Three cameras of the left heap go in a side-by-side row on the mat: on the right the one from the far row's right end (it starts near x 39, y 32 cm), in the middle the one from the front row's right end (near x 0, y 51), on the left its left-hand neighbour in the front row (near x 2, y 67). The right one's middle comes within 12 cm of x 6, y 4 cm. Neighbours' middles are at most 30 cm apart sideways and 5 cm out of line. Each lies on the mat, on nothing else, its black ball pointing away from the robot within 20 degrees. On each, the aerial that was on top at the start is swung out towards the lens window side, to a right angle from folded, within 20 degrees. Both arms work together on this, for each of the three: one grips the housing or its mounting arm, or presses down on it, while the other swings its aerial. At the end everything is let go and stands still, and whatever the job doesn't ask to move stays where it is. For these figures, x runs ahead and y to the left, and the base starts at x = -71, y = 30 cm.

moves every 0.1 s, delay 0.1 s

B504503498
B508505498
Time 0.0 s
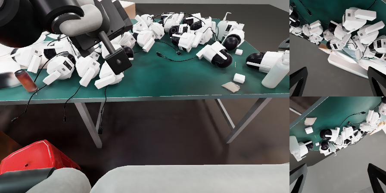C545 R582540316498562579416456532089e613568222 L476543345498564577415539465089e410540250

B512508498
B515510497
B516511497
B517511497
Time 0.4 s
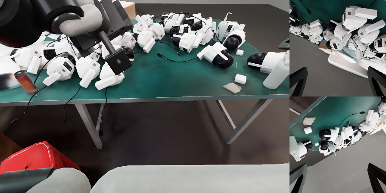C546 R576536315498562579416456533089e607565220 L470540344498564577414539466089e405537250

B517511497
B517511497
B517511497
B516511497
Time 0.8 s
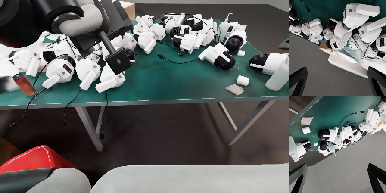C545 R580542316499562579417456533089e611570221 L475545345499564577414539466089e408542252

B516511497
B516511497
B516511497
B516511497
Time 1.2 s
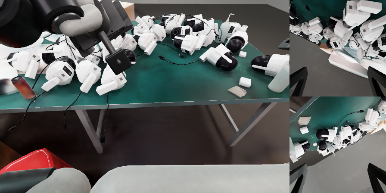C546 R580539317499562579416456533089e611568222 L474543347499564577414539466089e408539253

B516511497
B517511496
B517511496
B517511497
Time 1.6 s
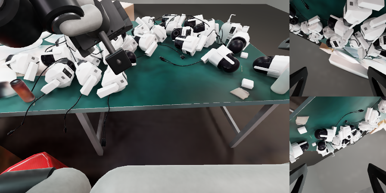C546 R579539318498562579416456532089e610567223 L473542347498564577415539465089e407539253

B517511497
B516511497
B516510497
B516510497
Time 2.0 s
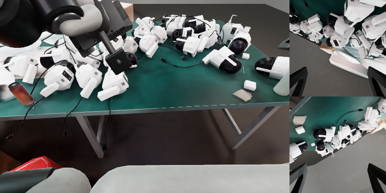C545 R582541324498562579416456532089e614570230 L476544353498564577415539465089e411541259

B516510497
B516511497
B516511497
B516511497
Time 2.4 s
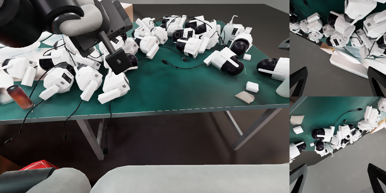C546 R580539317499562579417456534089e610568222 L475543347499564577414539467089e408540254

B517511497
B517511497
B517511497
B516511497
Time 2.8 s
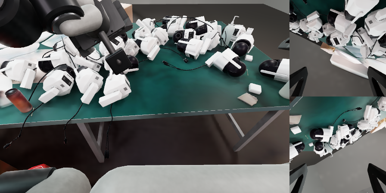C545 R582540320498562579416456533089e613569225 L476544348498564577415539466089e411541254

B516511497
B516511497
B516511497
B516511497
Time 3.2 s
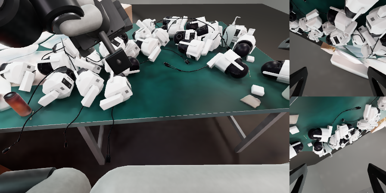C546 R582538312498562579416456533089e613567217 L476542341498564577415539466089e410539247

B516511496
B516511497
B517511497
B517511497
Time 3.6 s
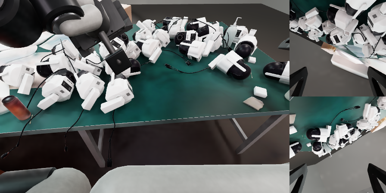C546 R584542321498562579416456533089e615571226 L478546350498564577415539466089e413543256

B517511497
B516511497
B516511497
B516511497
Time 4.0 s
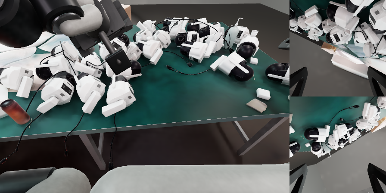C546 R580541320499562579416456533089e611569225 L474544349499564577414539466089e408541255

B516511497
B516511497
B517511496
B517511497
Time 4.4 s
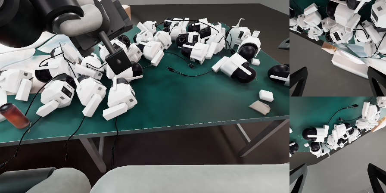C545 R580539319499562579417456533089e610568224 L474543348499564577414539466089e408540255

B517511497
B516511497
B516511497
B516511497
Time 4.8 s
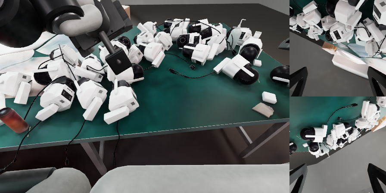C546 R583540317499562579417456534089e613569221 L478544347499564577414539467089e411541254

B516511497
B516511497
B516511497
B516511497
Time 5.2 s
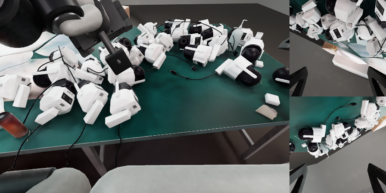C545 R580539320499562579417456533089e610567224 L474542349499564577414539466089e408539256

B517511497
B517511496
B517511497
B512508498
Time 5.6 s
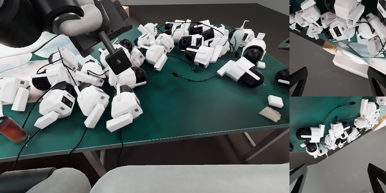C545 R580538320499562579416456533089e610567225 L474542350499564577414539466089e408539256

B508505499
hold
hold
hold
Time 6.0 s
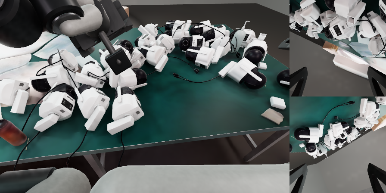C545 R582538318498562579416456533089e613566223 L476541348499564577414539466089e410538254

hold
R499501500499501502483 L500500499498501500460
R498502501498503504483 L499499498496501501460
R497505502495506509492 L498498496492503502460
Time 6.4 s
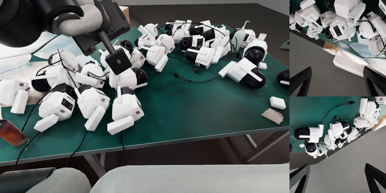C545 R582538318498562579417455534076e613566224 L476541347499565576414539466066e410538254

R495508502493509512500e500506508 L497498495488504503460
R493511502492510514500e500507508 L497498494485505503460
R492508502493510515500 L497497493485506504475
R494507501492510515500 L497496493485507504495
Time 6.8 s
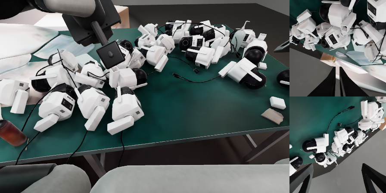C545 R580541320496568573431445548072e613567225 L475541345501577564411530465003e411535257

R493509501491510514500 L497497492484506504500
R493511502491510515500 L497497492484506504500e504476512
R492511502491510515500 L498497492484507504500e505474511
R493511502491510515500 L498492492486506504500
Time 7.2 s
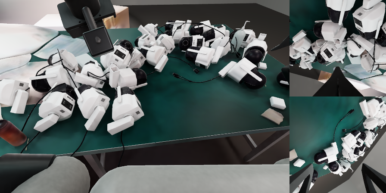C545 R578543321491574567453438562072e614567226 L473542342502590543407518467000e412528262

R492512502491509514500 L498489493486506504500
R492513502491509515500 L497495493484507504500
R491513502491510515500 L496497493484506504500
R491511503491510515500 L497490492487507505500
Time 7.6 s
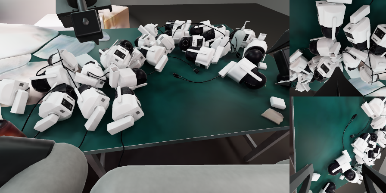C545 R576547321483579559476438575072e615565227 L471541339502598520405508471000e415517266

R491510503492510515500 L500488490488508505500
R492510503492510515500 L499490491486507505500
R492511502492510515500 L496492493485506505500e539444501
R491510503492509515500 L497492493486506505500
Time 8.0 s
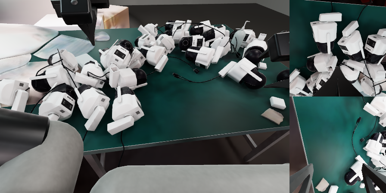C545 R573550322474581553501445584072e616561228 L470540335498600499402498480000e424498266

R492510503492510515500 L498492493487506505500
R492510503492510515500 L498494494491503502500e545465504
R493509503492510515500 L497496496494500500500e530478502
R493509504492510515500 L502496497501497494500
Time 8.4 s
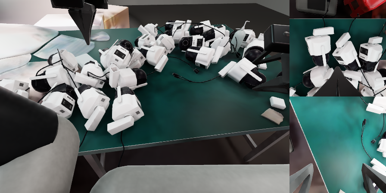C545 R570555323464580548524458587072e618560230 L468538332494598482401492487000e439482268

R493508504492510515500 L502498499506494491500
R493507504492510515500 L503498498509492488500
R494506504493511515500 L503498498509491487500e484501476
R494506504493511515500 L504497498510492487500e484502474
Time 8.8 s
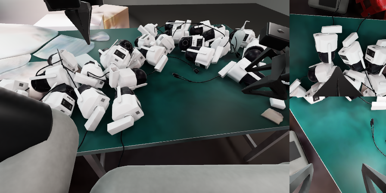C545 R567559324454577545543475587072e619558233 L469538332508599490403506478000e436482262

R494506504492511515500 L504496498510492488500
R496506504492511515500 L505495499510492486500
R495505504493511515500 L504497499510492487500
R495506504493511515500 L506495499511492487500
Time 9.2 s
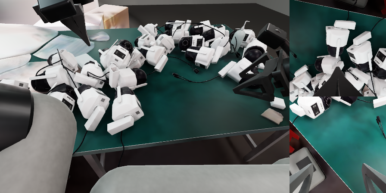C545 R564562326445571544559496581072e619558236 L469538331525597504409525468000e429485252

R496506504492511515500 L507494498511493487500
R496506503491510515500 L506493499511493488500
R495507503491510514500 L506493499511492488500
R492507503489508513500 L505493499511492488500
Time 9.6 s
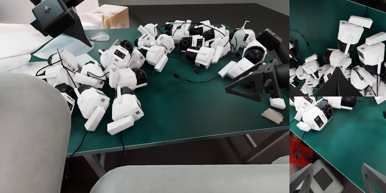C545 R561565327437564544568518571072e620559237 L470538330541589520419545462000e426487242

R489507503487506512500 L504494498510492489500
R486509503484504511500 L502495499510491490500
R484510502483503510500 L501496499510491489500
R484509502483503509500 L501496498510491489500
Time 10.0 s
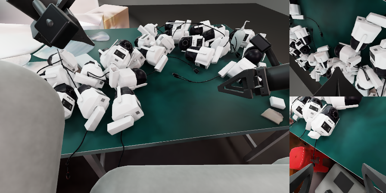C545 R557569328429560537568544559072e621558241 L472537330552577537434563460000e429484232

R482496502485502509500 L502493498510491489500
R482489504486503510500 L502489498510491489500
R483493503484503510500 L501490498509491489500e489488487
R485496504483504509500 L502490499510492489500
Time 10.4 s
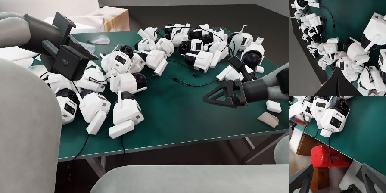C545 R546581324421557524561566544072e616566245 L468546326557563553450578461000e427485224

R486498504483505508500 L509485500512494488500
R486498503483504508500 L506483501512493488500
R487499503483503509500e510442519 L504487500510493488500
R487499504484503509500e510441524 L505489501509493489500
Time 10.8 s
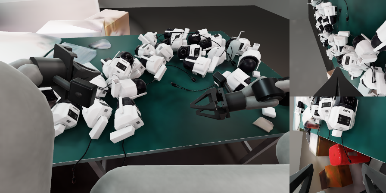C546 R540595328414549514551583522072e619565253 L470557329558545568469589467000e425496224

R488501505485502507500 L505494501509494490500
R486501505485502509500 L509500505506498495500
R485499508486502510500 L512504509503501500500
R485499508486502510500e491476527 L517511513498505505500
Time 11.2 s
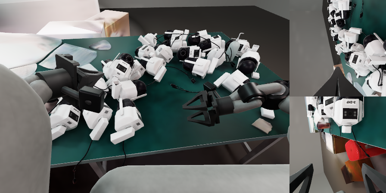C546 R535602327409540506540591498072e620555261 L473559329556532576480595474000e423500224

R484497509486503510500 L519516516495508508500e485515526
R484496511489503509500 L520516518495510510500e485516530
R484494513490503509500 L520514519495510511500
R481497509496506505500 L523512519496511511500
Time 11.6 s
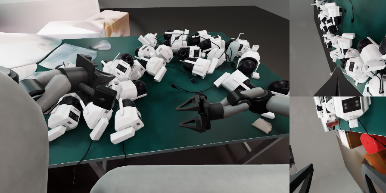C546 R530606327404528501527593473072e616545272 L479566335559544568467590471000e418505234

R477498505502508501500 L522515517494510510500
R472502493506510498500 L520514518494509510500
R474517481507513495500e509507481 L522513517495510510500
R477522479509514492500e509512480 L522517516494510510500
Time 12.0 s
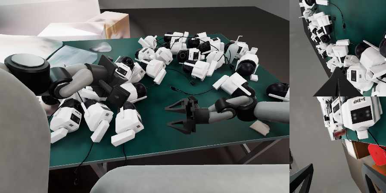C546 R518612331405526517521594475072e610545277 L486576346561557556450582471000e412514253

R479522482509515492500 L522518516494510511500e507512538
R477520482509514492500 L522517517494511511500e509512539
R475519481509513493500 L523514517495511511500
R474518483510514493500e492541494 L525511518495511510500
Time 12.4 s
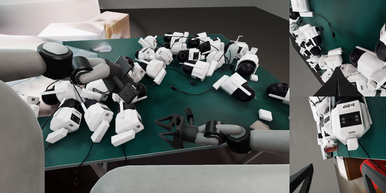C546 R511621326415533542529594484072e611552271 L493585353557571542434570472000e414520268

R471516482510514494500e486550495 L523516515494510510500
R472516481508513496500 L524516517494511510500
R476514483506510496500 L523516515494510510500
R481512489506508496500 L521514513495509508500
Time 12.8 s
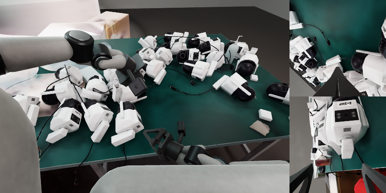C546 R501627320428532562535593492072e606568270 L500591360550582529421557478000e419526282

R488507493503504498500 L514507506497506504500
R490506493502504498500 L510506506497504504500
R492505494503505497500 L508508506497504505500
R491508491502504498500 L509507508498504504500e512512515
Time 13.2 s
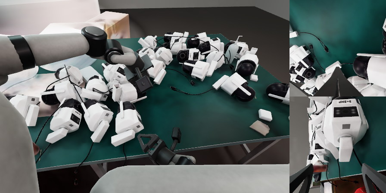C546 R497630319435531570539592495072e601578270 L505594364545587522415549481000e425530291

R490505492502503499500 L510505504498504503500e510511512
R494505495502503498500 L507506503498503503500
R494504494501502498500e489506507 L505506503498503503500
R494504495501503499500e489505508 L505504504498503503500
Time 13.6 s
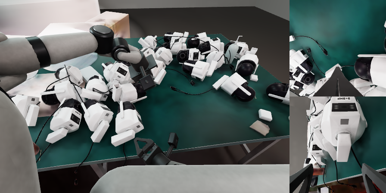C546 R494632316439530574541591496072e596583270 L508596366542589518412545484000e429533295

R494503497502502498500 L505504504498503503500
R495502500502502499500 L505503503499503502500
R497501497 L504501501
R499501498
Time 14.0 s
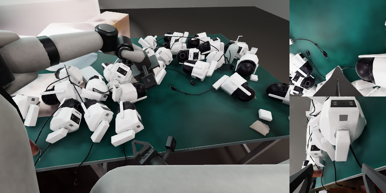C546 R492634316442529576542591497072e593585271 L509597367540590515410542486000e432534298

R500500498
R500501498
R500501498
R500501498
R500500498
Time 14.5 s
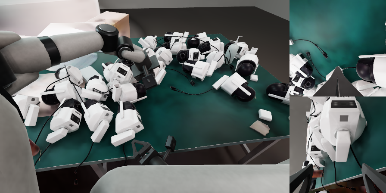C546 R492634316442529576542591497072e592585271 L509598367540590515410542486000e432535298

hold
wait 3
R498501501
R496503503
R487510513
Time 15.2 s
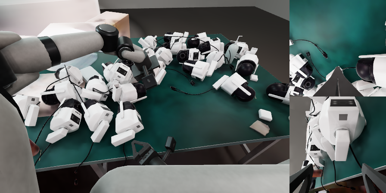C546 R492634315442529576542591497072e592586272 L509598367540590515410542487000e432535298

R480515521500499501500
R477515526
R482509517500499503500
R484505515e485503510
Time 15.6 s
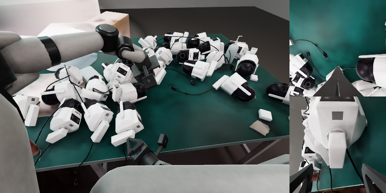C546 R486640322442529576543590497072e586590273 L509598367540590515410542487000e432535298

R486503516e486501512
R487500518
R489498516
R492499514
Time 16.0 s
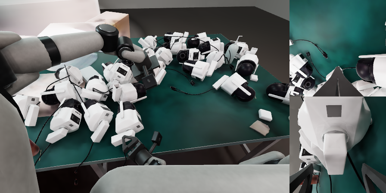C546 R481643326442530575541591496072e581592276 L509598367540590515410542487000e432535298

R493499511
R493499510
R494499510e493496509
R494499510e493495510
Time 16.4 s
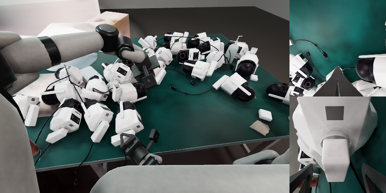C546 R479645329442530575541591496072e578593277 L509598367540590515410542487000e432535298

R495497510
R496496508
R498497505501500501460
R499497504501500501460
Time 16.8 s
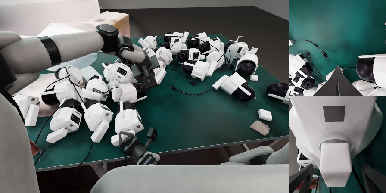C546 R477645331441530575541591496065e576592279 L509598367540590515410542487000e432535298

R499497504500500501460
R499497504500500501463
R500497504500500500470
R500497504500500500469
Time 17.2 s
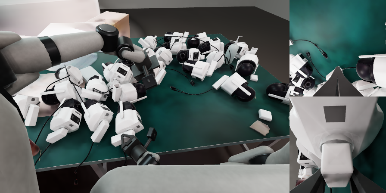C546 R477645331441529575541591496032e576592279 L509598367540590515410542487000e432535298

R500497504501500500469
R500497503
R500498502
R500498502
R500498502
R500498502
R501498501
R500498501
hold
R500494500500500502490
R500490500499501503490
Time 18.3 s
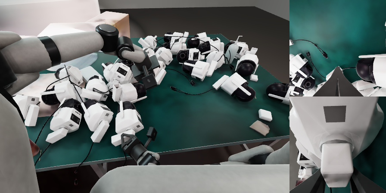C546 R477645332441530575541591496032e577592280 L509598367540590515410542487000e432535298

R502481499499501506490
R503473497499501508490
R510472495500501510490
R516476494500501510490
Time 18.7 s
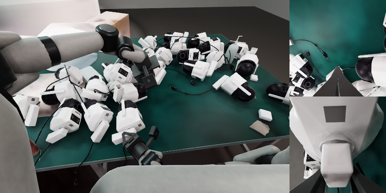C546 R478639331440528575534594493032e580591278 L509598367540590515410542487000e432535298

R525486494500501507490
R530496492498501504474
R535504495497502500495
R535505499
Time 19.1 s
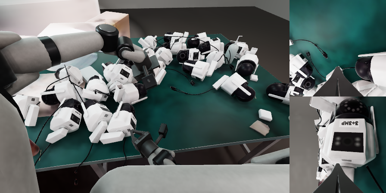C546 R488632331440520577525597495000e588587276 L509598367540590515410542487000e432535298

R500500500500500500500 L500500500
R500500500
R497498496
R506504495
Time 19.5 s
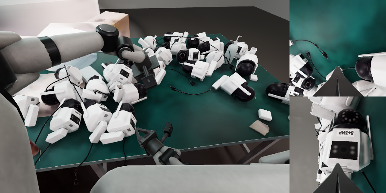C546 R491632333440519578525597495000e592585275 L509598367540591515410542487000e432535298

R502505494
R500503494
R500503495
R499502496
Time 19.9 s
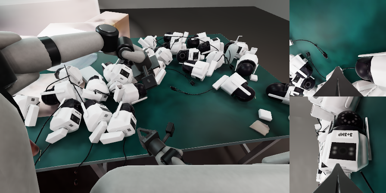C546 R493632333440519578525597495000e593584274 L509598367540591515410542487000e432535298

R499501497
R499500498
R499500496499500500540
R499500495499500499540
R493501482496499497540
R488501472495498495540
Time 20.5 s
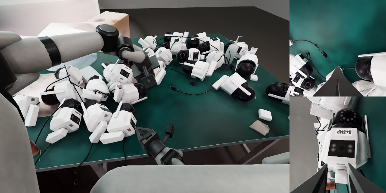C546 R492633331440522577526596493036e593584274 L509598367540591515410542487000e432535298

R485498470495496495530
R487495480497498496516
R487494491497498496500
R484497495496497496500
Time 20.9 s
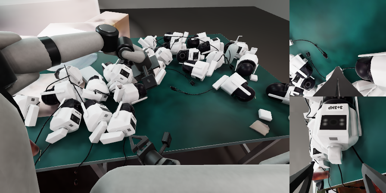C546 R488635320439532573534593486071e591585275 L509598367540591515410542487000e432535298

R485496500497498496500
R487497498497498497500
R491499498498498497500
R493501499498498497500e491491517
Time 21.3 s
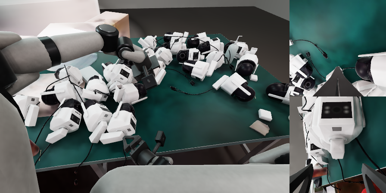C546 R483634319439538569537591483071e587585278 L509598367540591515410542487000e432535298

R492501498498498497500e489489520
R492497502500499497500
R492495504500499498500
R496500500
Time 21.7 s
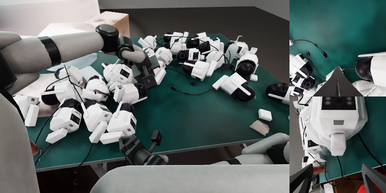C546 R479634318438542566541590482071e584583283 L509598367540591515410542487000e432535298

Re497494507
Re497494506
R501497503
R500496504
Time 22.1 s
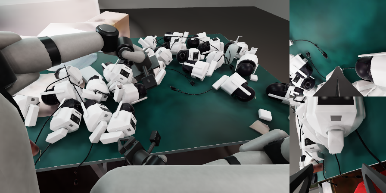C546 R479635317438544565542588480071e583582285 L509598367540591515410542487000e432535298

R501497503
R500498502
R500498502
R500498501
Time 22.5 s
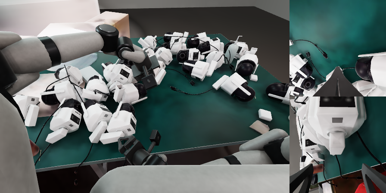C546 R479635317438544565542589480071e583582285 L509598367540591515410542487000e432535298

hold
hold
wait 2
R491506510501500502500
R483512520502499505500
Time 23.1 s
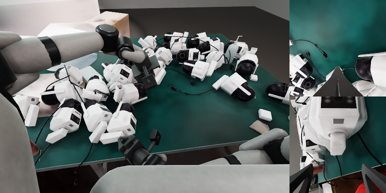C546 R479635318438543566542589482071e582582286 L509598367540591515410542487000e432535298

R482512521501499505500
R483510513
R483508511e483502507
R485506513e484501508
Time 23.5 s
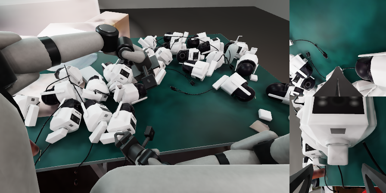C546 R473640326436539566539591483071e578585286 L509598367540591515410542487000e432535298

R488503510
R491503508
R493502508
R494502506
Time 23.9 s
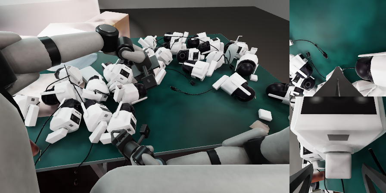C546 R469642329436539566538591484071e573586288 L509598367540591515410542487000e432535298

R494502505
R494503506
R493503505
R495502503
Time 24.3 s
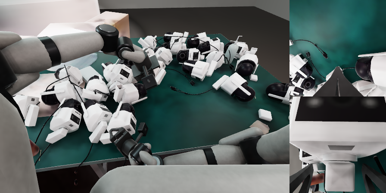C546 R467642332436539566539591484071e571586289 L509598367540591515410542487000e432535298

R497501501499500501460
R499500500499501501460
R499501500499501501460
R499500500499500500463
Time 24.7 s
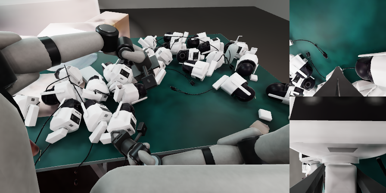C546 R466643332436538566538591484034e570587289 L509598367540591515410542487000e432535298

R499500500499500500470
R499499501500500500470
R499499501500500501470
hold
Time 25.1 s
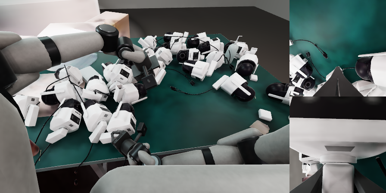C546 R466643332436538566538591484031e570587289 L509598367540591515410542487000e432535298

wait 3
R501494500500501501490
R501489500500501503490
R502480498501501507490
R503470496502501510490
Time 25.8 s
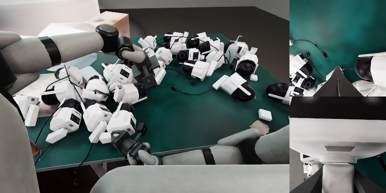C546 R466642332435538566536592482031e571587288 L509598367540591515410542487000e432535298

R511471495502501510490
R519476495502501509490
R528485500503500506490e532493485
R533492502502498503490e534490485
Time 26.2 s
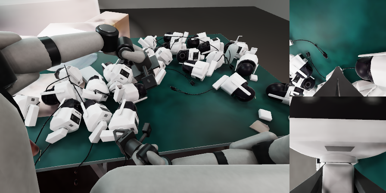C546 R471634329432530567524595482031e579586285 L509598367540591515410542487000e432535298

R537495505502498501490
R535494504502497500490
R535491509503497500490
R535487511504497501490e529479488
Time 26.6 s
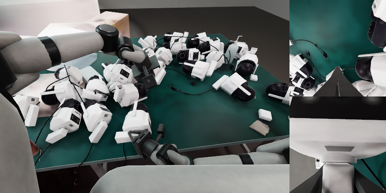C546 R486636329430531564525595481031e592580280 L509598367540591515410542487000e432535298

R536489510503497501490e528481485
R536492506502497501490
R534495503501497500490 L500500500
R534493505502497501490 L501500501
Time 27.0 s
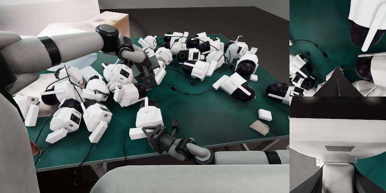C546 R500635332427530561526595483031e602572275 L509598367540591515410542487000e432535298

R535489511504497501490e519479487 L502502502499500501500
R535488511503497500490e518480486 L504503502
R534492506502497500490 L506504502498500501500
R532495501501496501490 L506505502
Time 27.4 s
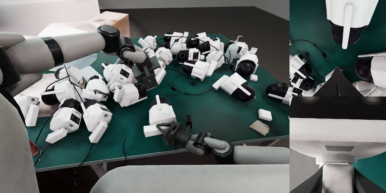C546 R515634335425530559526595485031e609564271 L510599368539591514410541486000e434536299

R534496505502497500490 L507507502498501501500
R537495510503498499490 L507508502
R529501510503498496490e507492493 L511518504499501502500
R521509507503498493490e503501494 L514526504
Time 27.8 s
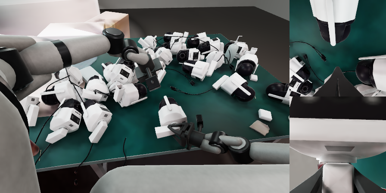C546 R527635336422530555527595486031e612558268 L512603370538592512409539485000e437538302

R514514502502498492490 L515529502
R509514496500497494490 L513524501e510522505
R505506500501499497490 L508511501e505514502
R500500504502499498490 L507509500
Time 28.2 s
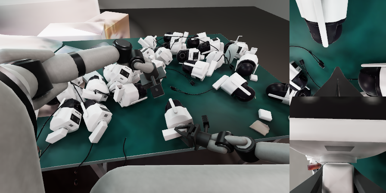C546 R534641336424537554535593487031e613559267 L517613371537592511409538486000e441545304

R500501504502499498490 L505510502
R499501503502499497490 L506511502
R500501502502500497490 L506508501
R501501502 L505505501
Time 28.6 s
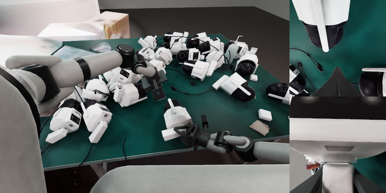C546 R533642336424537554537592488031e613559267 L518618371536593511408537486000e443549305

R501501502 L505504502
R500501502501500498490 L504505502
R501502502 L505505502
R502502502501500497490 L505504502
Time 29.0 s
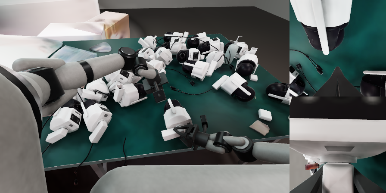C546 R533643337424537554537592489031e612560268 L519621371536593511408537486000e444550306

R502502502 L504500501
R503501502 L502498501
R503501502 L501497501
R503502502 L502497501
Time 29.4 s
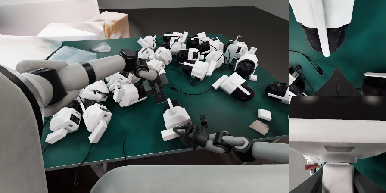C546 R533643337424537554538592489031e612560268 L520622371536593511408537486000e445551306

R503502501 L501497501
R503501502 L501497501
R504501502 L501498501
R504501501
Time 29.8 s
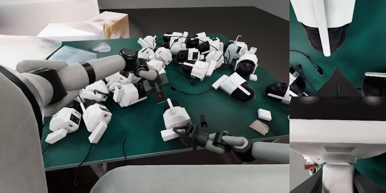C546 R533643337424537553538592490031e612560268 L520622372536593511408538486000e446551306

R504501501
R504501502
R502501501 L505513502498500500500
R503501501 L510527504497501500500
R503501501 L511526499496502500500
R503501501 L514525496498502500500
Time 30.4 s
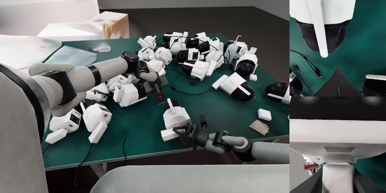C546 R533643337424538554538592490031e612560268 L521628374536593509408537484000e450554307

R503501501 L514525502
R503501501 L513520501
R503501501 L509513497e511512500
R503501501 L514499500e510507501
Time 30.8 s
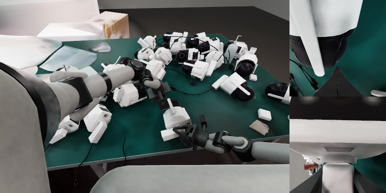C546 R533643337424538554538592490031e612560268 L525637374536593508408537485000e457559309

R504501501 L521493502
R503501501 L528490500
R503501501 L527489501
R503501501 L527488499
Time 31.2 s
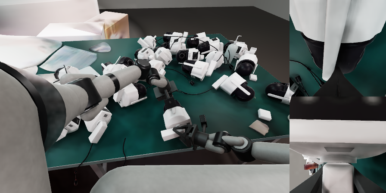C546 R533643337424538554538592490031e612560268 L533635374537593508408538486000e462561309

R503501501 L528487498
R503501501 L528488493
R503501501 L528489489
R504501501 L526490484e502508498
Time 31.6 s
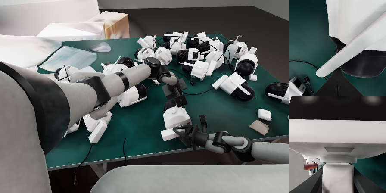C546 R533643337424538554538592490031e612560268 L543631373537593508409537485000e466561310

R504501501 L524489481e500509497
R503501501 L521491477
R503501501 L515492477
R503501501 L509495477
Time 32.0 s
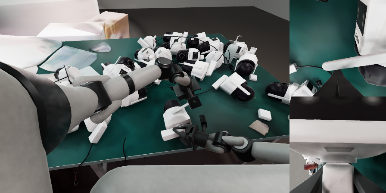C546 R533643337424538554538592490031e612560268 L554625366538592509409538486000e466563309

R503501501 L503497480
R503501501 L493488493
R503501501 L485479505
R503501501 L477464513
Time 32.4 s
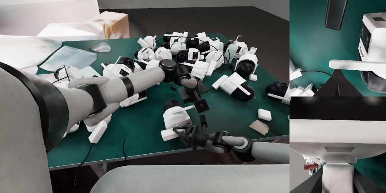C546 R533643337424538554538592490031e612560268 L556622360538592507409538486000e463563309

R504501501 L476451515e483484502
R504501501 L485467508e489491501
R503501501 L492491502
R503501501 L496505496
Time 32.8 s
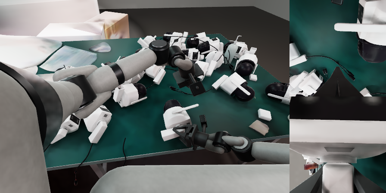C546 R533643337424538554538592490031e612560268 L550607366538592510409539486000e458559309

R503501501 L497504497
R503501501 L497503498
R503501501 L497503498
R504501501 L497503498
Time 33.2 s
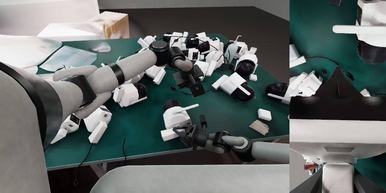C546 R533643337424538554538592490031e612560268 L550607365538592509409538486000e458559309

R503501501 L498502499
R503501501
R503501501
R504501501
R503501501
R503501501500500499540 L495497499
R504501501500500499540 L491496499500498499500
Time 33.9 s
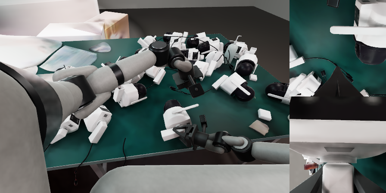C546 R533643337424538554538592490033e612560268 L549608365537593508408538486000e457559309

R507498498500500499537 L480491499502496498500
R505493496501500500517 L474487499503494497500
R511488490 L467487500504493498500
R516484484 L466487501504493497500
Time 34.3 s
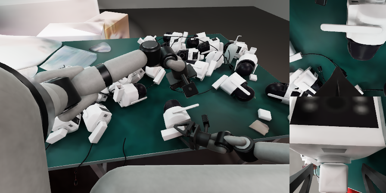C546 R536643337426539555540591490071e613558267 L541605364537592512410539483000e449558306

R512482481 L466487499503494497500
R507482482499498501500 L465489499502495498500e469500483
R491481483500496501500 L464492502502496498500e472500483
R479481485501495502500 L463496500
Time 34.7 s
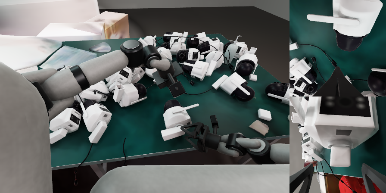C546 R540637332426539554541591491071e616550264 L528601363539590518412542478000e436556300

R470483485501494502500 L463499497
R469484486501495500500 L464496498
R467483486501495500500 L464494499
R466482486501494501500e500507498 L464496499e480495483
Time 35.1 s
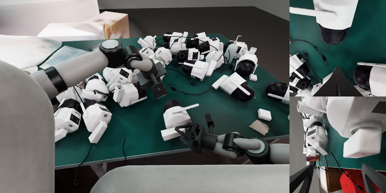C546 R532631327423539551542591494071e616548263 L513601361539590518412542477000e426554294

R467482487501494501500e500508499 L465496498e482496483
R467484485500495502500 L465498497
R467486482499495501500 L465498497
R466484484500494501500 L465496499
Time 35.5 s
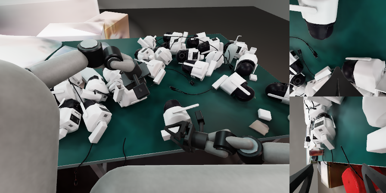C546 R520624324420538547543590499071e615551264 L498601360539590518412542477000e419551287

R466485487501494502500 L465495499
R467487490501495501500 L465496498
R466493496500495501500 L464496498e488493484
R465498502501494502500 L464496498e489495485
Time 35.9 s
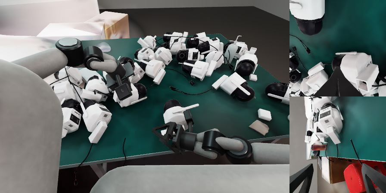C546 R508621320418538542543590502071e613557266 L485600359539590518412543478000e414546281

R466504507501494501500 L464498497
R468508510501494500500 L465499497
R466506510501494501500 L463498499
R466507511502494501500 L464496499
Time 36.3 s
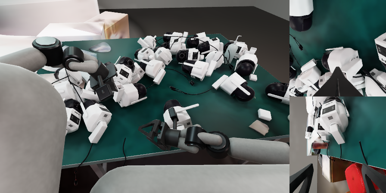C546 R496623324415538538543590506071e607567272 L470600357539590518412543478000e410543275

R465507511502494501500 L471497499
R464508511502494501500 L476497500
R464506511501494501500 L480497500
R473503507501495500500 L485497501
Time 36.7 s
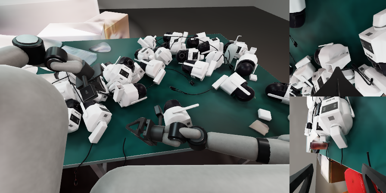C546 R484628329413537533542590510071e598576279 L460599356540590518413543477000e409540272

R477501506501496500500 L491497502e498503498
R479503505501496500500 L496497502e499504499
R482505505501496500500e484501513 L497499500
R484501503501496501500e487498512 L498500499
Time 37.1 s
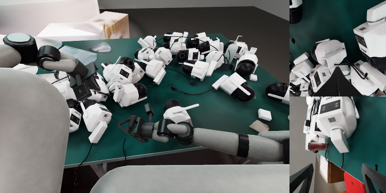C546 R476631333412537531543590513071e590581283 L455599357539590519413543477000e408540271

R486499500501497501500 L498498500
R487500497499497502500 L499498501
R488501496499497501500 L499498501
R490502497499497501500 L499498501
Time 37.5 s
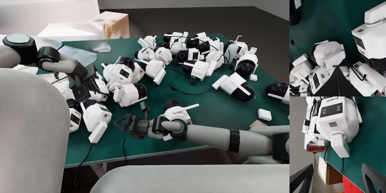C546 R472632336412537530543589515071e586581287 L455599356539590518413543477000e408540271

R490500497500497501500 L499498501
R490500498500497501500e493496507 L498497501
R492498497500497502500e495494507 L499497502
R494497496500497502500 L499497502
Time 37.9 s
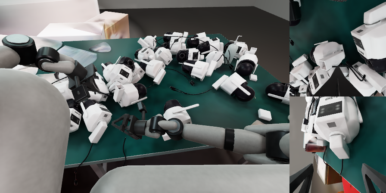C546 R470633337412538528543589516071e584581288 L454599355539590518413543477000e408540271

R496498495 L500497502
R497499494 L501497502
R497499494 L501497503
R497498494 L500497502
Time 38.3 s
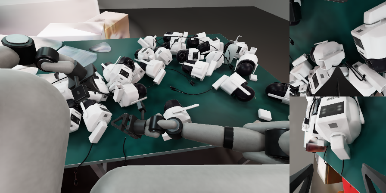C546 R469633337411537528542589516071e583580289 L454599356540590518413543477000e408540271

R498499496 L500498501
R498499498
R499499498
hold
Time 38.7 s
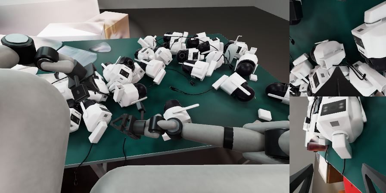C546 R469632336411536527541590516071e583580289 L454599356540590519413543477000e408540271

hold
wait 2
R496501500
R492504500
R481511501
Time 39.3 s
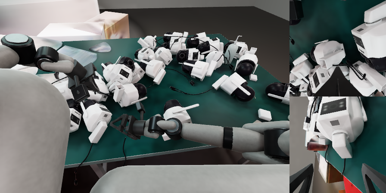C546 R468633336411536527541590516071e582581290 L454599356540590519413543477000e408540271

R471516502
R466517501500499500500
R474510501
R478506503
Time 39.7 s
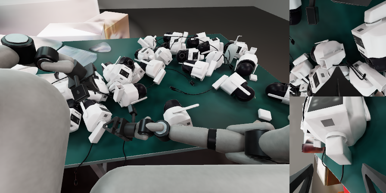C546 R458639337411537526542589516071e573585291 L454599356540590519413543477000e408540271

R481506505
R483506506
R484502506
R488502505
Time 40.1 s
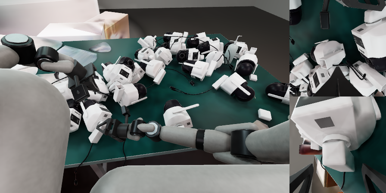C546 R451642338411537525542589516071e565587293 L454599356540590519413543477000e408540271

R491503504
R493502505
R493501505
R493501504
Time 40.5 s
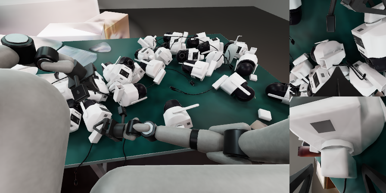C546 R448643339411537525542589516071e561588293 L454599356540590519413543477000e408540271

R493502504
R495501503
R498500503500500501460
R499500502500500500460
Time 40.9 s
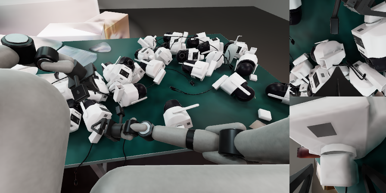C546 R445644339410537525541590516065e559588293 L454599356540590519413543477000e408540271

R501501503500501500460
R500498503501501500462
R500498503501501500470
R500499503500501500470
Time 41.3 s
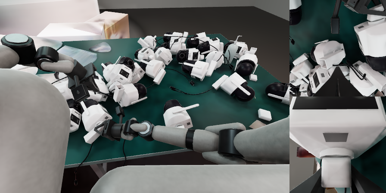C546 R446645339410537524541590517031e558588293 L454599356540590519413543477000e408540271

R501499503500501500470
R500498502
R500499502
R501499502
R500498502
R500499502
R501499502
R500498502
hold
R500494501499500502490
R500489500498500503490
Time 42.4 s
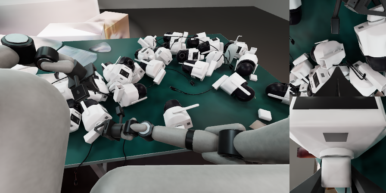C546 R445644339410536525541590516031e559588293 L454599356540590519413543477000e408540271

R502481497495501506490
R502473494493501508490
R507474486494500509490
R513479480495499508490
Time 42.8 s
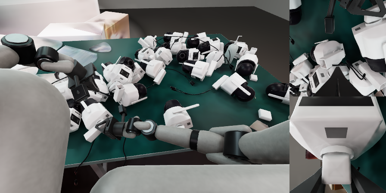C546 R448639339409532525535593510031e563589292 L454599356540590519413543477000e408540271

R520488476496500506490 L501500501
R524494473496501505490
R526495477497505505490 L502502501
R528495482498510504490 L502503502
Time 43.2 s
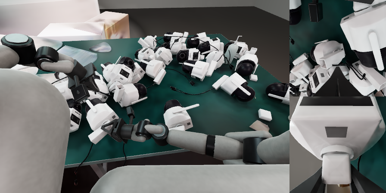C546 R457635333408528528530595505031e574589287 L454599356540590519413543477000e408540271

R531496490499514502490 L504505502
R532498492499516501490 L505507502
R532500493500516500490e520506472 L506510502
R531501492500516499490e517505472 L506511503
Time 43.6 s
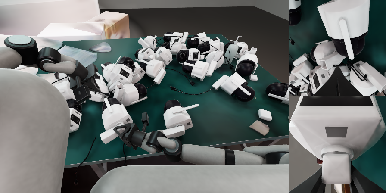C546 R471634333416526548529596498031e584590278 L455600357540590519413543478000e408542272

R523509490501509495490 L510521505
R516514492502504492490 L513530506
R510513493503501492490 L515531505
R507512492502500493490 L514525505
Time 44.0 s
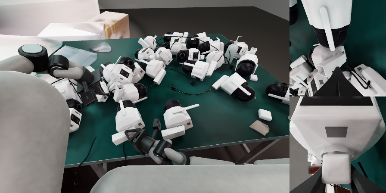C546 R481639332427532560536593495031e589591271 L459608359539590519413543478000e410548274

R503507492500499496490 L508514503
R498503494500498498490 L507512502
R497503494 L506513502
R497503494501498498490e498494508 L507514502
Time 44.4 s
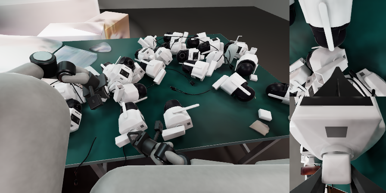C546 R483642331429535561541591496031e589591271 L461614361539590520413543478000e411553276

R497503494e498493510 L507512501e505515502
R496501496500498498490 L506510501e504514502
R496501497 L506510500
R496502495 L505508501
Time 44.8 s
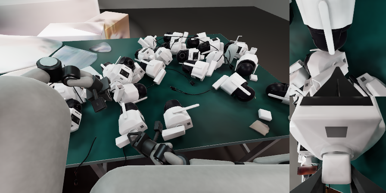C546 R483643331430536562544590498031e589590274 L463618361540590519413543477000e413558277

R496503494500498499490 L504508502
R497503494 L503507501
R497503493e499495507 L503504500
R498503493e500494506 L502501500
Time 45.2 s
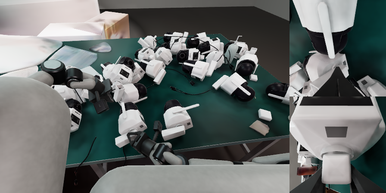C546 R483643331430536562544590498031e588590274 L464621361540590519413543477000e414560277

R498502494
R498503494
R498503494
R499502495
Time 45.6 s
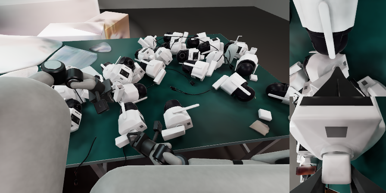C546 R483644331430536562545589499031e588589275 L465621362540590519413543477000e414561277

R499502495
R499502495
R499502496
R499501497
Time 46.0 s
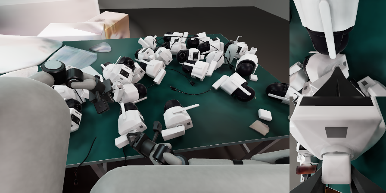C546 R483644331430536561545589499031e588588276 L465621362540590519413543477000e414561277

R499501498
R500501498
hold
L501514503498497498500
L502529507497495496500
L504530506497495495500
L512526505499498496500
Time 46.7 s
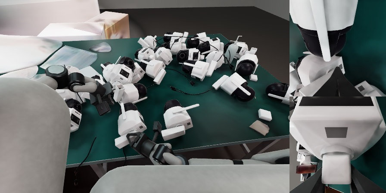C546 R483644330429536561545589499031e588588276 L464629363540590518415544471000e417565279

L515524507
L515516506
L511510502
L514497504
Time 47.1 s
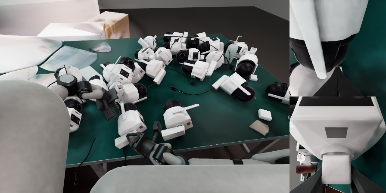C546 R483644330429536561545589499031e588588276 L468638365542589518416545470000e421572281

L520489506
L526483507
L533479508e508504506
R499498501 L537478505502501498500e507506504
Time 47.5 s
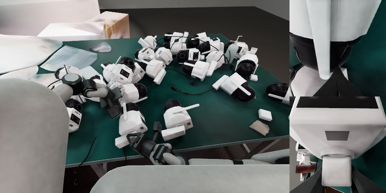C546 R483644330429536561545589499031e588588276 L474636367541590518416544469000e423573282

R499497501 L534482501
R500498501 L529487495
R500498501 L530490490
L529488485
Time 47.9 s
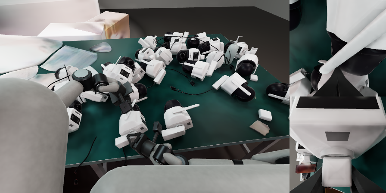C546 R483644330429537561545589499031e588588276 L486629367541589519416545470000e425574283

L526488482
L522489478
L516491477
L512493477
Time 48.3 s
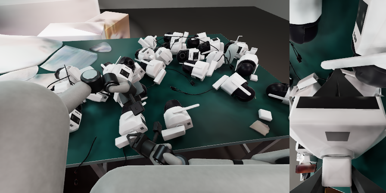C546 R483644330429537561545589499031e588588276 L497624361543588520416547471000e424576281

L509495478e494504487
L495487490e493497492
L485479500
L473462509
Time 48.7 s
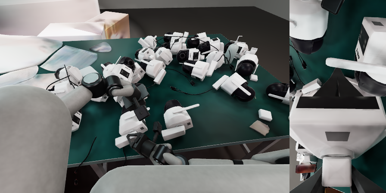C546 R483644330429537561545589499031e588588276 L500620354544588518417547471000e421575277

L472452508
L481467505
L493487502
L500501497
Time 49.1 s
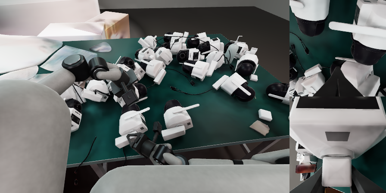C546 R483644330429537561545589499031e588588276 L491607358543588520417547470000e417566278

L501501497
L500500498
L500500498
L501500498
hold
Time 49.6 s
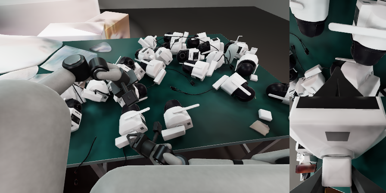C546 R483644330429537561545589499031e588588276 L491607358543588519417547470000e416566278

hold
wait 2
R500499500500500499540 L498498498
R500499499500500499540 L497497497
R504497498500500499538 L493492495500501499500
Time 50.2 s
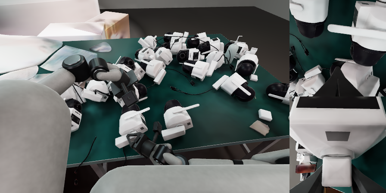C546 R483644330429537561545589498044e588588276 L491607357542589519416546471000e416565277

R506495495500500500517 L491488492500502499500
R512489488 L487484491501502499500
R520487483e520480499 L487483489502502499500
R524482484e524474500 L485483487501503499500
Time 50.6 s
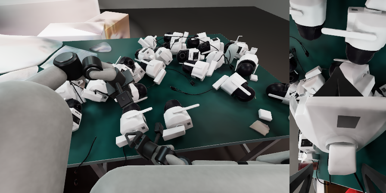C546 R485642326429537560544590498071e591586275 L487603353543588518416546473000e412561274

R526479490501499499500 L485483486
R526475495502497500500 L485482487501502500500
R526475495502495500500 L485482487501503500500
R526475496502494500500 L485483487501503499500
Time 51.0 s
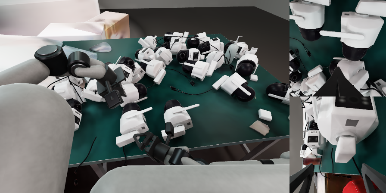C546 R494633322427536558545589500071e601575274 L481597347544588516415547477000e408550269

R526475497502495500500 L485483487
R526475497502495499500 L485483486501502500500
R526474496502494499500 L485484486501503500500
R527473497502494500500 L486486489
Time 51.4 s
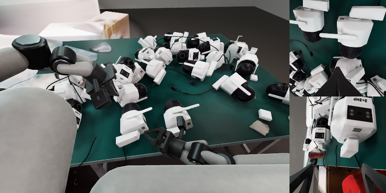C546 R504624320423535553545589506071e609560271 L475590341546588516414548481000e405537264

R527474497502495500500 L489487490500502500500
R525477501502495500500 L492490493
R522479506502495500500 L495490497
R519483518502496500500 L499492500
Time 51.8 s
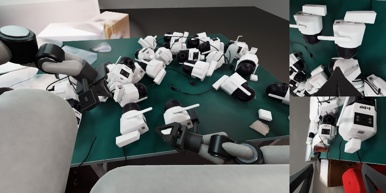C546 R513615319419534547544589511071e614545266 L471587337546588514414548482000e406525261

R515484528503497500500 L501494501
R513488532503497500500 L502495501
R512492533502497500500 L502495501
R511491534502497500500 L502495501
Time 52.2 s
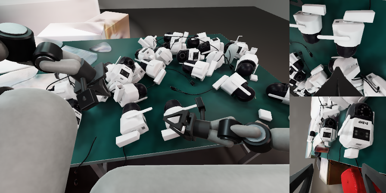C546 R520611329417534544544589515071e615539266 L471587337545588515414547482000e406523260

R509490534502496501500 L502495502
R509490534502496501500 L501496502
R510490535502497500500 L501498501
R509490534502497500500
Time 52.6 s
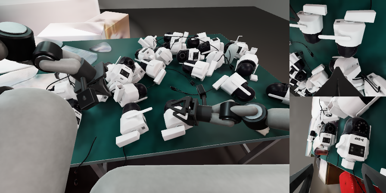C546 R525609342415533541543588518071e614540270 L471586337546588515414548483000e406523260

R509490534502497501500e497510512
R509489535502496501500e496512513
R509491534502496502500
R509497529500496501500
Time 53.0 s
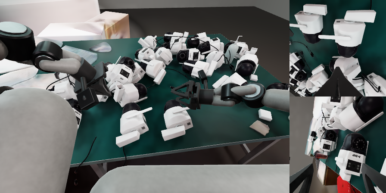C546 R530605356413532538542588523071e612542276 L471586337546588515414548483000e406523260

R505494523
R503493520502498501500
R503492519502497501500
R505493520502498500500
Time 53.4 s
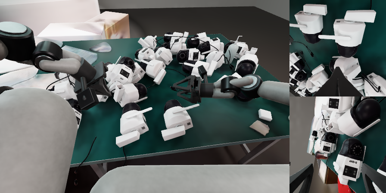C546 R532605364412531535540589523071e609546280 L471586337546588515414548483000e406523260

R503492516
R501493513502498500500
R502494511
R502494510
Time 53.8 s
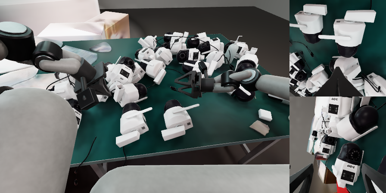C546 R534604370411531533540588525071e607547284 L471586337546588515414548483000e406523260

R501494508e497505504
R501494509501498500500e497506505
R502496509
R501502503
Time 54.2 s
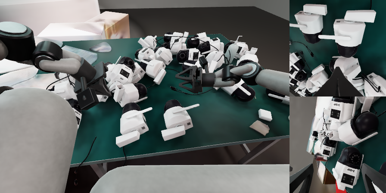C546 R535601374411531533540588527071e606548286 L471586337546588515414548483000e406523260

R499499502
R500498501
hold
hold
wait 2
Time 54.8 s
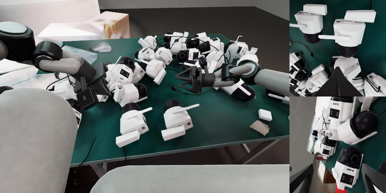C546 R535601374411531532540588527071e605549287 L471586337546588515414548483000e406523260

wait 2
B505500500
B510499499
B515498499
B518498500
B519497500
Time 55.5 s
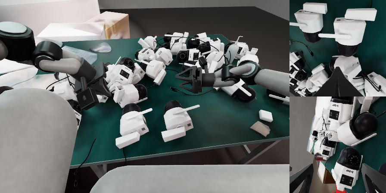C546 R535601375410531532540588527071e605549287 L471586338546588515414548483000e406523261

B519496500
B519496500
B519496500
B519496500
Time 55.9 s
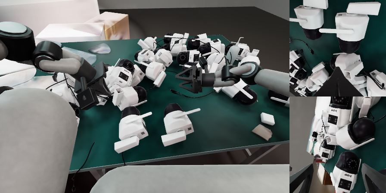C546 R540598374410531531540588527071e611545286 L476583336546588515414548482000e412519258

B519496499
B519496499
B519496500
B519496500
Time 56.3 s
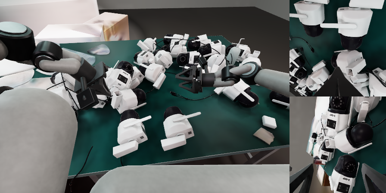C546 R540600373410531531540588527071e611547285 L476585335546588515414548482000e411521258

B519496500
B519496500
B519496500
B519496499
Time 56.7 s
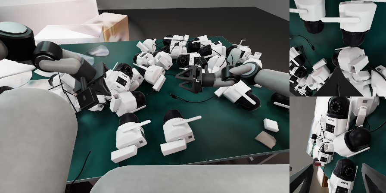C546 R534600373410531531539588528071e606548286 L470585334545588516414548481000e407522256

B519495500
B519495500
B519495499
B519496499
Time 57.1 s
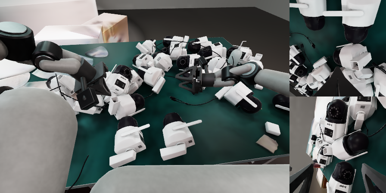C546 R534601372410531531539588528071e605548285 L470585334546588516414548481000e406522256

B519496500
B519496500
B519496500
B519496500
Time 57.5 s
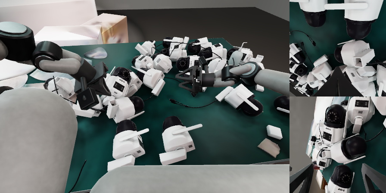C546 R536600372410531531540588527071e607548285 L472585334546588515414548482000e408522257

B519496499
B519496499
B519496500
B519496500
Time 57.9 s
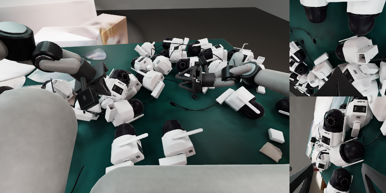C546 R538599375411531533540588526071e606547286 L473584338546588514414548484000e407521263

B519496500
B519496500
B519496499
B519496499
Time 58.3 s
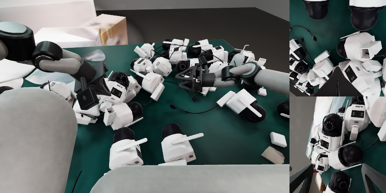C545 R538600374410531531540588527071e609547287 L474584336546588516414548482000e410521258

B519496499
B519496500
B519496500
B519496500
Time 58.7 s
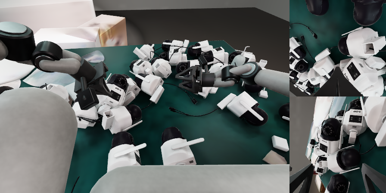C545 R540598376410531532540588527071e610545288 L475582338546588515414548482000e410519261

B519496500
B519495499
B519495499
B519495500
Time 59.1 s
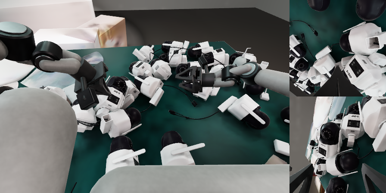C545 R539599376410531531540588527071e610546289 L475584338546588516414548482000e411520260

B519496500
B519496500
B519496499
B519496499
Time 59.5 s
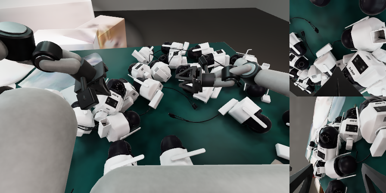C545 R537596377410531532540588527071e607544290 L473581340546588515414548482000e408518263

B519496500
B519496500
B519496499
B518496500
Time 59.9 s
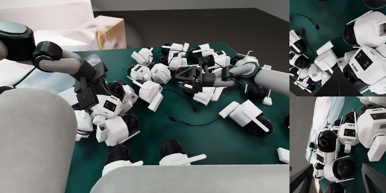C546 R536600373410531531540588527071e607548286 L472585335546588516414548482000e408522258

B518496500
B514497500
B509498500
B505498500
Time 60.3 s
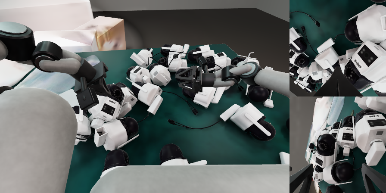C545 R537600372410531531540588527071e608548285 L473585334546588516414548482000e409522256

hold
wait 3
R499503500
R499507500
R499517498
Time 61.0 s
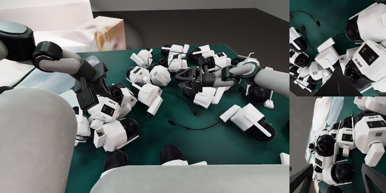C546 R537601377410531531540588528071e608549290 L473585339546588516414548481000e409522261

R499524497501500500500
R498532496
R497536495
R497537495501500500500
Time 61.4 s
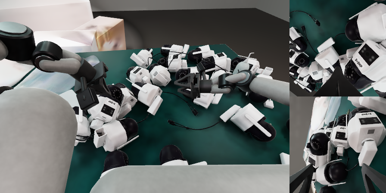C546 R537611376410531531540587529071e607553290 L473585339546588516414548481000e409522261

R497527495e496520498
R497523496e496518498
R498520497
R496518497
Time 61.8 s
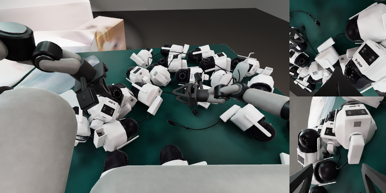C546 R537622375410531532540587530071e605560290 L473585339546588516414548481000e409522261

R499515498
R499511500501501500500
R499508500
R499507500
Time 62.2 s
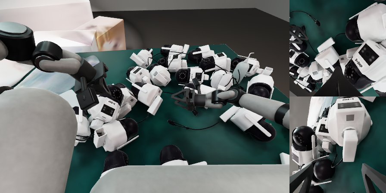C546 R536628374410531532540587530071e603564290 L473585339546588516414548481000e409522261

R500507500
R500507500
R499507500
R499504500
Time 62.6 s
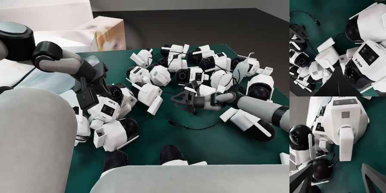C546 R536631374410531532541587529071e603565290 L473585339546588516414548481000e409522261

hold
hold
hold
hold
hold
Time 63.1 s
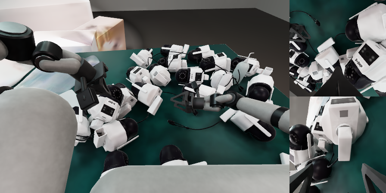C546 R536632373410531532540587529071e602566290 L473585339546588516414548481000e409522261

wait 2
R497502501
R494504503
R483512507500500499500
R474518510
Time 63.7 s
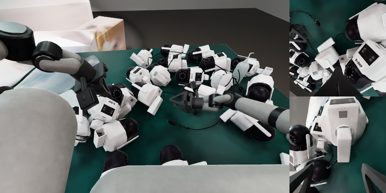C546 R534633375411531532541586530071e600567291 L473585339546588516414548481000e409522261

R469519510
R477513507
R482509508
R483506508
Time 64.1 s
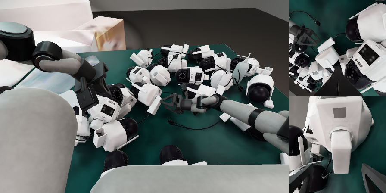C546 R524639378410530531540587530071e592573295 L473585339546588516414548481000e409522261

R485506507
R485503506
R489503506
R493503505
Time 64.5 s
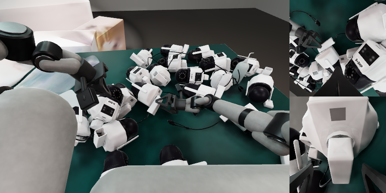C546 R518642379410530532540587530071e587575298 L473585339546588516414548481000e409522261

R494503505
R494502504
R494502504
R494502504
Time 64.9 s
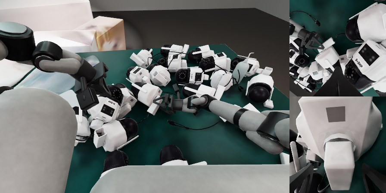C546 R515643380410530532540587530071e584575299 L473585339546588516414548481000e409522261

R497502503
R499500503500500499460
R501499502500500499460
R502499501500500499460e500503498
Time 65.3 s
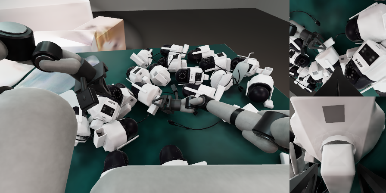C546 R514644381410531532540587530048e582576300 L473585339546588516414548481000e409522261

R501498501500500499463e500502498
R500496502500500500470
R499499500500499499470
R500499500500500499470
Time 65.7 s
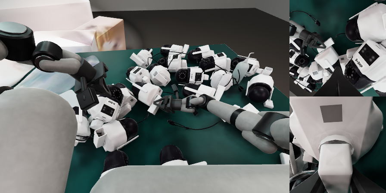C546 R515644381411532532541586530032e583577299 L473585339546588516414548481000e409522261

R498498500
hold
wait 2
R500494500498500502490
R500490500496500504490
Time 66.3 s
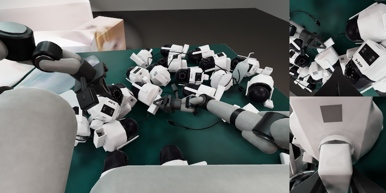C546 R515644381411532532542586530032e583576299 L473585339546588516414548481000e409522261

R502480500493501507490
R506471502490503509490
R513469500491504510490
R521473498492504510490
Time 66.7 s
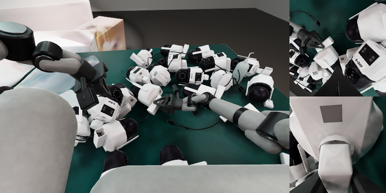C546 R515639378408528529534593517032e585576298 L473585339546588516414548481000e409522261

R526483490495505507490
R528492482497506504490
R526496477499507502490
R525500473499507501490e532502465
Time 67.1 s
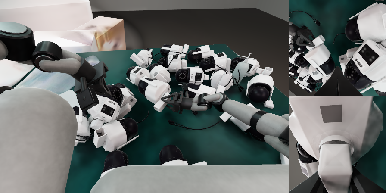C546 R524632374409523533527596509032e596574291 L473585339546588516414548481000e409522261

R525499473500507500490e530500464 L504500499
R525496475501507501490 L509501497
R526495478501508500490 L520503495
R526494478501508500490 L527505493
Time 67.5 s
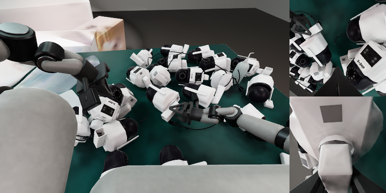C546 R533633362412523541528596505032e608573278 L475585338545588516414548482000e409523261

R524496474501507500490 L534506491
R524498473500507500490 L535507490
R523497473501507501490 L536508490e500527510
R523495474501507501490 L535508490e502528511
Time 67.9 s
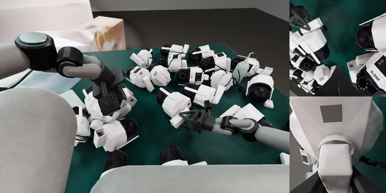C546 R543633352417525549529596502032e616565269 L488588335546588516414548481000e408532264

R523494474501507501490 L535503493
R522495473501506501490 L536501494
R521495473502506501490 L535505492
R522496473502507500490 L534500496
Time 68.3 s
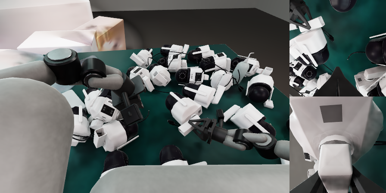C546 R551632341421523557529596500032e621554263 L502593331546588514414548480000e410541269

R520496473501507500490 L535500495
R518497472501507500490 L536502492
R516497471502507501490 L535502493
R515498471502507501490 L535503493
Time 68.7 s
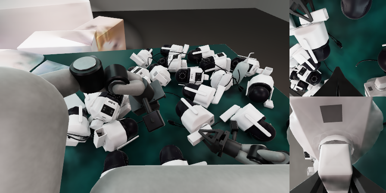C546 R559632330428524565529596498032e623545260 L515595329545588515414548481000e415548276

R516498470502507500490 L536504492
R516498471502507500490 L536504492e520516520
R515497471502507500490 L536505491e521512521
R515498471502507500490 L533504496
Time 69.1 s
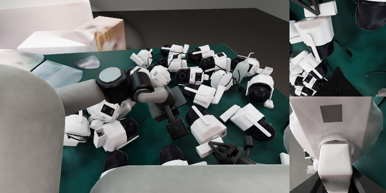C546 R565633318435524572529596495032e623539258 L529597325546588514414548481000e422557283

R514498470502506501490 L534502496
R515498471502507501490 L535505491
R516498471502507500490 L535505492
R516499470501507499490 L535505492e528510518
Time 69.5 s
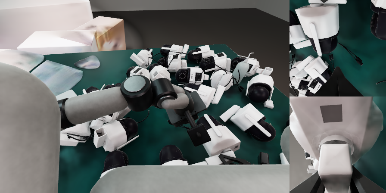C546 R572633305443523579528596493032e622536257 L542600323546588515414548482000e431564290

R515501471502505498490 L533508493e527508516
R516504472502504496490 L531510496
R513511480503502492490 L526519501
R508515486503500489490 L522525502
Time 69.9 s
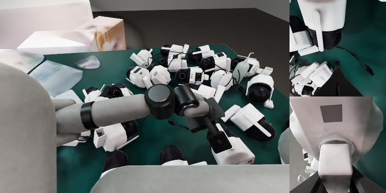C546 R578635294451525583531594491032e622537256 L555604321546588516414548482000e441568296

R504515491502499490490 L517526504
R500511493502498492490 L516521501
R501506496502498495490 L510511500
R500504498502498496490 L508510498
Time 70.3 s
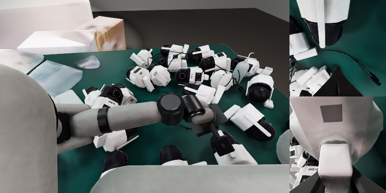C546 R581641291454529584543590492032e622541254 L560613323545588516414547481000e448573297

R499503500502498497490 L507511500
R499503501502499497490 L507512499
R499502502502499497490 L506510499
R500501502502498497490 L506507499
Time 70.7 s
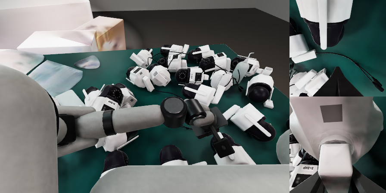C546 R581643290455531584546588492032e622543254 L562617324545588516414547481000e450574298

R500500502502498497490 L506507499
R501500502502498497490 L505507498
R500501502502498497490 L505508498
R500501502502498498490 L504507498
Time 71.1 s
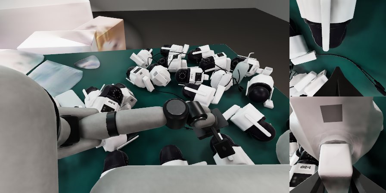C546 R581644290455532584549587493032e622544254 L564620324545588516414548481000e452575298

R500499503 L503504498
R501499502 L502501498
L502500498
L502501498
R500499502 L501501498
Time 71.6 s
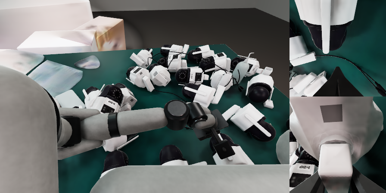C546 R581644291455532584550587494032e622545254 L565621324545588516414548481000e452576298

L501501498
hold
hold
hold
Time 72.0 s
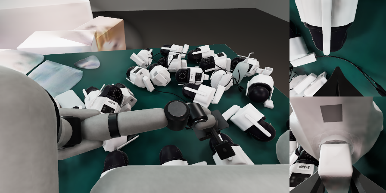C546 R581644291455531583550586495032e622545253 L565621324546588516414548481000e453577297

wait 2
L506513503500501496500
L512526506499501492500
L510531507498500493500
L513526505499500496500
L518522507
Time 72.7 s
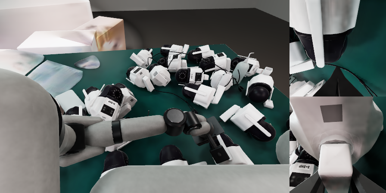C546 R581644291455531583550586495032e622545253 L568632325552584514418554482000e455581295

L517513505
L511506503
L514493503
L520484503
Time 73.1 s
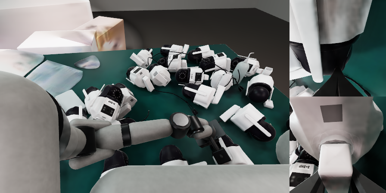C546 R581644291455531583550586495032e622545253 L573638326553584514418555482000e461584295

L525479502e520504502
L526478501e522504501
L526482498
L525485495
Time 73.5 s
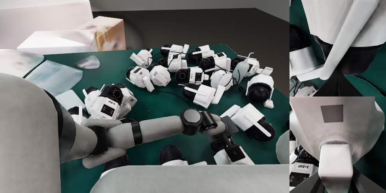C546 R581645290455532583551586495032e622545253 L583631326554583514419556484000e468585296

L525486492
L524486487
L521486483
L518486482
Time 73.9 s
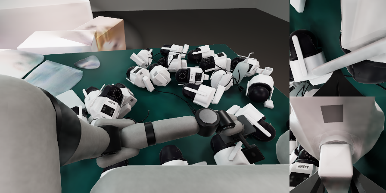C546 R581645290455532583551586495032e622545253 L592626323554583514419556483000e476585297

L515486479
L513487477
L509489478
L506489480
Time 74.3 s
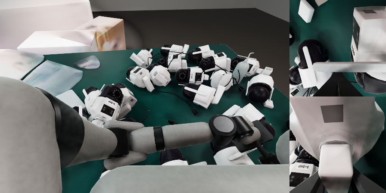C546 R581645290455532583551586495032e622545253 L598623314553583514418555483000e480586296

L495482494
L484476506
L474465513e478496505
L466462515e474494506
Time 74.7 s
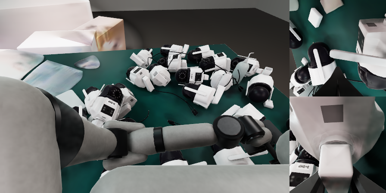C546 R581645290455531583551586495032e622545253 L597613311555582514419557483000e479586296

L478475507
L491493503
L495506502
L496504500
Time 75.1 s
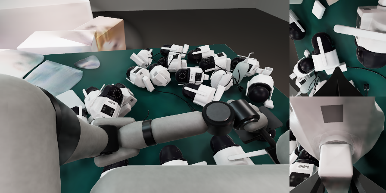C546 R581644290455531583551586495032e622545253 L591604314556582515420557483000e474585297

L496502500
L496502500
L498501500
hold
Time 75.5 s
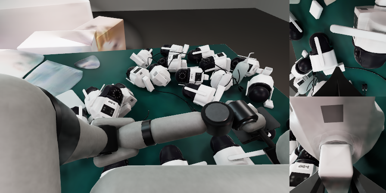C546 R581644290455531583551586495032e622545253 L590605314554583514419556482000e474585297

hold
R501499499500500500540 L500496500500500500540
R501499499500500500540 L500494500500500500540
R503498496500501499537 L500487501500500500540
R505498493499501499516 L501480501500500499540
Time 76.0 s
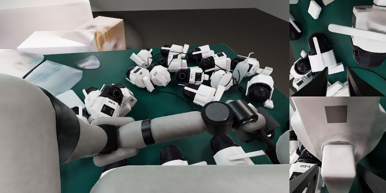C546 R581644291454530584550587496062e622545253 L589605314553584514418555483034e474584297

R508494486 L501474501501499499531
R513491479 L502470502501499499518
R515487476 L503467502500500499505e505484512
R514485476 L502467503e504481514
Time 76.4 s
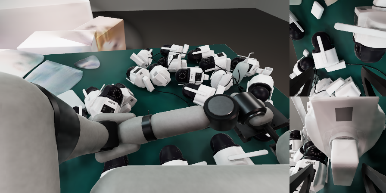C546 R582640286453529584549587497071e622542254 L589597313552584514418554483070e475582299

R512480482 L501471503
R511476486 L502474501
R508476491 L502483500
R508481495 L502489501e499484509
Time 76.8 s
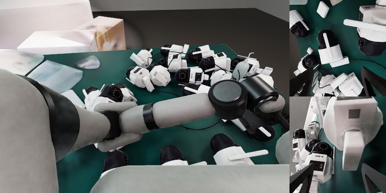C546 R585632279453530583549587496071e621534255 L589588314552584514418554483070e476577303

R506485498 L501494501e497482510
R506488498 L501494503
R505490498 L500498502
R504492498 L501498501
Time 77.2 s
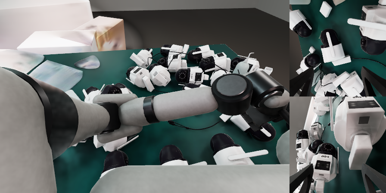C546 R586626278454530583549587496071e620528256 L589585314553584514418555483070e476572306

R503492497 L501497501e497488505
R503492498 L501497501e497486506
R504492498 L501497502
R504494498
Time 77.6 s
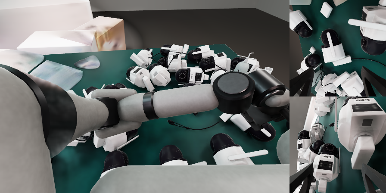C546 R587623277454530584550587496071e619526257 L589584314553584514418555483070e475569307

R503497498
R502499499 Le498494502
Le498494502
hold
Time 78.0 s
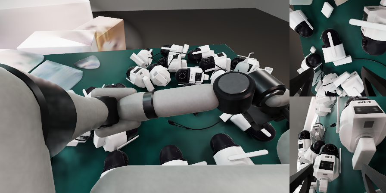C546 R587622277454530584550587496071e619524257 L590584314554583514419555483070e475569307

hold
hold
hold
hold
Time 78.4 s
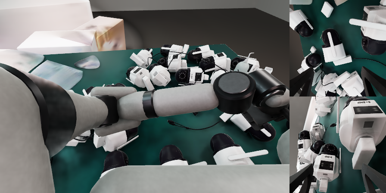C546 R587622277454530584550586496071e619524257 L590584314554583514419555483070e475568308

hold
hold
hold
hold
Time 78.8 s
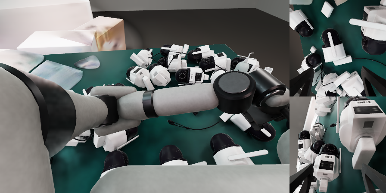C546 R587622277454530584550586496071e619524257 L590584314554583514419556483070e475568308

hold
hold
hold
hold
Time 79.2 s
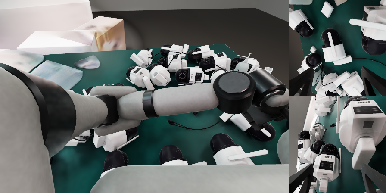C546 R588622277454530584550586496071e619524257 L590584314554583514419556483070e475568308

done
